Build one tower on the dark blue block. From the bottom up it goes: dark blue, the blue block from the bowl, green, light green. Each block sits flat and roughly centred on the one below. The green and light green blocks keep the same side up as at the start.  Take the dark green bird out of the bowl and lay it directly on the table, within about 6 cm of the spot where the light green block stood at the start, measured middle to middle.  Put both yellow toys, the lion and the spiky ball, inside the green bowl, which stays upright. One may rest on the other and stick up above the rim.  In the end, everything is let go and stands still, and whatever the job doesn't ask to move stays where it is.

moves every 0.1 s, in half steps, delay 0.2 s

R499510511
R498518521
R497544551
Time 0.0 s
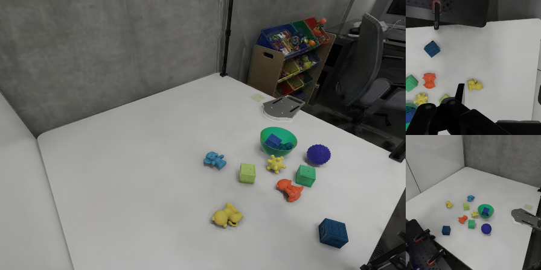C541 R587515284478597488421475444087e679472205

R496568581
R496596613503496501500
R498614633504492501500
R498624644504488499500
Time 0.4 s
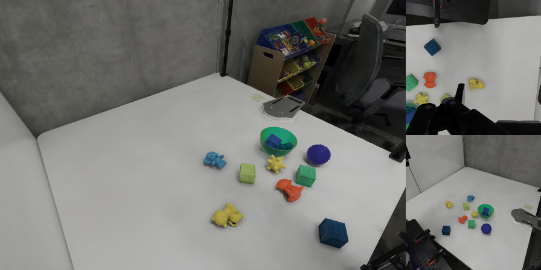C541 R586520290478597488420475445087e677469208

R496626646506486498500
R496624646506486498500
R494624645506486500500
R496622644506484500500
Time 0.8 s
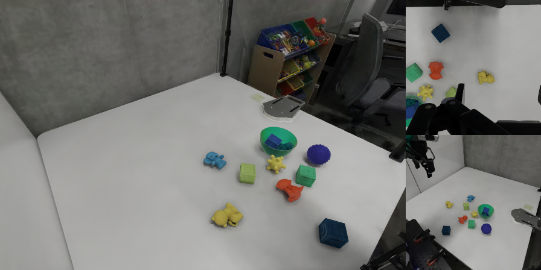C541 R585535306478597488422475442087e671462217

R496620646506484500500
R494616651508484498500
R491616654508484498500
R489616655506484500500
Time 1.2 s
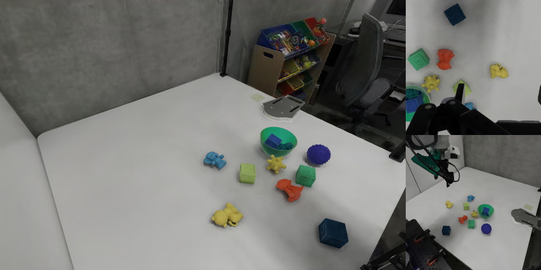C541 R585556328478597489427476436087e658456237

R487618655506484500500
R485620656505484503500
R483620657505486503500
R481620657505486503500
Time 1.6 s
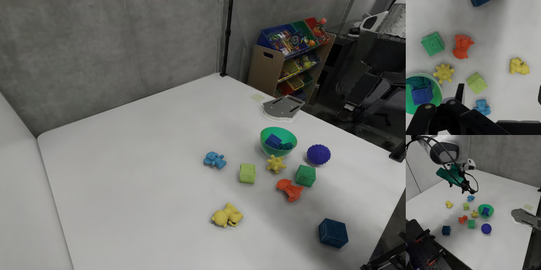C541 R585573348480597490431479431087e645456258

R481620657506486504500
R482620659506484504500
R482622659508484504500
R482622659508486504500
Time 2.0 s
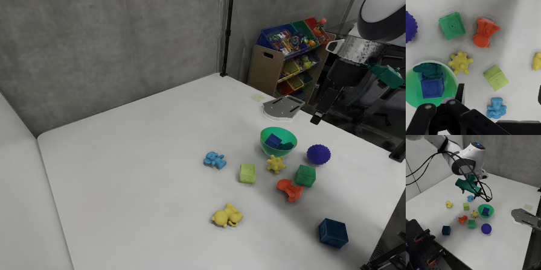C541 R584591367480598490436479426087e633464279

R477624658508486504500
R476624655506488506500
R475624653506490506500
R476614634504494507500
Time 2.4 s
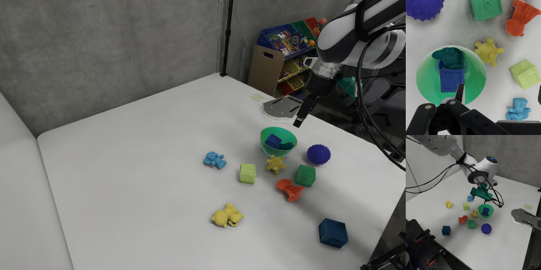C541 R584609387482598491441482422087e625479297

R478602616502494508500
R478576583502496506500
R480552557500496506500
R482524535500496506500
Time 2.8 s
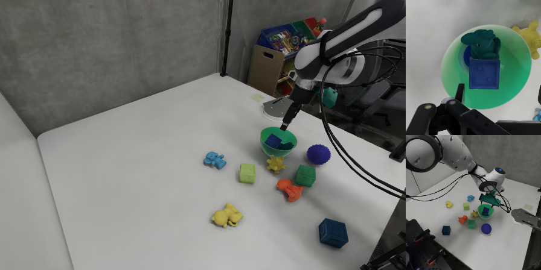C541 R583626404482598493443483420087e622497311

R483502520498496507500
R487490512498498507500
R490486507498498507500
R493488504497498505500
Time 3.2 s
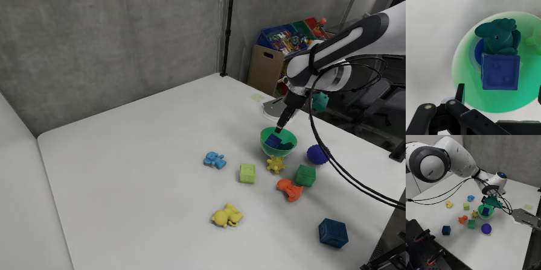C541 R581633409481598493443484419087e621506315

R494490502
R496492501
R496496501
hold
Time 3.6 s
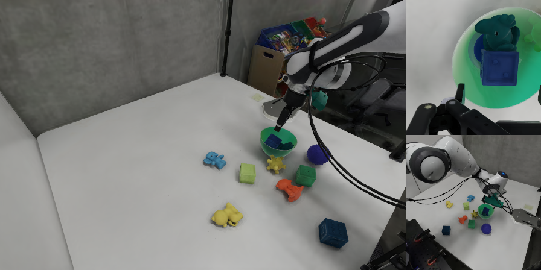C541 R581631409480598492444482419087e621506316

hold
hold
hold
hold
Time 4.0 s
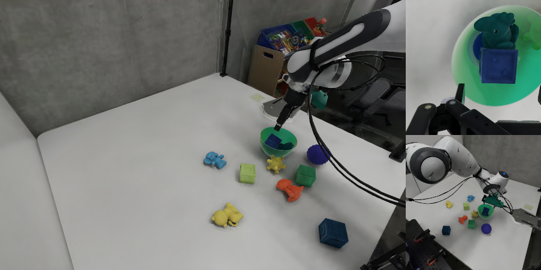C541 R580631410479597492445481419087e622506316

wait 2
R500508494503502501493
R500518487505502503494
R496540482511504507495
R493558479518506509500
R492570482515506508500
R493572483511504503500
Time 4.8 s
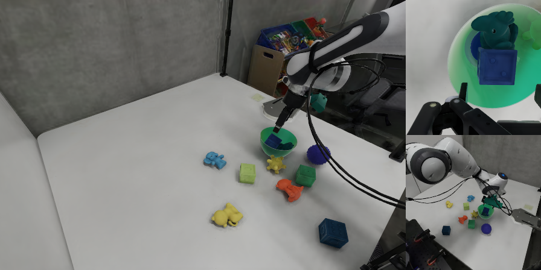C541 R579634409477597493444481419081e621507316

R495558491507502502500
R494546500506502500500
R496530506506502500500
R495520510506502500500
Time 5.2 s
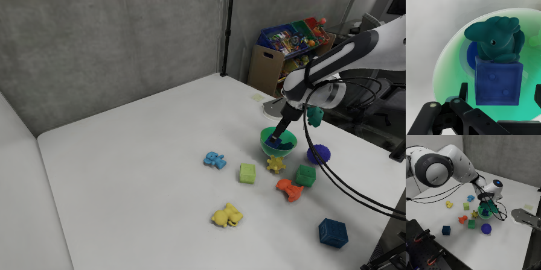C541 R577644406474597497444482419081e621510317

R495510512506502500500
R497506511506502500500
R499502511506502500500
R499502511506502500500
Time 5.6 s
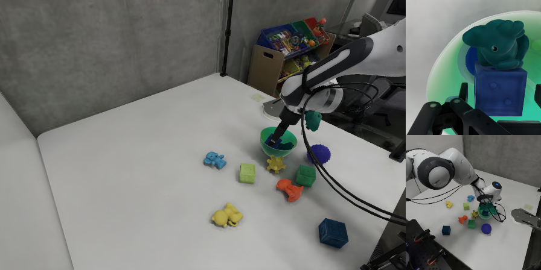C541 R577647405474597497444482419081e620512318

R499502511506502500500
R499502509506502500500
R500502506
hold
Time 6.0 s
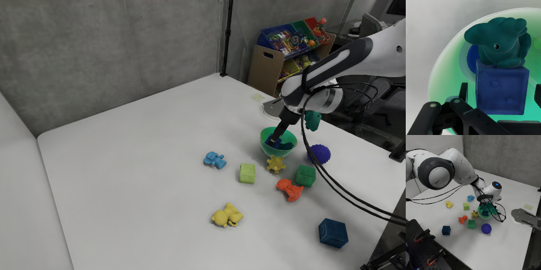C541 R577647406474597498443483419081e620513318

hold
hold
R501498496
R501498496
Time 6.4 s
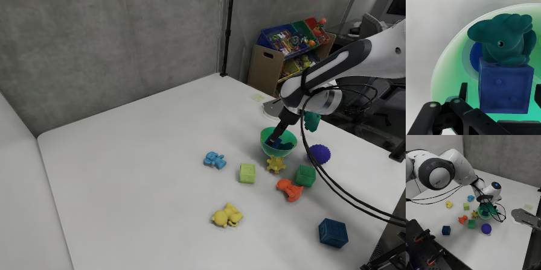C541 R577648407474597500443485419081e620513318

R503498495
R503498495
R503498497
R501496497
R501496497
R499496498
R499496498
R499496498
R501496497
R501496497
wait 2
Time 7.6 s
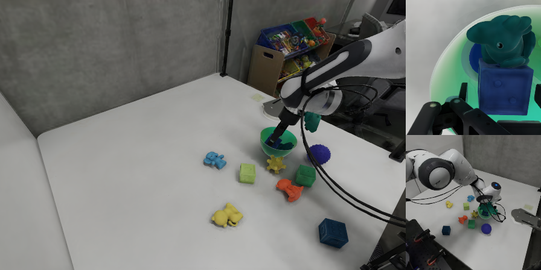C541 R577648407474597500443485419081e620513318

hold
R500500500500498500460
R500502500500498500460
R501502502500500500460
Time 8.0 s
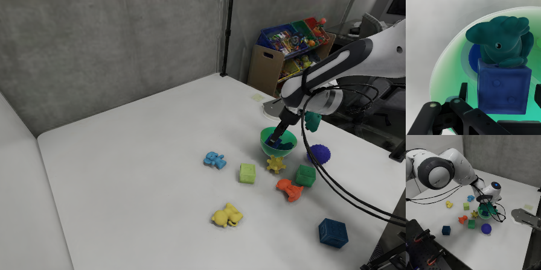C541 R577648406474597500443484419081e620512318

R501502502500500500460
R501502502500500500460
R500502500500500500460
R500502500500500500460
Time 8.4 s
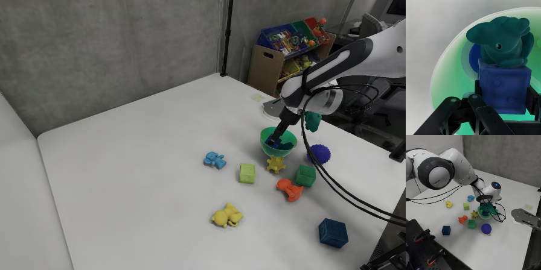C541 R577647406474597500443485419049e620512318

R498502501500500500460
R498502501500500500460
hold
hold
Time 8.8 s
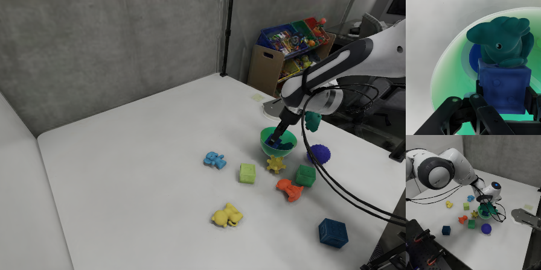C541 R577647406474597500443484419048e621512318

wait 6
R501488502
R501476502
R502436499
R501398497
R509368463499498496490
R519356427498494494490
R533376372496490489490
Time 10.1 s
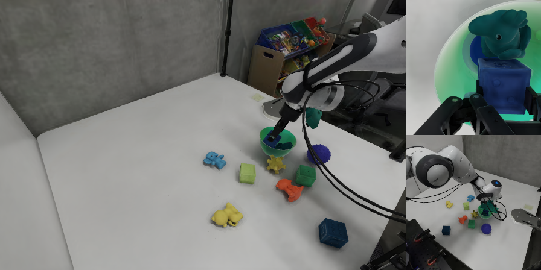C541 R576642408473596502443486419048e621508316

R545402332496486482490
R556436308499484477490
R562462300503482476490
R564478299503482478490
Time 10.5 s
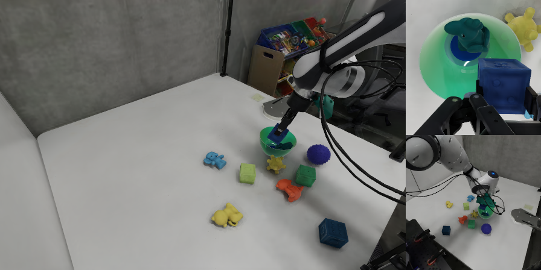C541 R577626396475597500447486417048e622491308

R563486303503482478490
R563486310506480479490
R560484315506482479490
R557484318507482481490
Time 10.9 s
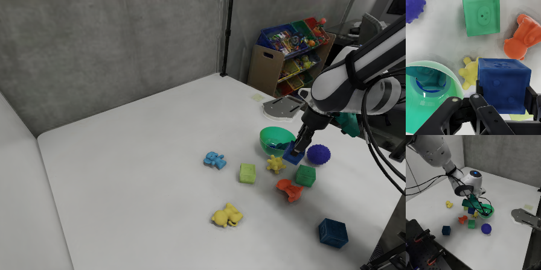C541 R582625371483599498452490413048e622479296

R554482321505484482490
R550486327505486484490
R548490334506490486490
R540496357506494492490
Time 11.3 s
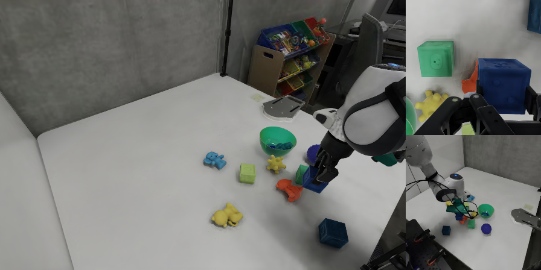C541 R590627340495600498463496407048e623469283

R532502378504498494490
R523506421
R513508454
R501502485
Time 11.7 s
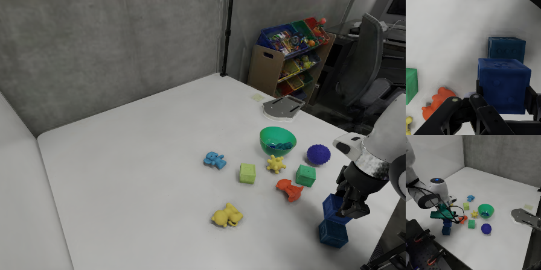C541 R596629318500600498468499405048e623465275

R496498499
R494496508503506503490
R493494511503506503490
R495496510503506501490
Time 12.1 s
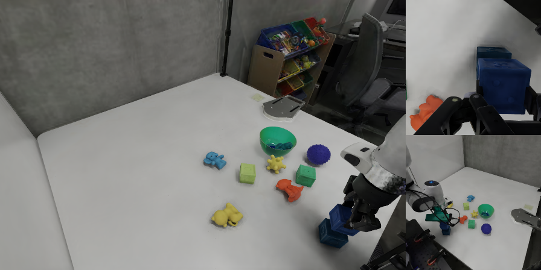C541 R597631313501600499469499405048e622465274

R495496510
R494496508
R496496508
R496496506
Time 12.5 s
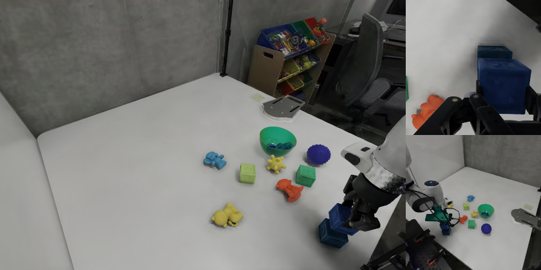C541 R597631313500600500468500405048e623465274

R497496505
R497498503
hold
hold
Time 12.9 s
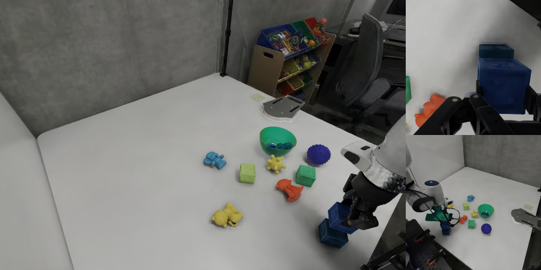C541 R597630314500600500466500406048e623465274

hold
hold
hold
hold
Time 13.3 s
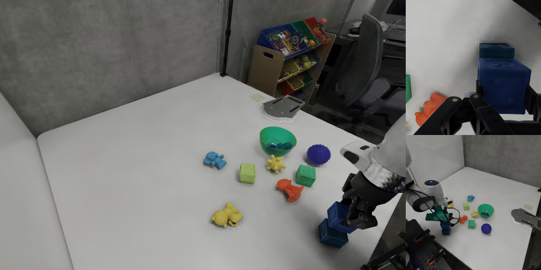C541 R596630314500600501467501406048e622465274

hold
R505504496
R508508493
R508508491
R510512491
R510518491
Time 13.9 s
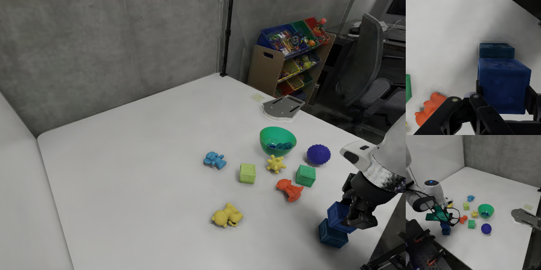C541 R596630314500600501467501406048e622465274

R510518493
R509522495
R506526498
R504524499
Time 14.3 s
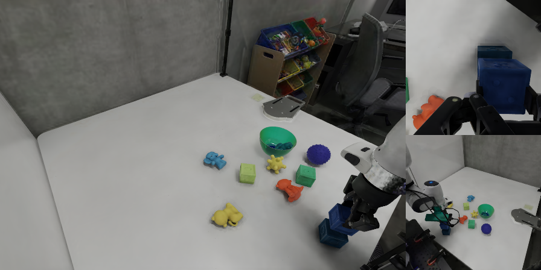C541 R597631313501600500467500406048e622465275

R504528501
R503530501
R501526504
R501528504
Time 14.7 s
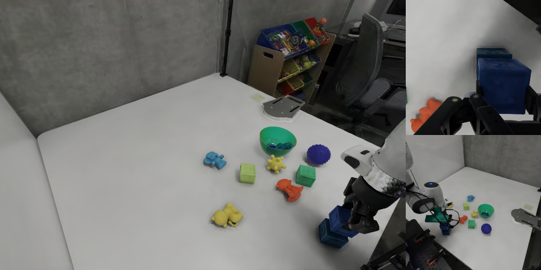C541 R598632313501600500467500406048e621466276

R499530504
R497526505
R497524505
R497518505
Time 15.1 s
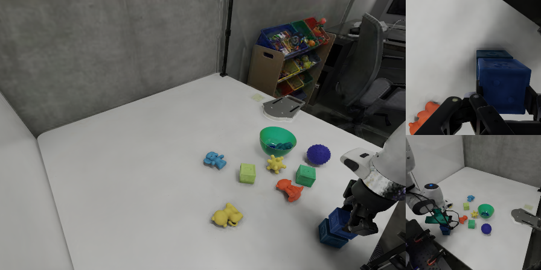C541 R598635312501600500467500406048e620468278

R497516505
R497514505
R497512505
R499512504
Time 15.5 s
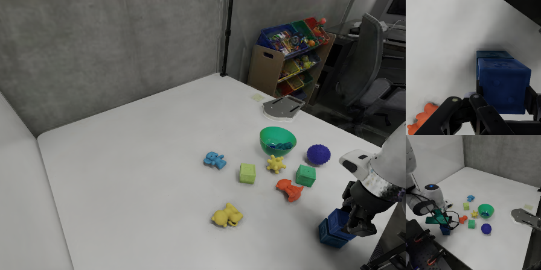C541 R598636312501600500467500406048e619469280

R501510504
R501506504
hold
hold
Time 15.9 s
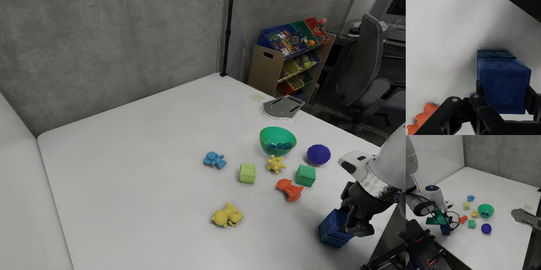C541 R598637313500600500467500406048e619470281

hold
hold
hold
hold
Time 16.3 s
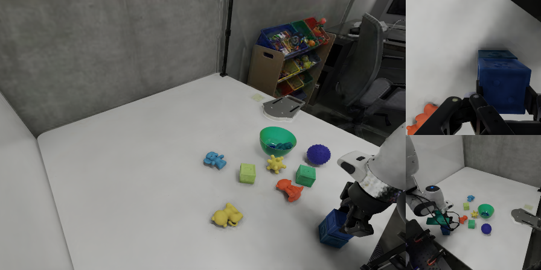C541 R598638313500600500467500406048e619470282

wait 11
R499496498500498500533
R501496497500498500533
R501496497500498500533
R501498497500500500526
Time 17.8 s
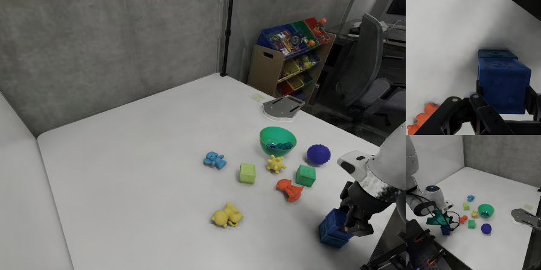C541 R598638313500600500467500406051e619470282

R503500495498500501517
R503500495498500501509
R503500495
hold
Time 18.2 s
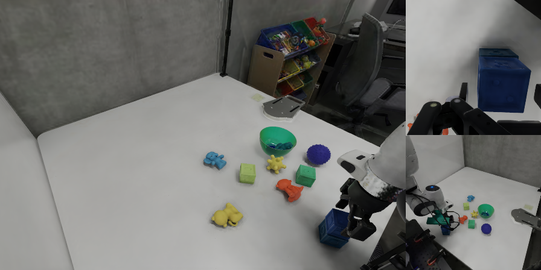C541 R598637313500600501467500406080e619470282

hold
hold
hold
hold
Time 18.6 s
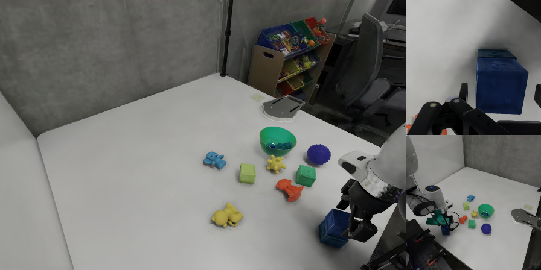C541 R598637313500600500467500405081e619470282

hold
R500486500
R500472500
R500446515
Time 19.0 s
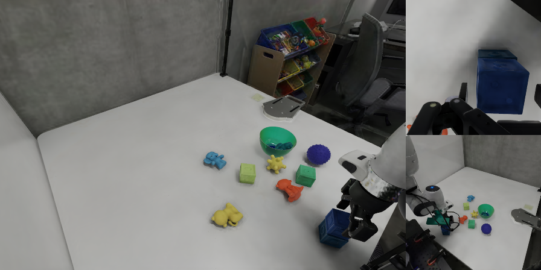C541 R598637313500600500467500406081e620470282

R501424529
R501426575
R499436616499502498500
R498466652
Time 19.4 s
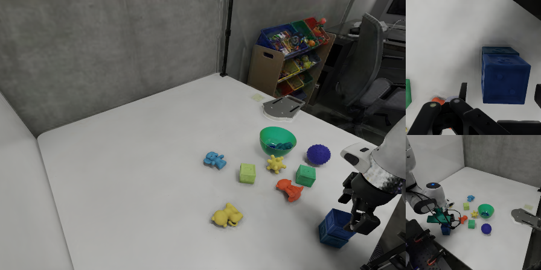C541 R598631316499600500467500406081e623466278

R500494676499504496500
R500524685499504496500
R503546688496504495500
R504566669496502493500
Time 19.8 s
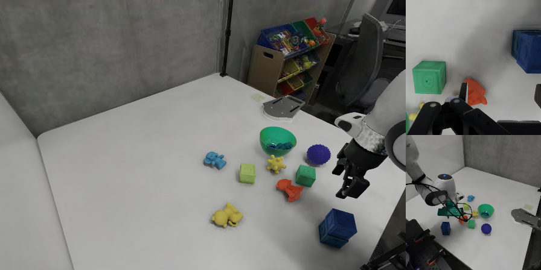C541 R598622336497600501465500406081e628464277

R499576649496502493500
R496576604496500495500
R491572570496500495500
R489556537
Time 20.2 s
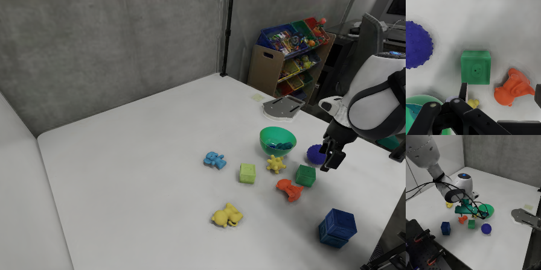C541 R599626359498600502463501407081e625472289

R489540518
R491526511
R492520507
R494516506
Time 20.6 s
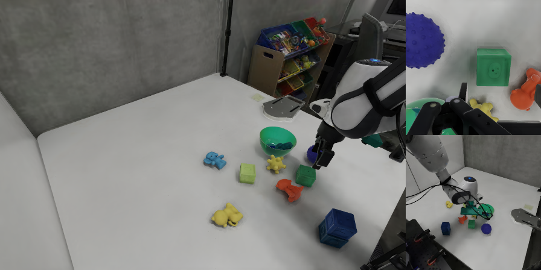C541 R599632365499600501463501407081e622477295

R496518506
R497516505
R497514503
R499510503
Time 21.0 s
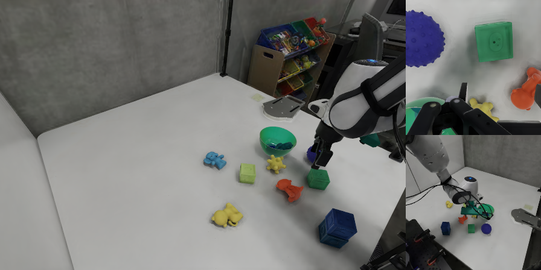C541 R599633365500600501463500407081e622478296

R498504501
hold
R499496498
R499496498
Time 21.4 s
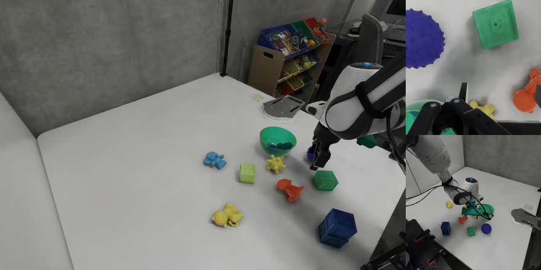C541 R598635366500600500463500407081e621480297

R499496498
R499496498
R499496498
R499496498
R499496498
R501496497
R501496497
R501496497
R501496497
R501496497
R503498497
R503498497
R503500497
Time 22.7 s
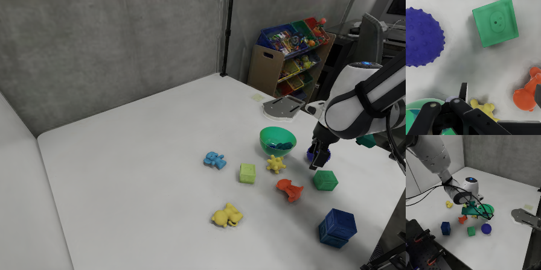C541 R598634366500600500463500407081e621480297

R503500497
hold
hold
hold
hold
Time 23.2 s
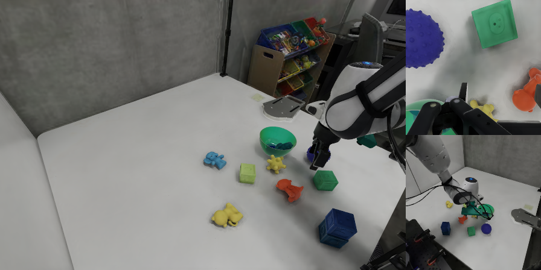C541 R598634366500600500463500407081e621480297

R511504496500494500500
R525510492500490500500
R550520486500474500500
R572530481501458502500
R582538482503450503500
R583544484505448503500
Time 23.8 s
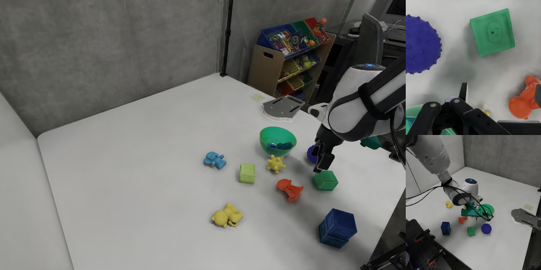C541 R602636363501600498468499405081e622479297

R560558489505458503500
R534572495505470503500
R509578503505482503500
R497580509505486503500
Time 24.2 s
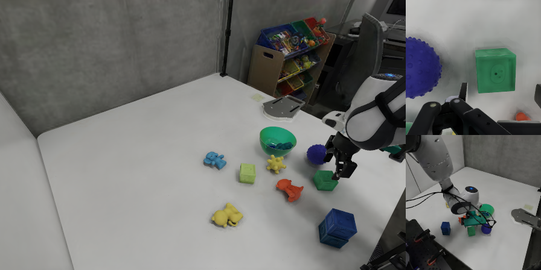C541 R614641359501600498487498401081e627480300

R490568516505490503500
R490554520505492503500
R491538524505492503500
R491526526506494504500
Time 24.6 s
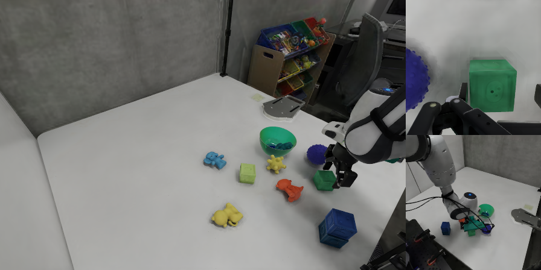C541 R616649357502600498491498400081e627485305

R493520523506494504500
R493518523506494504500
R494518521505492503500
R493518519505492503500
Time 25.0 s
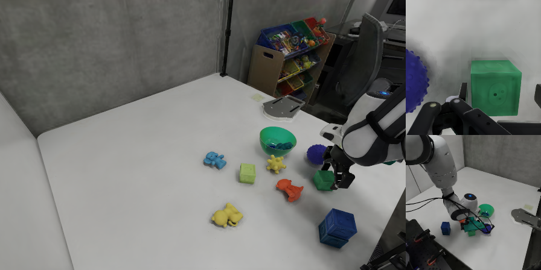C541 R615651358501600498491498400081e627487306

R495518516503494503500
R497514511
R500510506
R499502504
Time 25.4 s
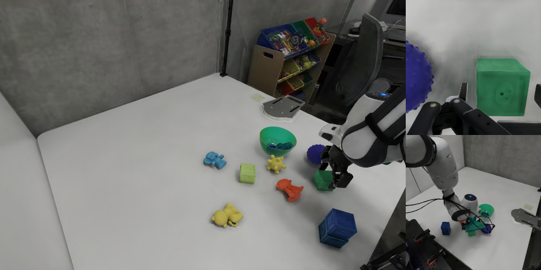C541 R615652360500600500493500400081e628488308

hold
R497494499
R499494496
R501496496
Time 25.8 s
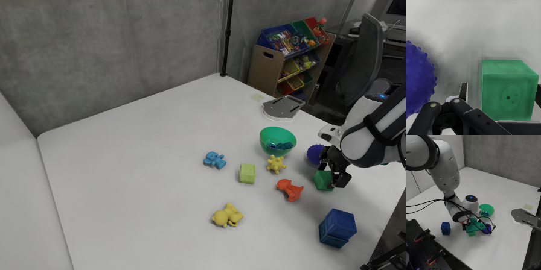C541 R615653361500600500494500400081e628490309

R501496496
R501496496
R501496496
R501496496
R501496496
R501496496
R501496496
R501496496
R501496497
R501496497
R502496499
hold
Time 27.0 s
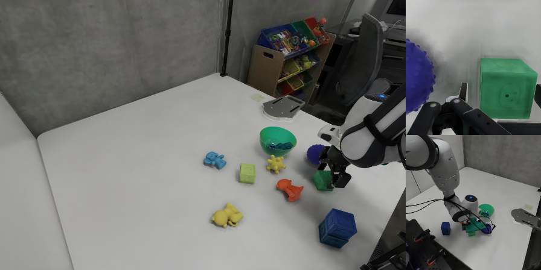C541 R614653360500600500494500400081e628490309

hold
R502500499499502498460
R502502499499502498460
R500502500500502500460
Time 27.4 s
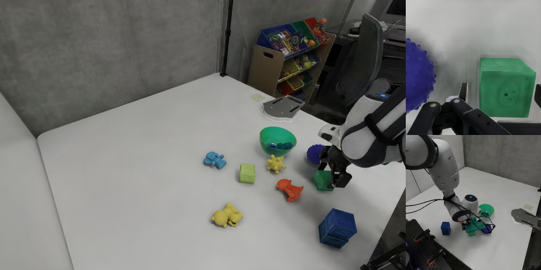C541 R614653360500600500494500400079e628489309

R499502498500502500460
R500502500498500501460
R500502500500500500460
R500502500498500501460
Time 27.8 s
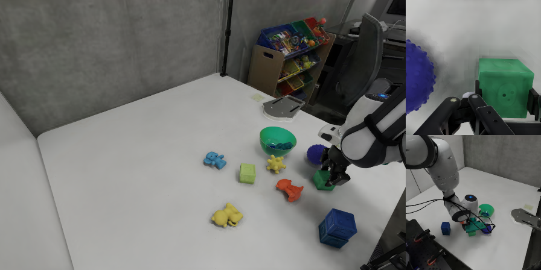C541 R615653360500600500494500400049e628489308

R500502500498500501460
R500502500498500501460
hold
hold
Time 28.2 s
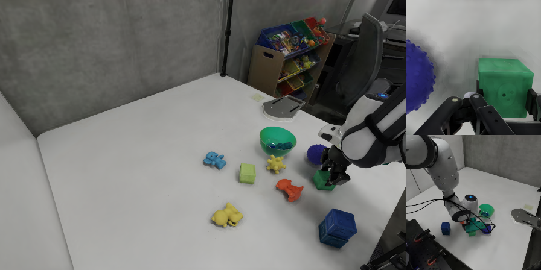C541 R615652360500600500494500400048e628489308

hold
hold
hold
hold
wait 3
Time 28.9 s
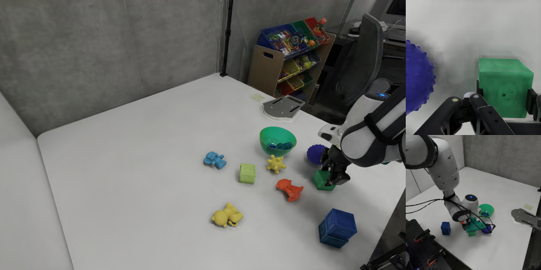C541 R615652360500600499494499400048e628489308

hold
R500488500
R500474500
R495436483502502499490
R488400468502506499490
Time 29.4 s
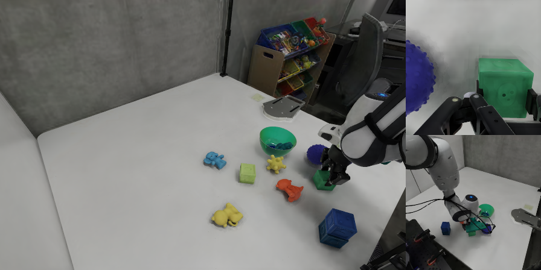C541 R615652360500600499494499400048e628488308

R475370428502514499490
R463352392502522499490
R453352360502526499490
R451360341502530499490
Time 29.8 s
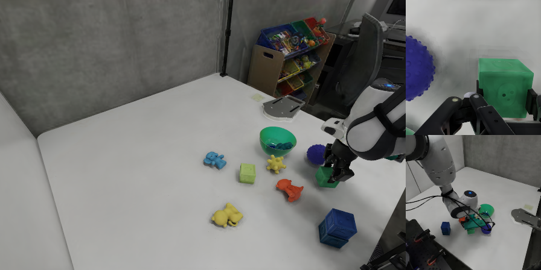C541 R613643357500600499490499400048e629481301

R450372331502532499490
R454382330504532501490
R458406341504528501490
R461426353505522503490
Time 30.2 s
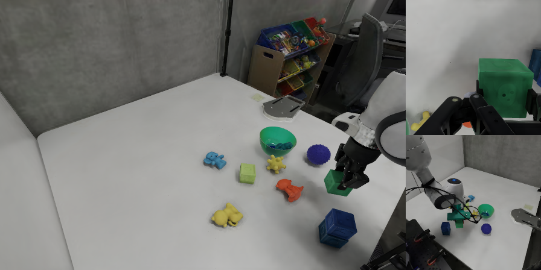C541 R604626337501600498477498403048e630466282

R475470388503516503490
R484506423503510503490
R491530459503506503490
R491544486506506504490
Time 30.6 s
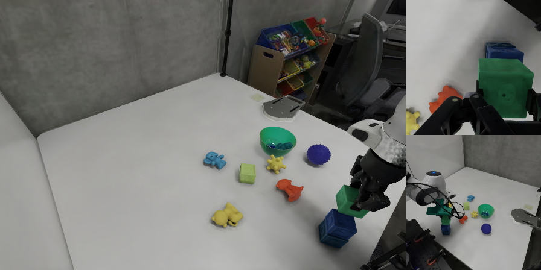C541 R599618317501600498467499406048e635459266

R489546499506504504490
R489546506505502503490
R490532509505500503490
R490520514506500504490
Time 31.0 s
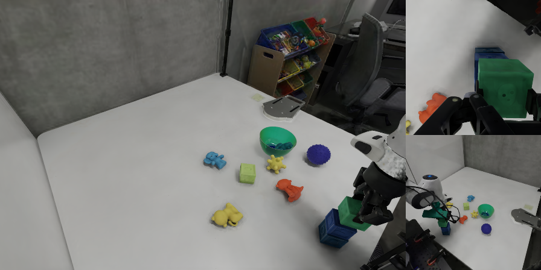C541 R599623312501600498465498406048e632460267

R489508518506500504490
R489502518506500504490
R490500516506500504490
R490500516506500504490
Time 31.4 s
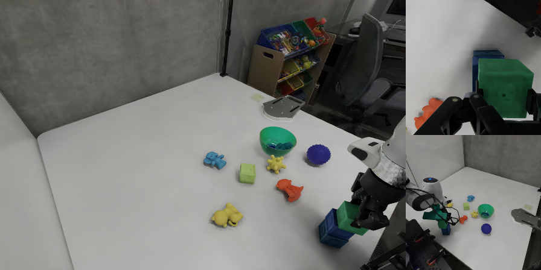C541 R599626311502600497464498407048e629461270

R492502513506498504490
R494502508
R497504503
hold
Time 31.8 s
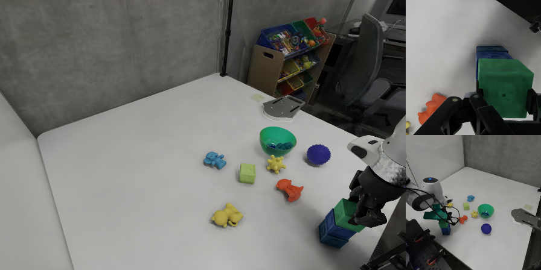C541 R598625313500600499465499406048e629462271

hold
hold
hold
hold
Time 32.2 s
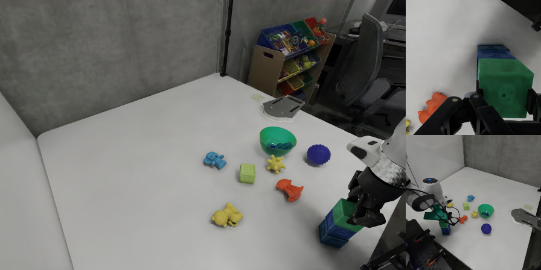C541 R598626313500600500465500406048e628462271

R500498500500500500533
R500498500500500500533
R500498500500500500533
R502498499500500500526
R502498499500500500517
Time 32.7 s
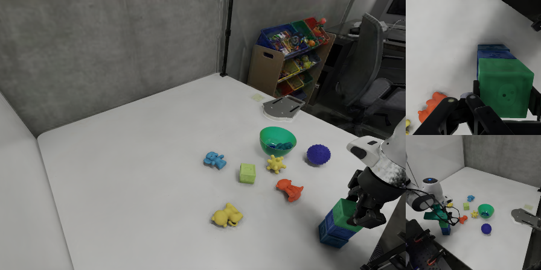C541 R598626313500600500465500406059e628462271

R502498499500500500509
hold
hold
R502484499
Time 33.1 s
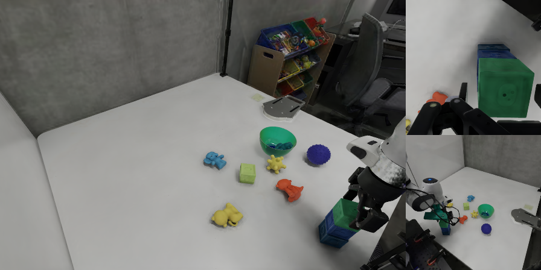C541 R597626313500600500465500406081e628462271

R502468499
R494442506
R487418511
R453422538497496499500
R422436565499494498500
R397472592499490496500
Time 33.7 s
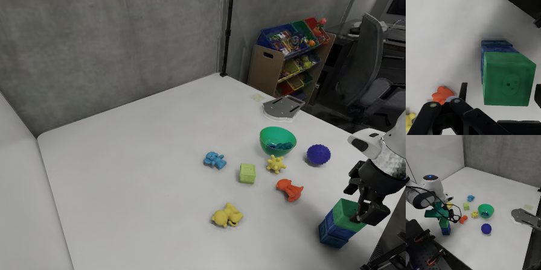C541 R596621316499600501466500406081e631460268

R382506611498486494500
R377538621496482493500
R373562627495480491500
R371576629493480492500
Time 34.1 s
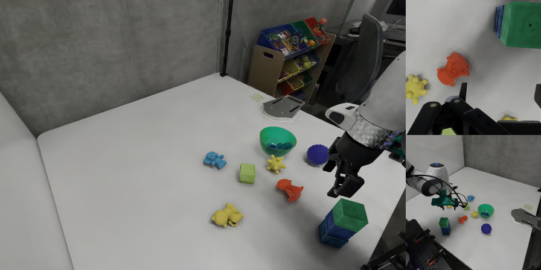C541 R582612329496600503471502404081e630461268

R370580632493480492500
R372580631494482494500
R372578631494482494500
R386578616494486496500
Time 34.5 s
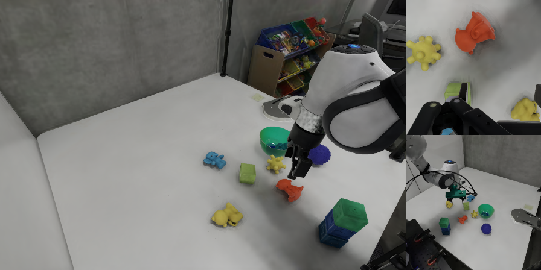C541 R564619348498600503480502402081e617471282

R401576603494488496500
R431570573496492495500
R455560548496496495500
R476542524496498495500
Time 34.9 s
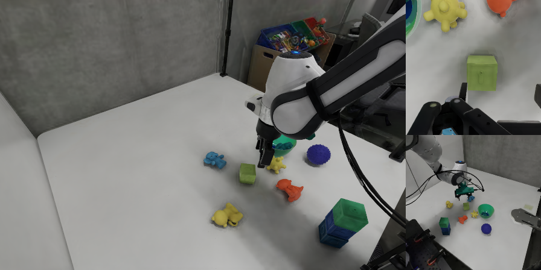C541 R548628364498600502487501401081e607486293

R488524510496498495500
R494510502496498495500
R499504498496498495500
R501502496496498495500
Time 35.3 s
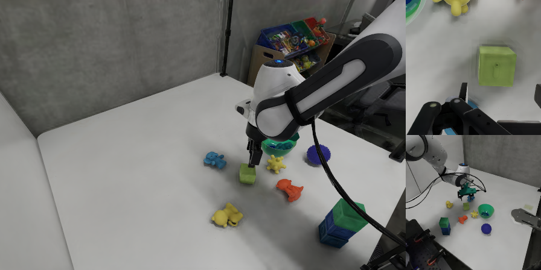C541 R543634369498600502488501401081e603494297

R503504495496498495500
R503506497
R504506499
R503504501
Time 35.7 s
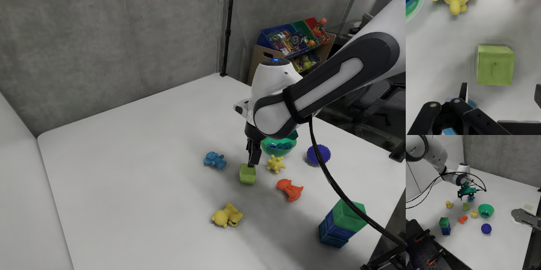C541 R543634368499600500488500401081e603495297

hold
hold
hold
hold
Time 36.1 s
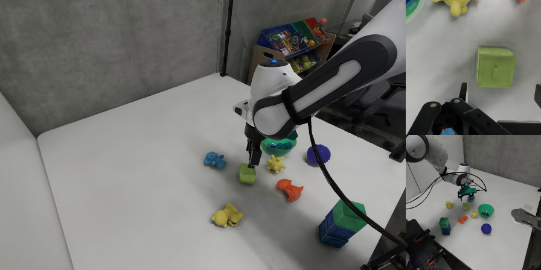C541 R544634368500600499489499401081e603495298

R499510498
R499522496
R499548496502504499500
R497572499502506499500
R497582503503506501500
R492584509505504503500
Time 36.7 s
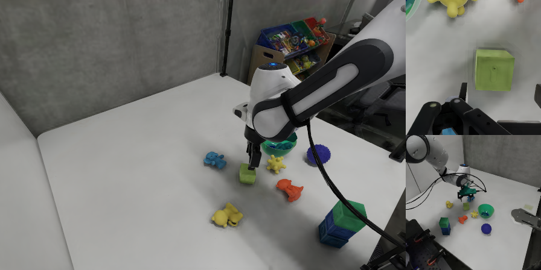C541 R544637367501600498489498401081e602497299

R491572511506502504500
R489558512506502504500
R489540512506502504500
R489526512506502504500
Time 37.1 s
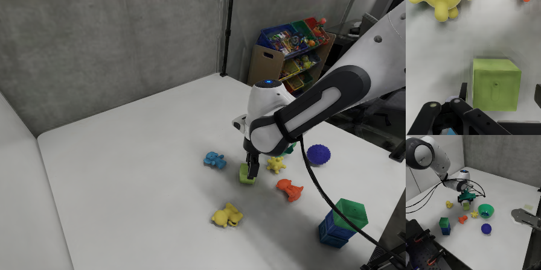C541 R545649366502600498487498401081e600504301

R489512512506502504500
R491506511506502504500
R491502511506502504500
R492502509506502504500
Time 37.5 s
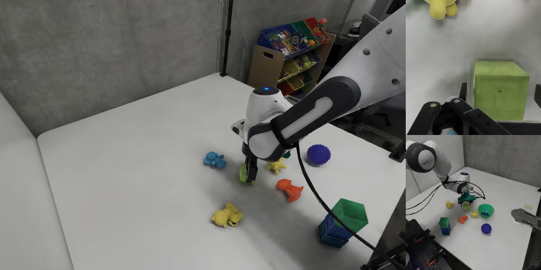C541 R544653367502600498487498401081e599507302

R494502508505502503500
R494504506505502503500
R496504506
R499504503
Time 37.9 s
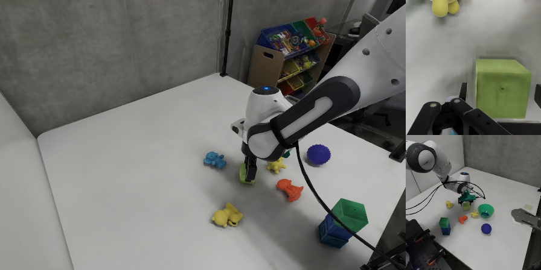C541 R544652367501600499487499401081e599508302

hold
hold
hold
hold
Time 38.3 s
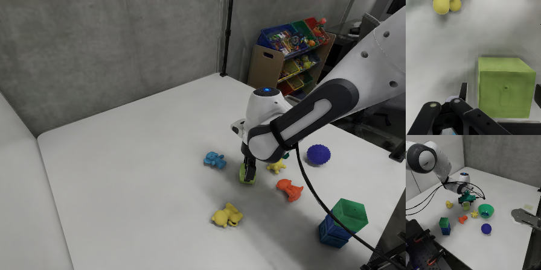C541 R543653368500600500486500401081e599508302

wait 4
R504498499
R504498501
R504498501
hold
hold
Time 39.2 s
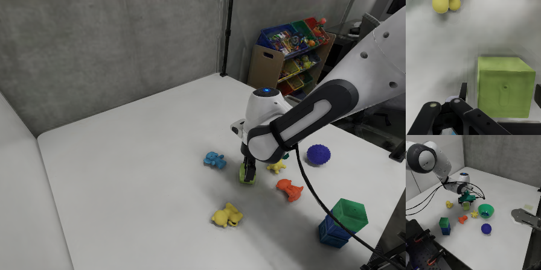C541 R543653368500600500487500401081e598508302

hold
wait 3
R499496498498500501460
R499496498498500501460
R499496498498500501460
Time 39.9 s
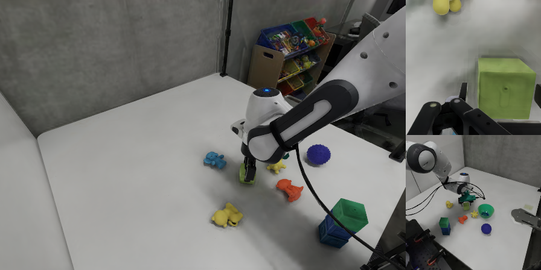C541 R543653368500600500487500401079e598508302

R499498498498500501460
R501498497498500501460
R501500497498500501460
R501502497498500501460
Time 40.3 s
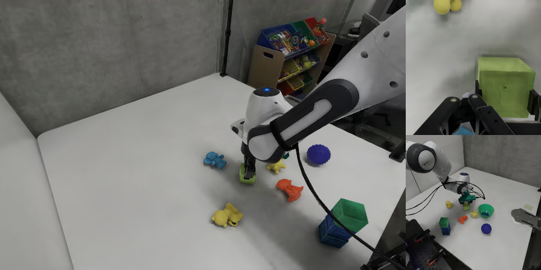C541 R543653368500600500487500401049e598508302

R499500498498500501460
R499500498498500501460
hold
hold
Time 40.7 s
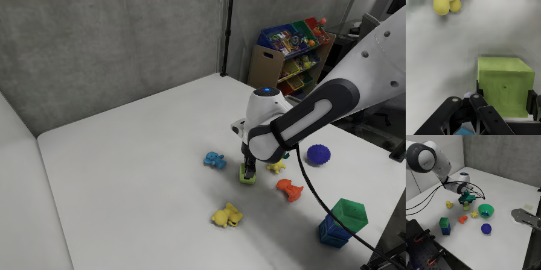C541 R543653368500600500486500401048e598508302

hold
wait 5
R499486498
R500472500
R513434488
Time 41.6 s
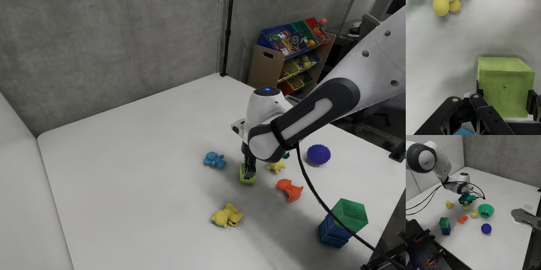C541 R543653368500600500486500401048e599507302

R528400474503502501490
R560376443502506499490
R586364416500510500490
R609368394500514500490
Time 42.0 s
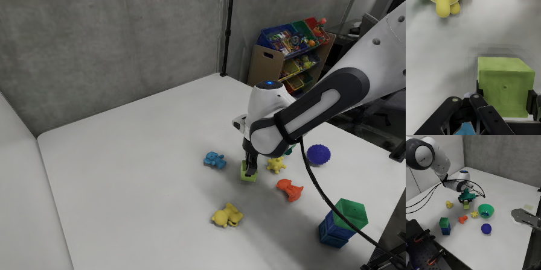C541 R544646367500600499486499401048e601501300

R624374381502518499490
R628384375504520501490
R628388375508522504490
R624392376508522504490
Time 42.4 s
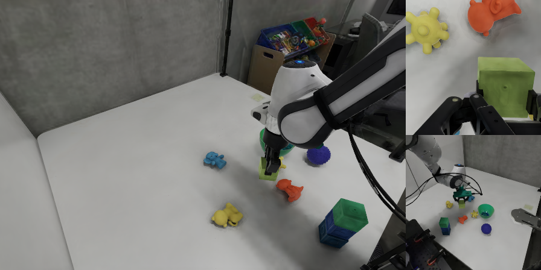C541 R557629353502600497482497402048e610482290

R621392379508522506490
R617394381510520505490
R616394383510520505490
R608412390510518505490
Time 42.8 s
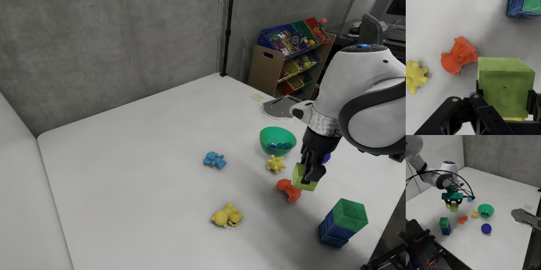C541 R576615335503600495473496404048e624465275

R601428396510514505490
R576468421508510506490
R554502445508508506490
R527526479508506504490
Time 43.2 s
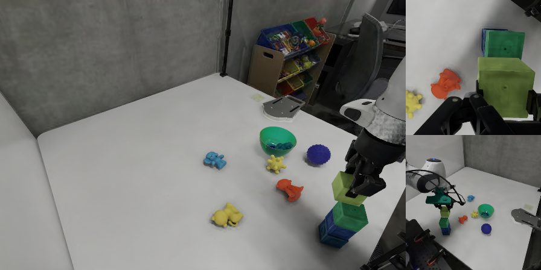C541 R592605318502600497467497406048e641456258

R508538504509506503490
R494540521509504503490
R488538529508504504490
R486528530508504504490
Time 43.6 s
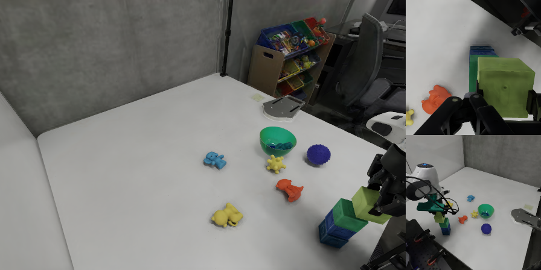C541 R599608310502600497466497406048e646455253

R484518530508504504490
R483508531508504504490
R483502531508504504490
R481500531508504504490
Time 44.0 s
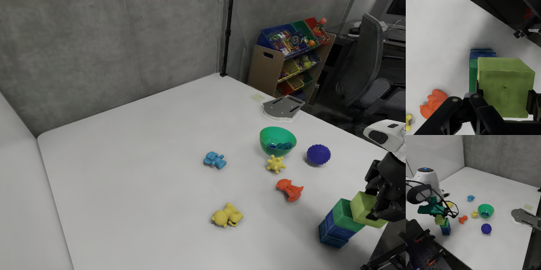C541 R600612309502600497466498406048e643456256

R481498531508504504490
R484500528506504504490
R489502518
R492504509
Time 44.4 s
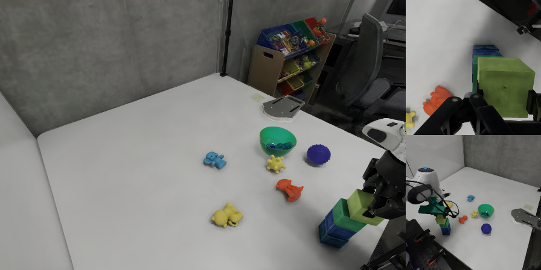C541 R599612312500600499465499406048e642456257

R496502501
hold
hold
hold
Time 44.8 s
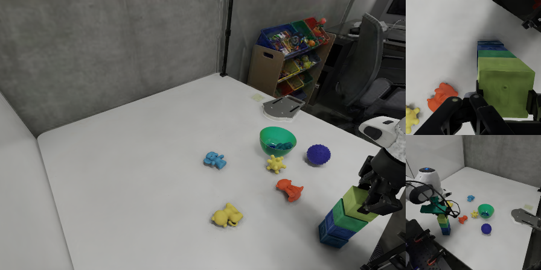C541 R598612314500600500464500407048e641456259

hold
R501498497500500500533
R501496497500500500533
R499496498500500500533
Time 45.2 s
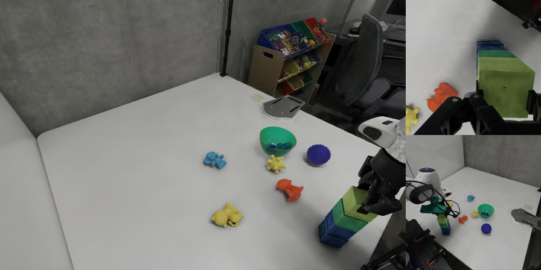C541 R597613314500600500464500407048e641456259

R501496497500500500526
R501496497500500500517
R501496497500500500509
hold
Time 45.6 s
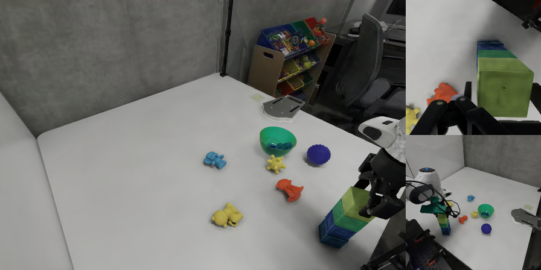C541 R597612314500600500464500407076e641456259

hold
hold
R503500497
R503500495
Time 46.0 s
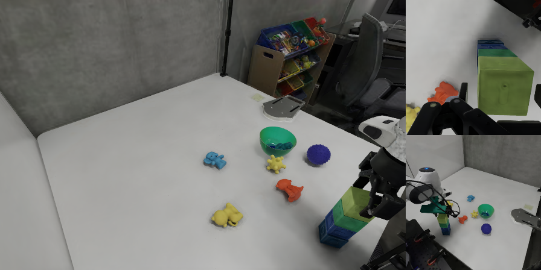C541 R597612314499600500464500407081e641456259

R503500495
R503500497
hold
hold
hold
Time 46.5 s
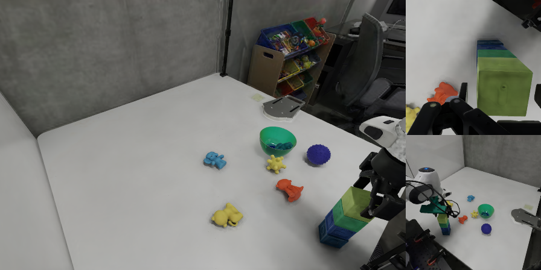C541 R597612313500600500464500407081e642456258

hold
R500486500
R500470500
R499436503
R497404505
R493404536
R488414562503502501500
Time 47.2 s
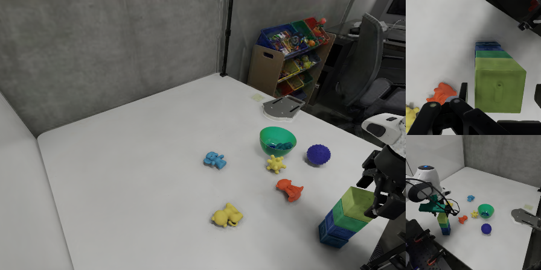C541 R598608313501600499464499407081e645455255

R482456609499506496500
R475496645496508493500
R469538674492510488500
R466572689489510485500
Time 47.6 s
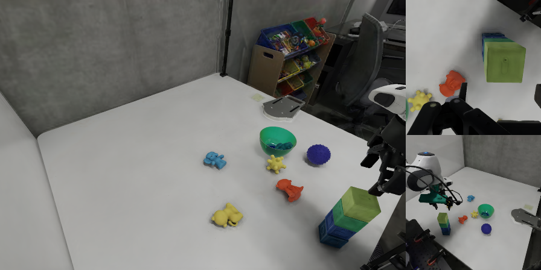C541 R596595320500600501462500408081e651455249

R464596696486510481500
R458608696484512482500
R453610696484512484500
R449608695485512486500
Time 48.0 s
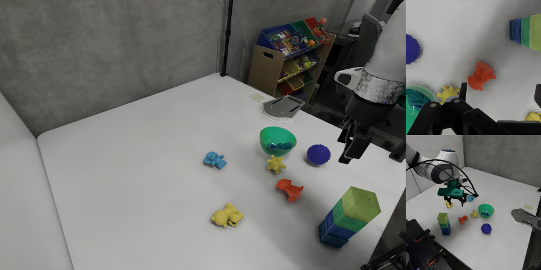C541 R593598344506600498455501411081e638459266

R448606693487512485500
R448606693488512487500
R449608688488514487500
R448612685488514489500
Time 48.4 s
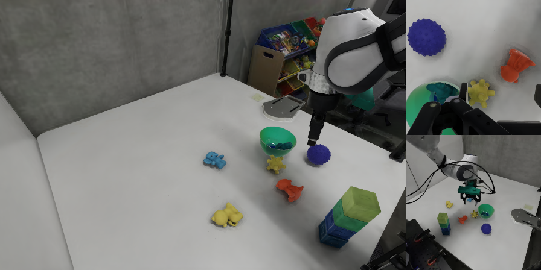C541 R589608369514599493449501414081e622473287

R451614663491512492500
R453616641492508496500
R458608599494504500500
R463594567494502502500
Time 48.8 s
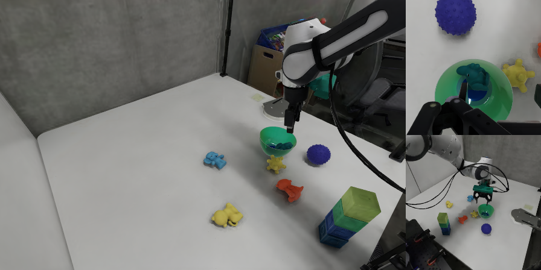C541 R585617393520597489444502417081e614493304

R468572538495500504500
R472552517496500506500
R477538507496500506500
R481532500496502506500
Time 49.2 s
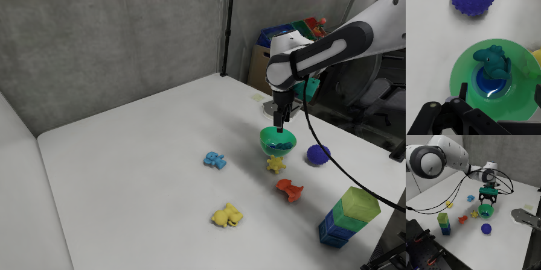C541 R583626404523597488443503418081e611509312

R482532497496502506500
R486534494494502506500
R488534495496500506500
R493526498
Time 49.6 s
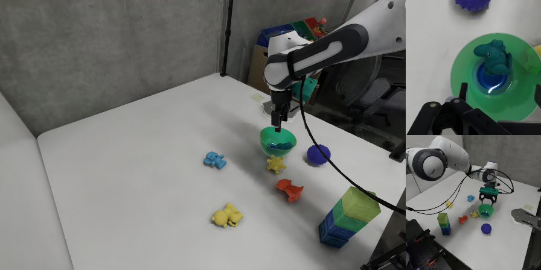C541 R581627405522597488442502418081e611512313

R496514499
R496502501
R497494503
R498492501
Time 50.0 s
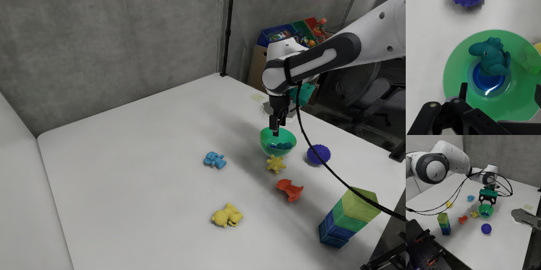C541 R580631404521597486442500419081e610515314

R500494500
R501498496
R501498496
R501498496
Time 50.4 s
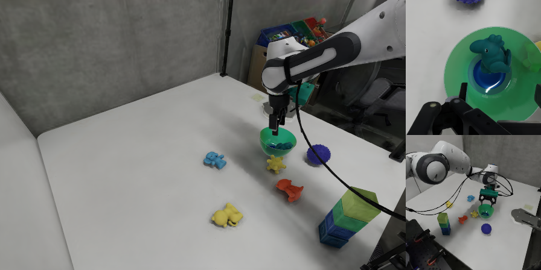C541 R580631405520597486443500418081e611516314

R503498497
R503498497
R503498497
R503498497
R501498496
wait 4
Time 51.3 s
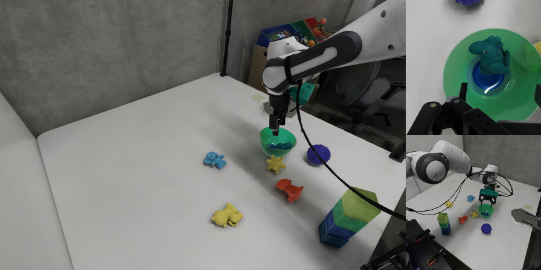C541 R580631404520597485443499418081e611515314

hold
hold
hold
R506514498500500500485
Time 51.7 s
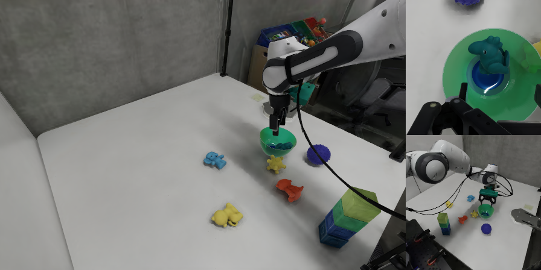C541 R580631404519597486443499418081e611514314

R509528495500500500485
R518560490499500498487
R523586486
R524600488
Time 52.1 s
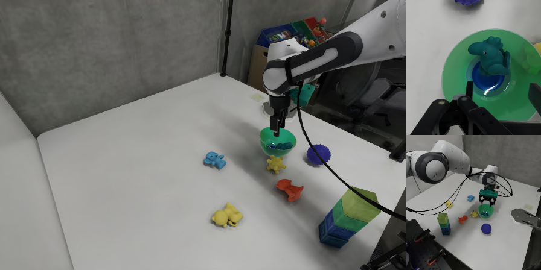C541 R581632403519597486443500418067e611515314

R520604491
R516590497
R513576500
R508554506
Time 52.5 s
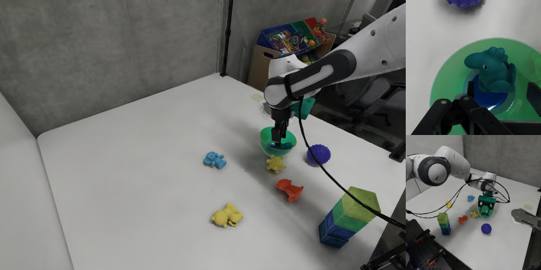C541 R584645400520597485443500418065e610518314

R504538507
R501524510
R497516511
R497512511
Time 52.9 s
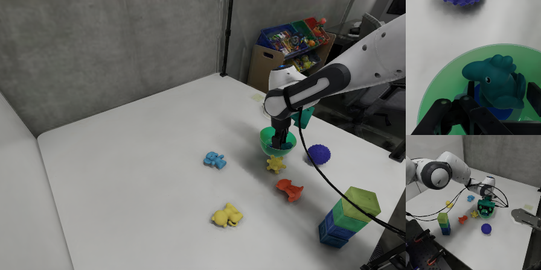C541 R586652399521597485443500418066e610522315

R497512511
R497512511
R497512511
R497512511
R497512509
R498508507
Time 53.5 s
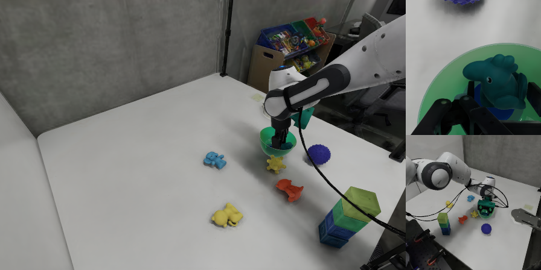C541 R586652399520597485443500418066e611523316

R499504503
hold
hold
R501496497
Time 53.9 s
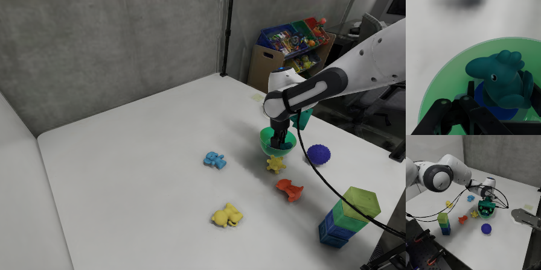C541 R585654401520597486443500418066e611525316

R501496497
R503496495
R503496495
R503496495
R503496495
R503496495
R501496497
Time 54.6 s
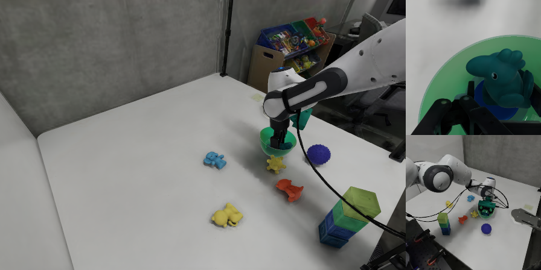C541 R585654401520597486443500418066e611525316

R501496497
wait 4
R502496499500500500460
R502498499500500500460
R501500497500500500460
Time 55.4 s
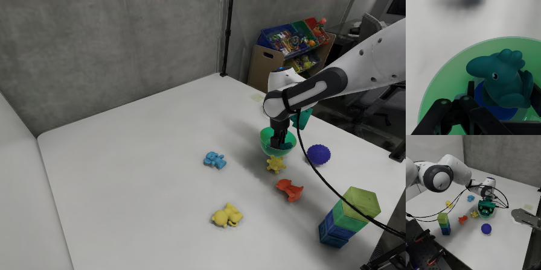C541 R585654400520597486443500418064e611525316

R501500497500500500460
R501502497500500500460
R501502497500500500460
R501502497500500500460
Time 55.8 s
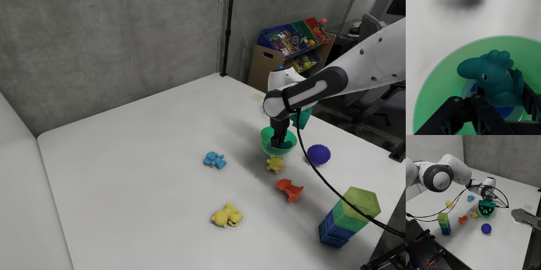C541 R585653401520597486443500418045e611525316

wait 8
R499484503
R499470503
R496428499
R493390498
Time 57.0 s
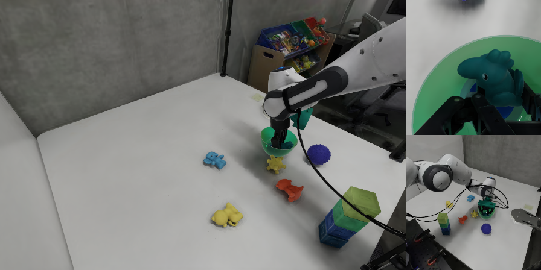C541 R586653400520597485442500418045e611524316

R467364475504500505490
R441354452504500507490
R403380420507500510490
R375412397508500512490
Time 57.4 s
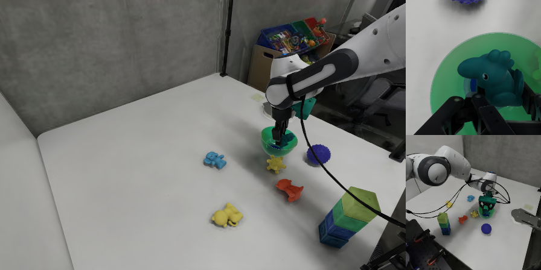C541 R583640401518598488443500418045e611515314

R357456386511502515490
R352488386514504517490
R358524396514506517490
R363548407514508517490
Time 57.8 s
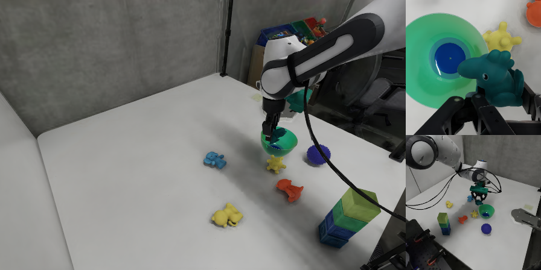C541 R566626391513599491445499417045e608500306

R390582430513508515490
R413608452511508513490
R448614481507506510490
R470614505506506506490
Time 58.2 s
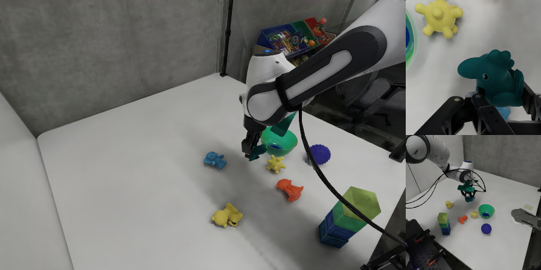C541 R543632372504600497445499416045e601498299

R483594520506508504490
R483574526506508504490
R480556529504508505490
R478546528503506503490
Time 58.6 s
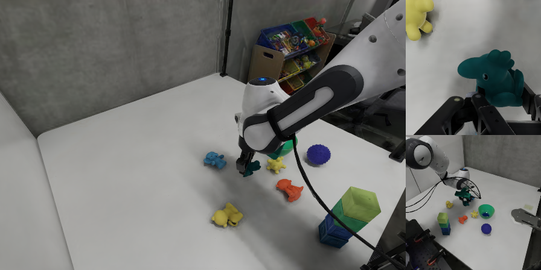C541 R541647367502600498445500416045e598505300

R478534528503506503490
R479526526503506503490
R481518525503506503490
R481514525503506503490
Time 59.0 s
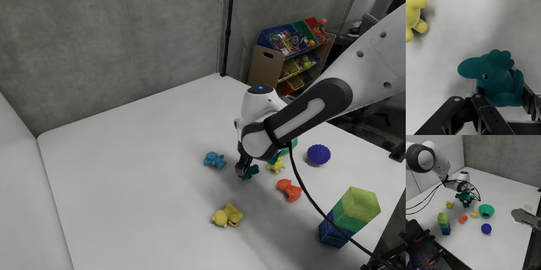C541 R541652368502600498445500417045e596509301

R482514523503506503490
R482514523503506503490
R485514519503506503490
R488510516
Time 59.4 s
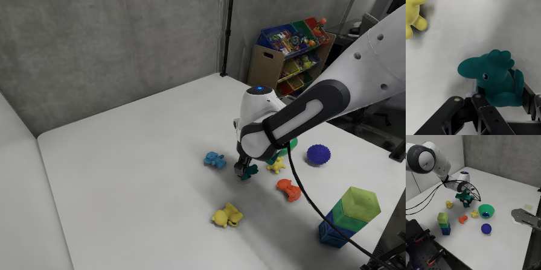C541 R540653369502600499444500417045e596510301

R491506511
R494500506
R497498503
hold
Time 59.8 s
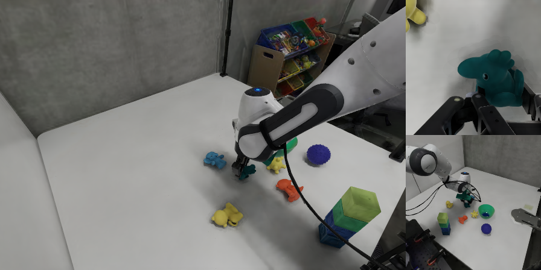C541 R538655371501600500442500418045e596513302

hold
hold
R503500497
R503498497
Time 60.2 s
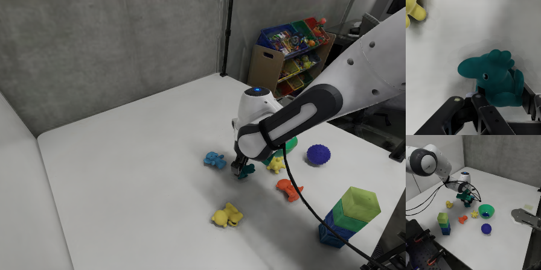C541 R538654371500600500442500418045e596513302

R503498497
R503498497
R503498497
R503498497
R503498497
R503498497
R503498497
R503498497
R503498497
R503498497500498500537
R503498497498498501537
R503496497498498501537
R501496497500498500531
R497494499500498500522
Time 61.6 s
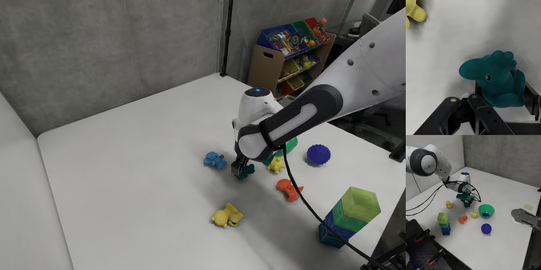C541 R538655371500600500442500418051e596513302

R497494499500498500514
R497494499500498500505
R497496499
hold
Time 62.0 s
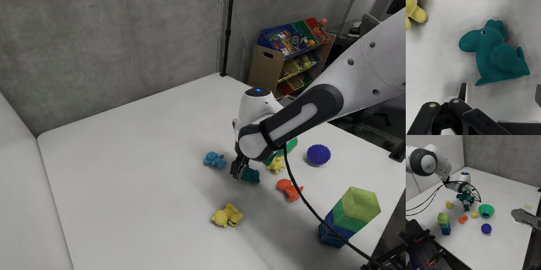C541 R538655371500600500442500418082e596513302

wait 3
R502484499
R502468499
R498432494
R496400489499498498500
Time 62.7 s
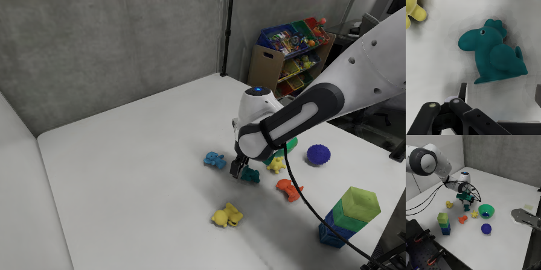C541 R538654371500600500443500418082e596512301

R480394450497482499500
R463398411497468497500
R445426366498450494500
R434452339500438494500
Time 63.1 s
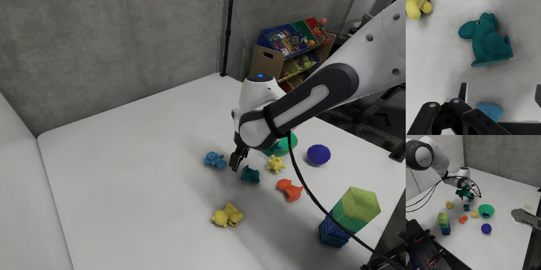C541 R535642370498600501446499416082e597505299

R429478330500432494500
R431494337503432495500
R441506368503444497500
R448514395506456498500
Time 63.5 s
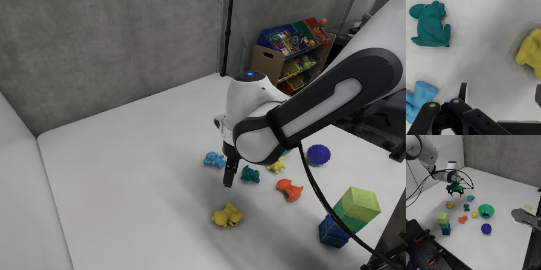C541 R522634346499600498473498404082e596495290

R465522438506472500500
R478528469506484500500
R489522497504492501500
R494518513
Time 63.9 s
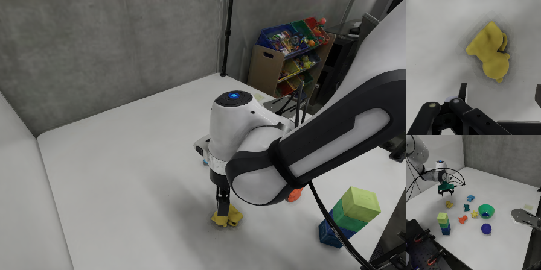C541 R514636326500600498495498400082e592494284

R493516519
R492514520
R492514520
R492514520
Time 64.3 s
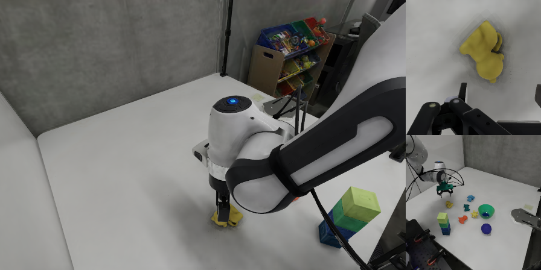C541 R514637325501600498497498400082e592494284

R493512519
R492510515
R491506511
R492502507
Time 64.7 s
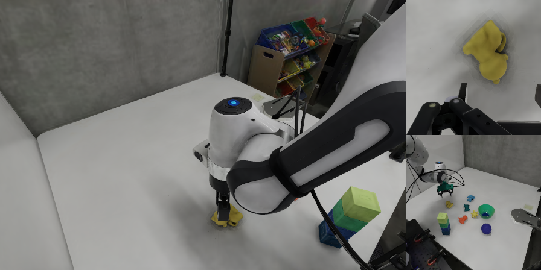C541 R514638326500600499498499400082e591495284

R494500502
hold
hold
R503498497
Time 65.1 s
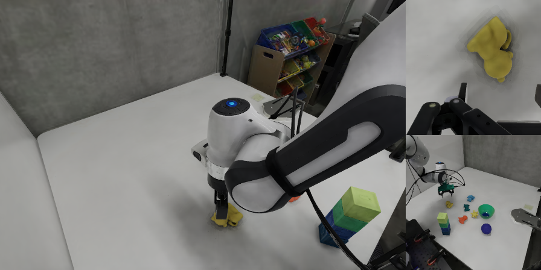C541 R513639327500600500498500400082e591496285

R503498497
R503498497
R503498497
R503498497
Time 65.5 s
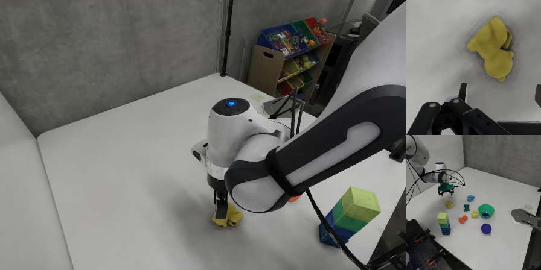C541 R513639327500600500498500400082e591496285

R503498497
R503498497
R503498497
R504498499
R504498499
R504498499
R504498499
R507510496499500498491
R510520493499500498491
R510546493500498500493
R508570493500496500500
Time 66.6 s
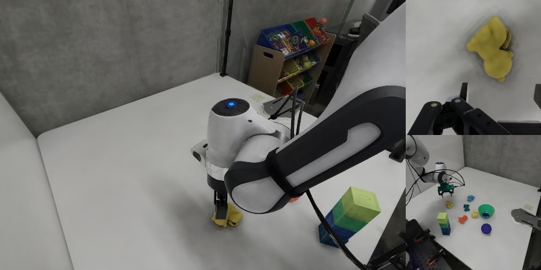C541 R513639327500600500498500400076e591496285

R501584497
R494588502
R487578506502498506500
R480564511504498505500
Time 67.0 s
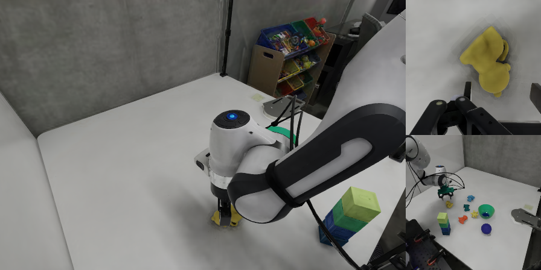C541 R517646325502600499499499400072e589499285

R477546514504498505500
R477534514504498505500
R476522512502500506500
R480514511502500506500
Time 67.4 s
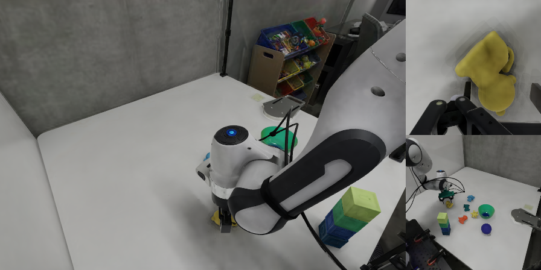C541 R517655325503600499499499400072e587505287

R482512510502500506500
R484510509502500506500
R484510509502500506500
R484510509502500506500
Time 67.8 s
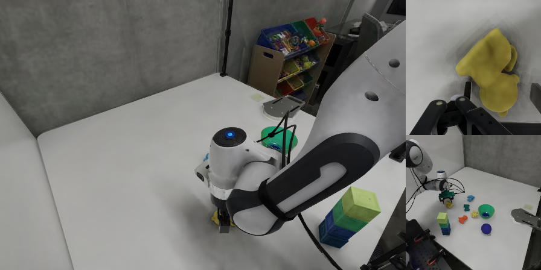C541 R517656325503600499499499400072e586506287

R486510509
R491508505
R495506504
hold
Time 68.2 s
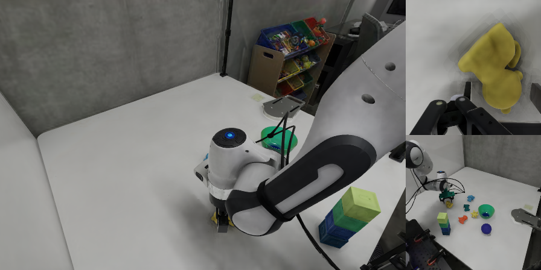C541 R515657326501600500499500400072e586508287

hold
hold
R502496499
R502496499
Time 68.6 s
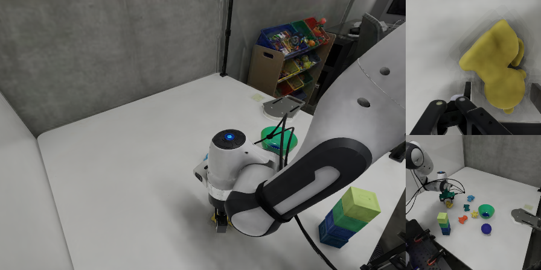C541 R514657326500600500499500400072e586509287

R501498497
R501498497
R501498497
R501498497
R501498497
R501498497
R501498497
R501498497
R501498497
R501498497
R501498497
R501498497500500500460
R501498497500500500460
R501498497500500500460
R503498497500500500460
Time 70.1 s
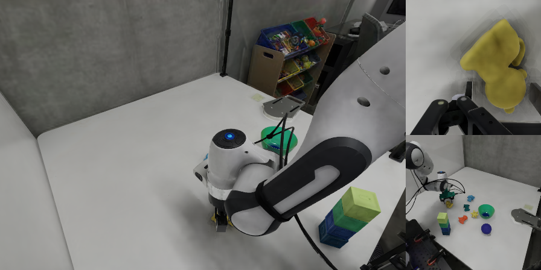C541 R514657326500600500499500400065e586509287

R503498497500500500460
R504498499500500500460
R504498499500500500462
R502498499500500500462
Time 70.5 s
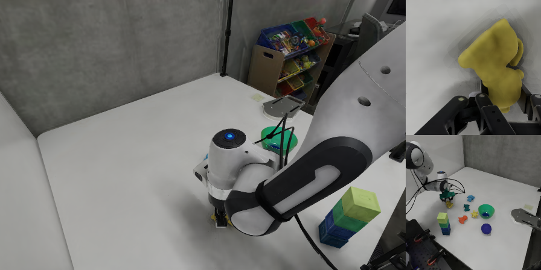C541 R514657326500600500499500400038e586508287

R502498499500500500462
hold
hold
hold
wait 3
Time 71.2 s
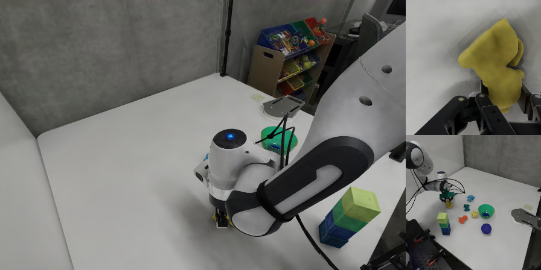C541 R515657326500600500499500400038e586508287

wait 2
R500486500
R500472500
R512442517
R527416533500502500490
R560408569499510498490
R587408596497516497490
R611422616496522495490
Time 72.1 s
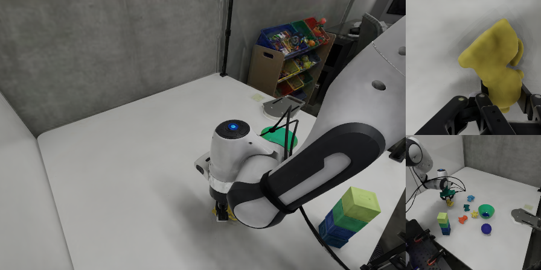C541 R515650330498600501499501400038e589503288

R617436624494526496490
R618450626494530496490
R612458622494530496490
R608462621497530497490
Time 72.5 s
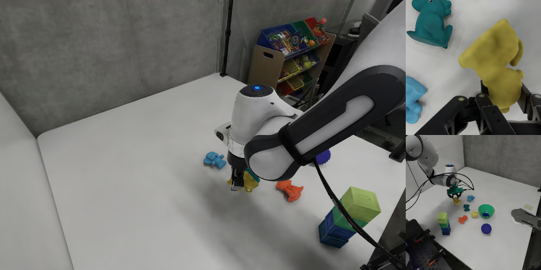C541 R530638349498600502488502401038e598495293

R602462621497530497490
R598462624495530497490
R596460629495530497490
R593462634495530497490
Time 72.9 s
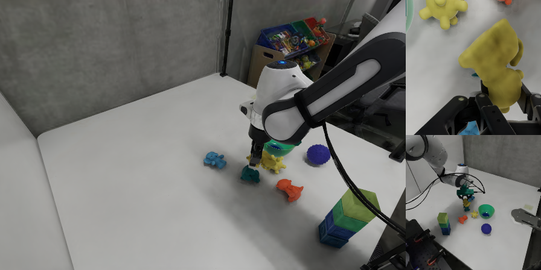C541 R548633369499600502472502404038e607492299

R592466636495530497490
R588480636496526499490
R584496637496522499490
R565532618496516499490
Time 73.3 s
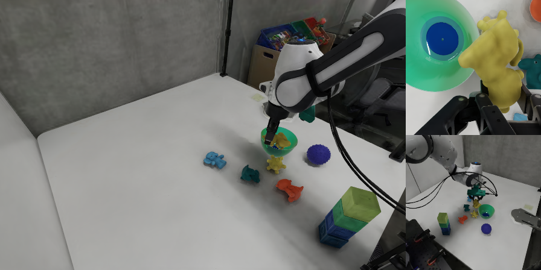C541 R565626389500600502458502409038e614492304

R548562598496510499490
R518604563496504499490
R495632537
R481632521
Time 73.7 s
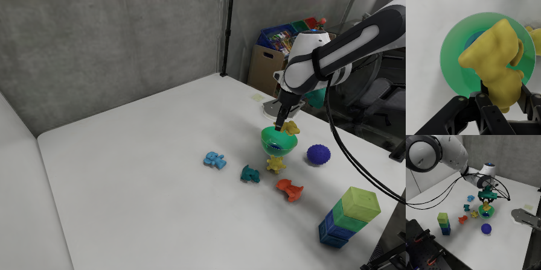C541 R579626405499600502450501413038e619498310

R474622519
R475596521
R478574522
R479556521
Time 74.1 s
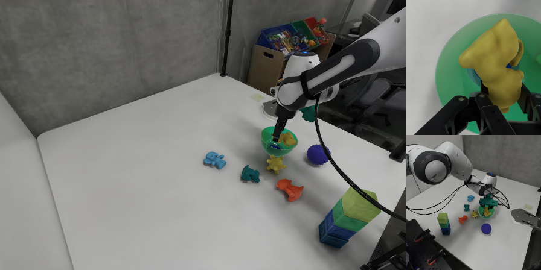C541 R580643406501600499450500413038e618510316

R481548519
R482536516
R481528514
R483520514
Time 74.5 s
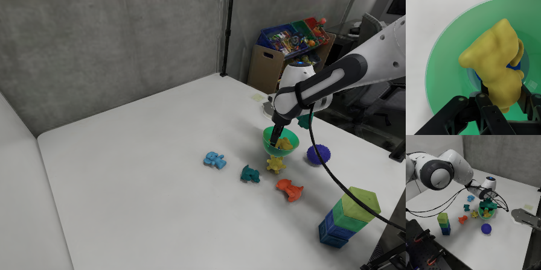C541 R579650407501600500450500413038e617516317

R483516512
R485516511
R486516509
R487516506
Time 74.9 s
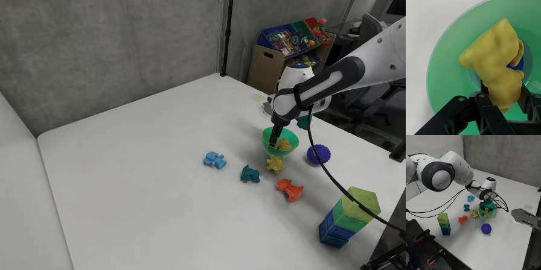C541 R579651407500600500450500413038e617518318

R491514505
R493508504
R496500501
hold
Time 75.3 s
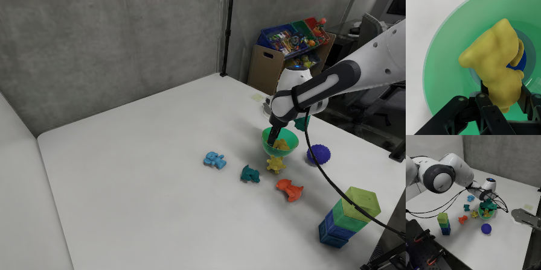C541 R577653408499600500450500413038e616520318

R504494499
R505494496
R505496496
R505496496
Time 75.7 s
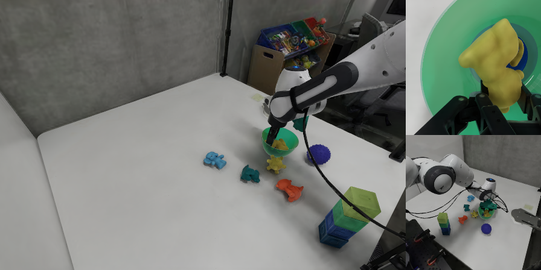C541 R577654409499600501450500413038e616521318

R505496496
R505496496
R504496494
R503496495
R503496495
R503496495
R503496495
R501496496
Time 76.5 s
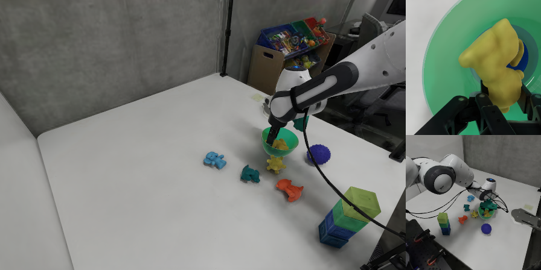C541 R577654409499600501450500413038e616521318

R501498496
R501500496
R501500496
hold
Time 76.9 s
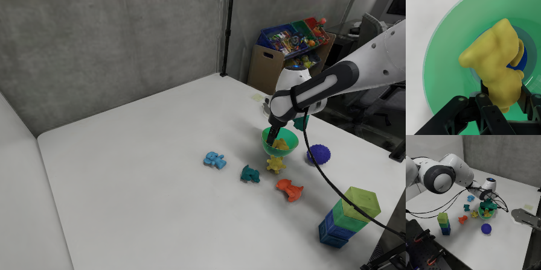C541 R577653409500600500450500413038e616521318

R502500499500502500520
R501498502500502500520
R501498502500502500520
R498500501500500500514
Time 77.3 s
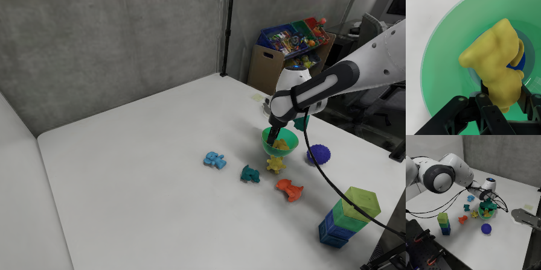C541 R577653408500600500450500413040e616520318

R498500501500500500506
hold
hold
hold
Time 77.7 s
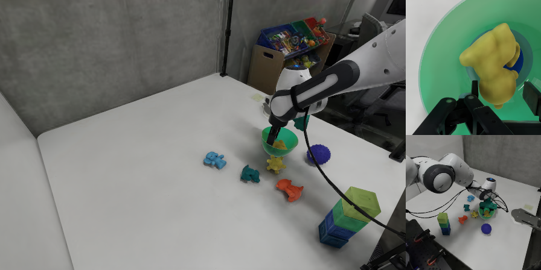C541 R577653408500600500450500413058e616520318

R500486500
R500472500
R500436500
R501404497
R500398475502518499500
R502404453504536501500
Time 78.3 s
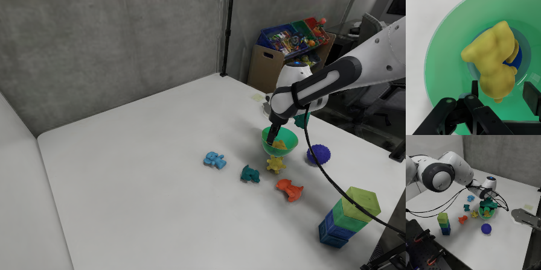C541 R577649409500600500450500413058e616517317

R500426416507564502500
R500446389510586505500
R498464377514596506500
R501472372515598508500
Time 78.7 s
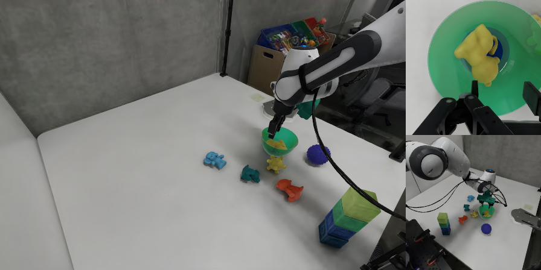C541 R576635404499600502434500425058e615504312

R503480384515586508500
R504484396513572508500
R505492425511548507500
R504500448508528506500
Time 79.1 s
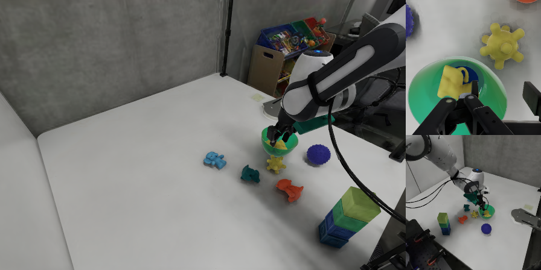C541 R575633387499600507407501463058e610492301

R503500478508514504500
R501498497507506502500
R497496509507504502500
R492496513507502502500
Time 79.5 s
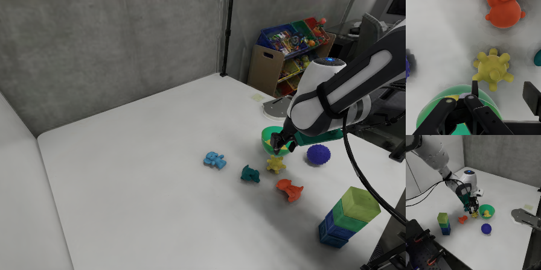C541 R576633377499600509402501478058e609487295

R487496512507500502500
R487496511507500502500
R488498508505500503500
R494500506
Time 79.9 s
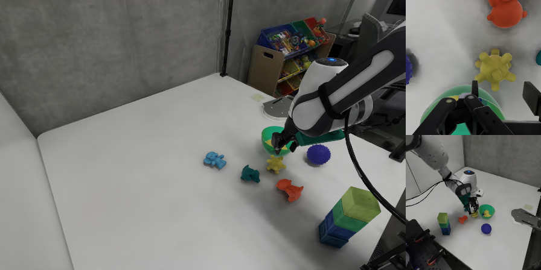C541 R577633377499600509402501479058e609486295

R497502505
hold
hold
hold
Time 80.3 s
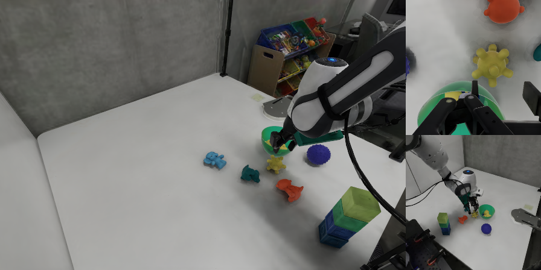C541 R575632378498599512402500479058e609486295

hold
hold
hold
hold
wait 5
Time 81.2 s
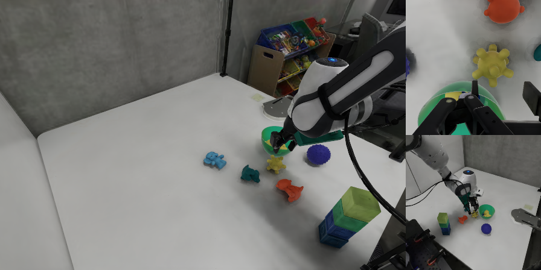C541 R575632378498599511402500480058e609486295

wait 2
R502512499502498499529
R504526494502498499529
R504556494500498500527
R507582496500500500518
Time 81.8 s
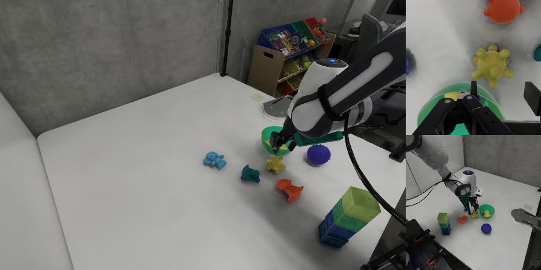C541 R575633378497599512402500480064e609487296

R505592503500500500509
R501594510
R497580516
R493564519
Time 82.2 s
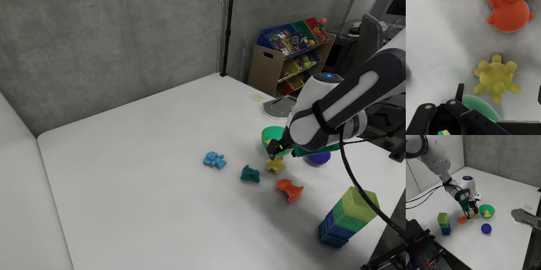C541 R577643376498599512402500480087e607492299

R493544517
R492528515
R493514511
R494506508
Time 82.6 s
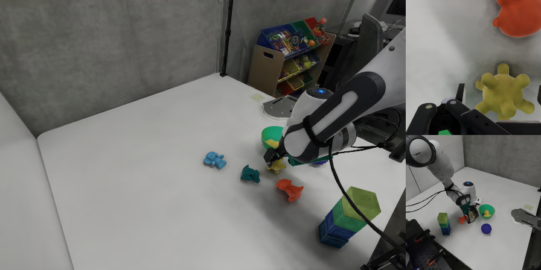C541 R577653377498599512402501481086e605500303

R496500506
R497498505
R497498503
hold
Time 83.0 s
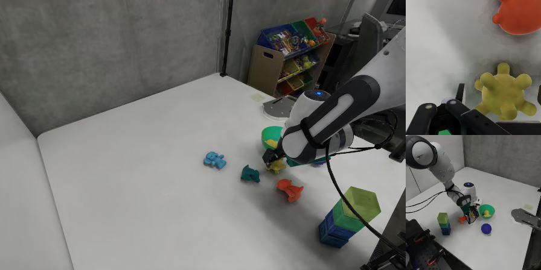C541 R576654378498599512402500481086e605502304

hold
hold
R500502500497498499460
R500502500497500499460
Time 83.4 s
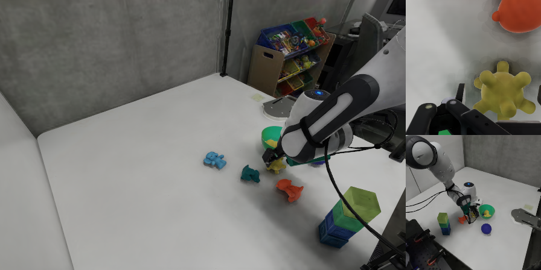C541 R576654379497599512402500480086e605502304

R502502499497500499460
R501502497497500499460
R501500497497500499460
R501500497497500499460
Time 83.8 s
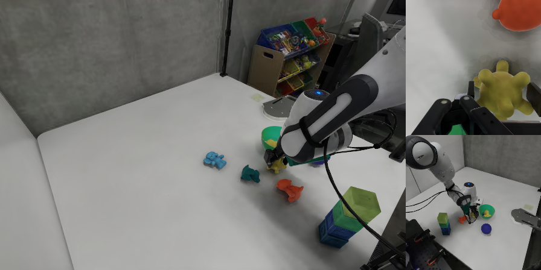C541 R576654379497599513402500479061e605502304

R502498499500500500460
R502498499500500500461
R502498499500500500461
R502498499500500500461
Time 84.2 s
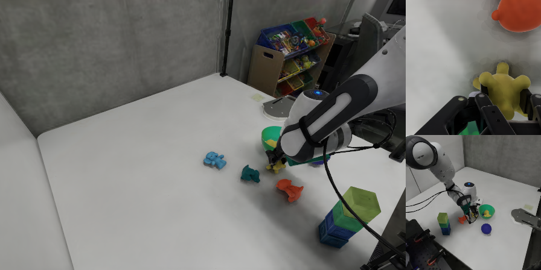C541 R575654379497599512402500479038e605502304

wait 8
R500484494
R499468492
R498426482
R497388470
R498364467
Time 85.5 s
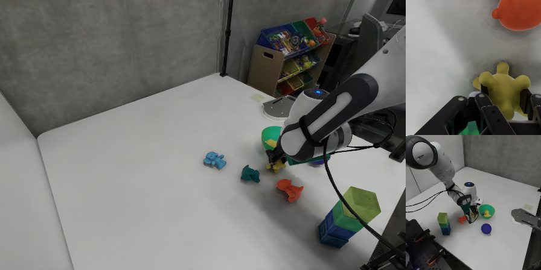C541 R575653379497599512402500479038e605501304

R500356466
R509382508494492496490
R520412548492484494490
R532448605489472491490
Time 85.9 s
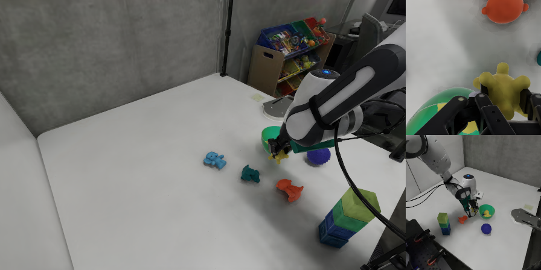C541 R574637378496599512402499478038e608491299

R536478652486466490490
R533512670487464492490
R523542671489466493490
R508578630494476494490
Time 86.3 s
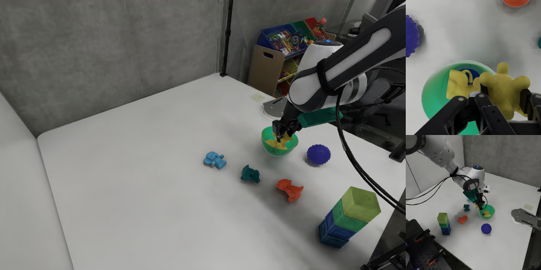C541 R578626390497600504406499467038e613489300

R495600590496484495490
R485600551500490494490
R482586529501494496490
R485564519503496495490
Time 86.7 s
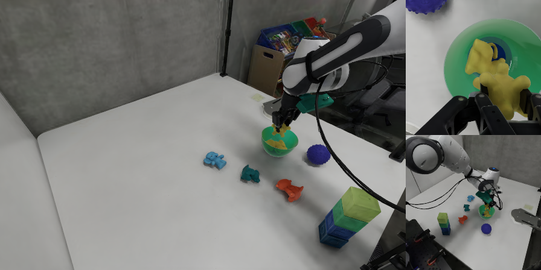C541 R582632407498600499410498457038e616503311

R489548518
R493528519
R495518518
R497510516
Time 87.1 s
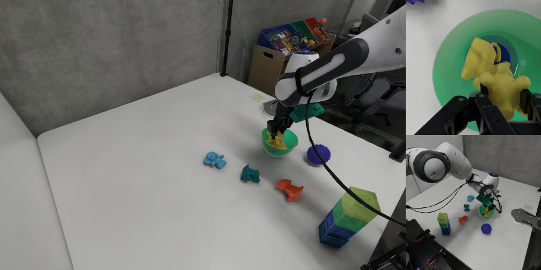C541 R581642408499600498411498455038e614511314

R499508515
R500508513
R499508511
R499510509
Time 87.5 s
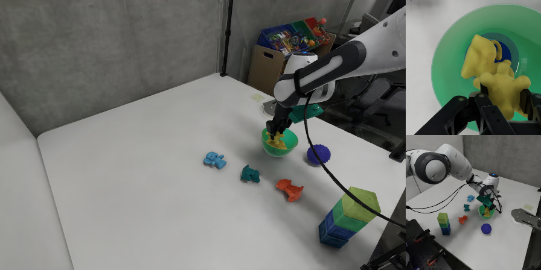C541 R580643409499600498411498455038e614513315

R498508507
R497506505
R497502505
hold
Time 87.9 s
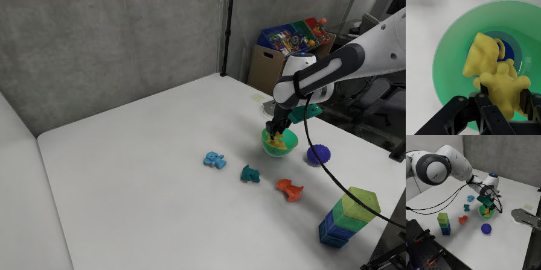C541 R580644409500600499411500454038e614514315

hold
hold
hold
hold
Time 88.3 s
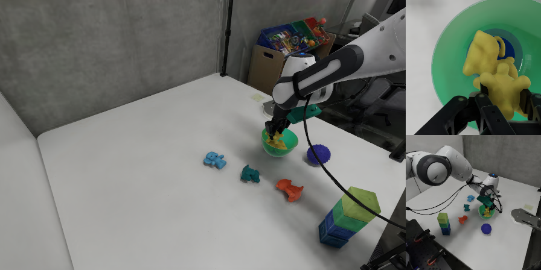C541 R580644410500600500411500455038e614514315

hold
R501498497500500500540
R501498497500500500540
R501498497500500500540
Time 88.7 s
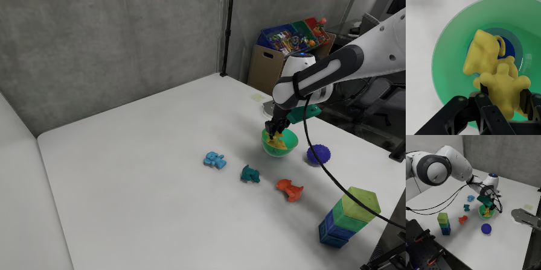C541 R580644410500600500411500455038e614514315

R501498497500500500540
R501498496500500500533
R503498495500500500525
R503498495500500500516
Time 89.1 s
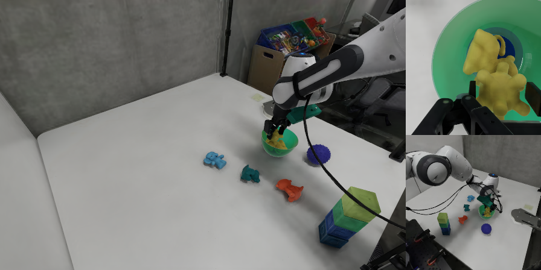C541 R580644410500600500411500455067e614514315

R503498495498500501508
R501498496
R501496496
R501496496
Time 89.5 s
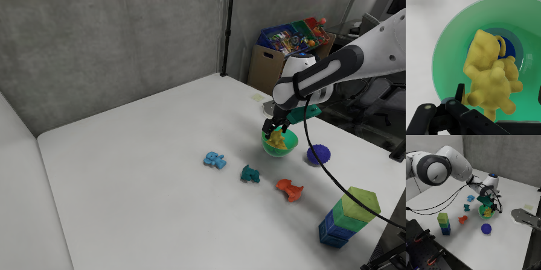C541 R580644410500600500411500455087e614514315

R501496496
R501496496
R501496497
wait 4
R499490498
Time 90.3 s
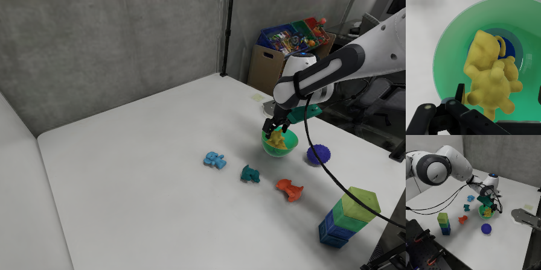C541 R580643410500600500411500455087e614514315

R499478498
R499442498
R501412496
R503378495
R504356492
R508362491
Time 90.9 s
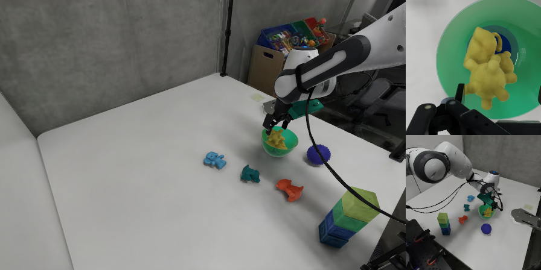C541 R579636411499600500411499455087e615510314

R512378490
R513414489
R512446492500500494500
R511478494500500494500
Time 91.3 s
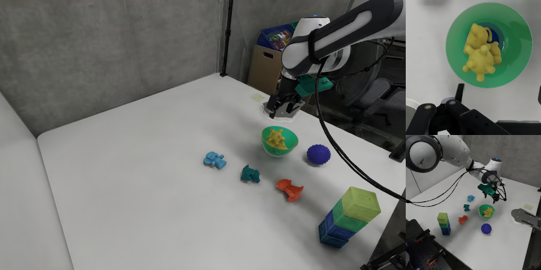C541 R579616411497600500411498455087e617498310

R510498497500500494500
R508506499500500494500
R506506500502500493500
R505502503503500495500
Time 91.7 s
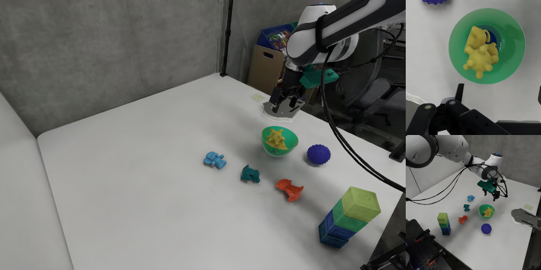C541 R579610410498600499411497455087e618494308

R504502505503500495500
R502500506
R502500506
R499502504
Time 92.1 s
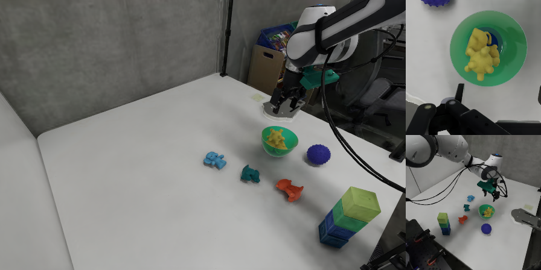C541 R580611409499600499411499454087e618494308

R499502504
R499502504
R499502504
R499502503
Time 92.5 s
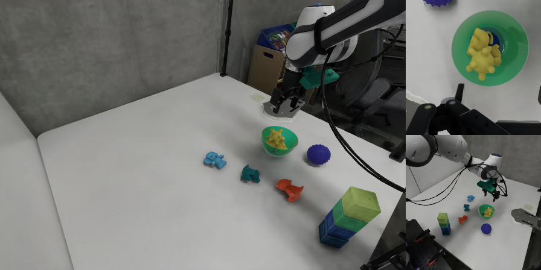C541 R580611410500600500411500454087e617494307

R499502503
R499502503
R499502503
R499502503
R499502503
R499502503
R499502503
R499502503
R497502503
R497500505
R497500503
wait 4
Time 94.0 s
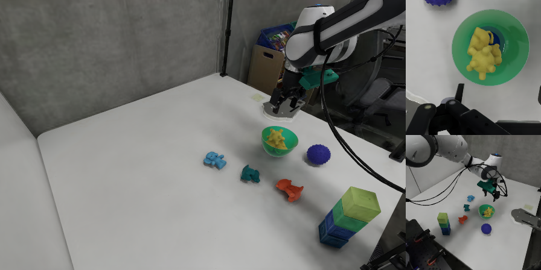C541 R580611410500600500411500455087e617495308

hold
hold
hold
hold
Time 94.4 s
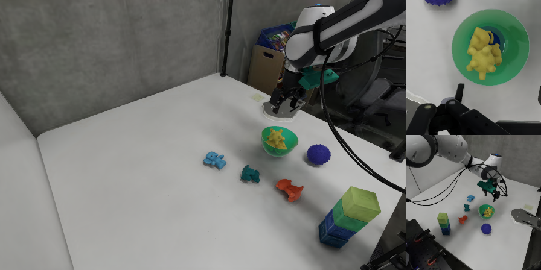C541 R580611410500600500411500455087e617495308

hold
hold
hold
hold
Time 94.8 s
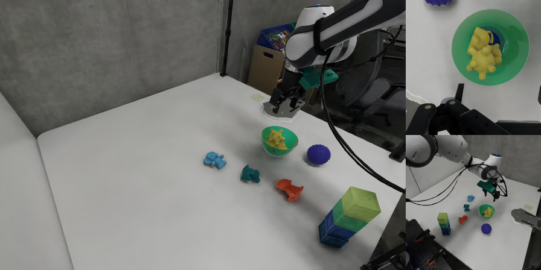C541 R580611410500600500411500455087e617495308

hold
hold
hold
hold
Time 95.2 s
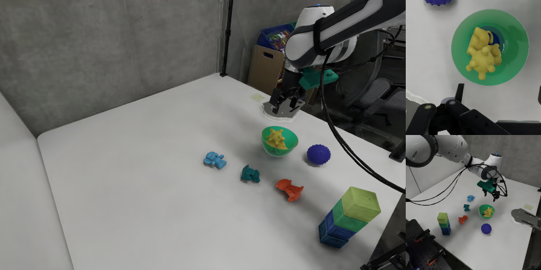C541 R580611410500600500411500455087e617495308

done
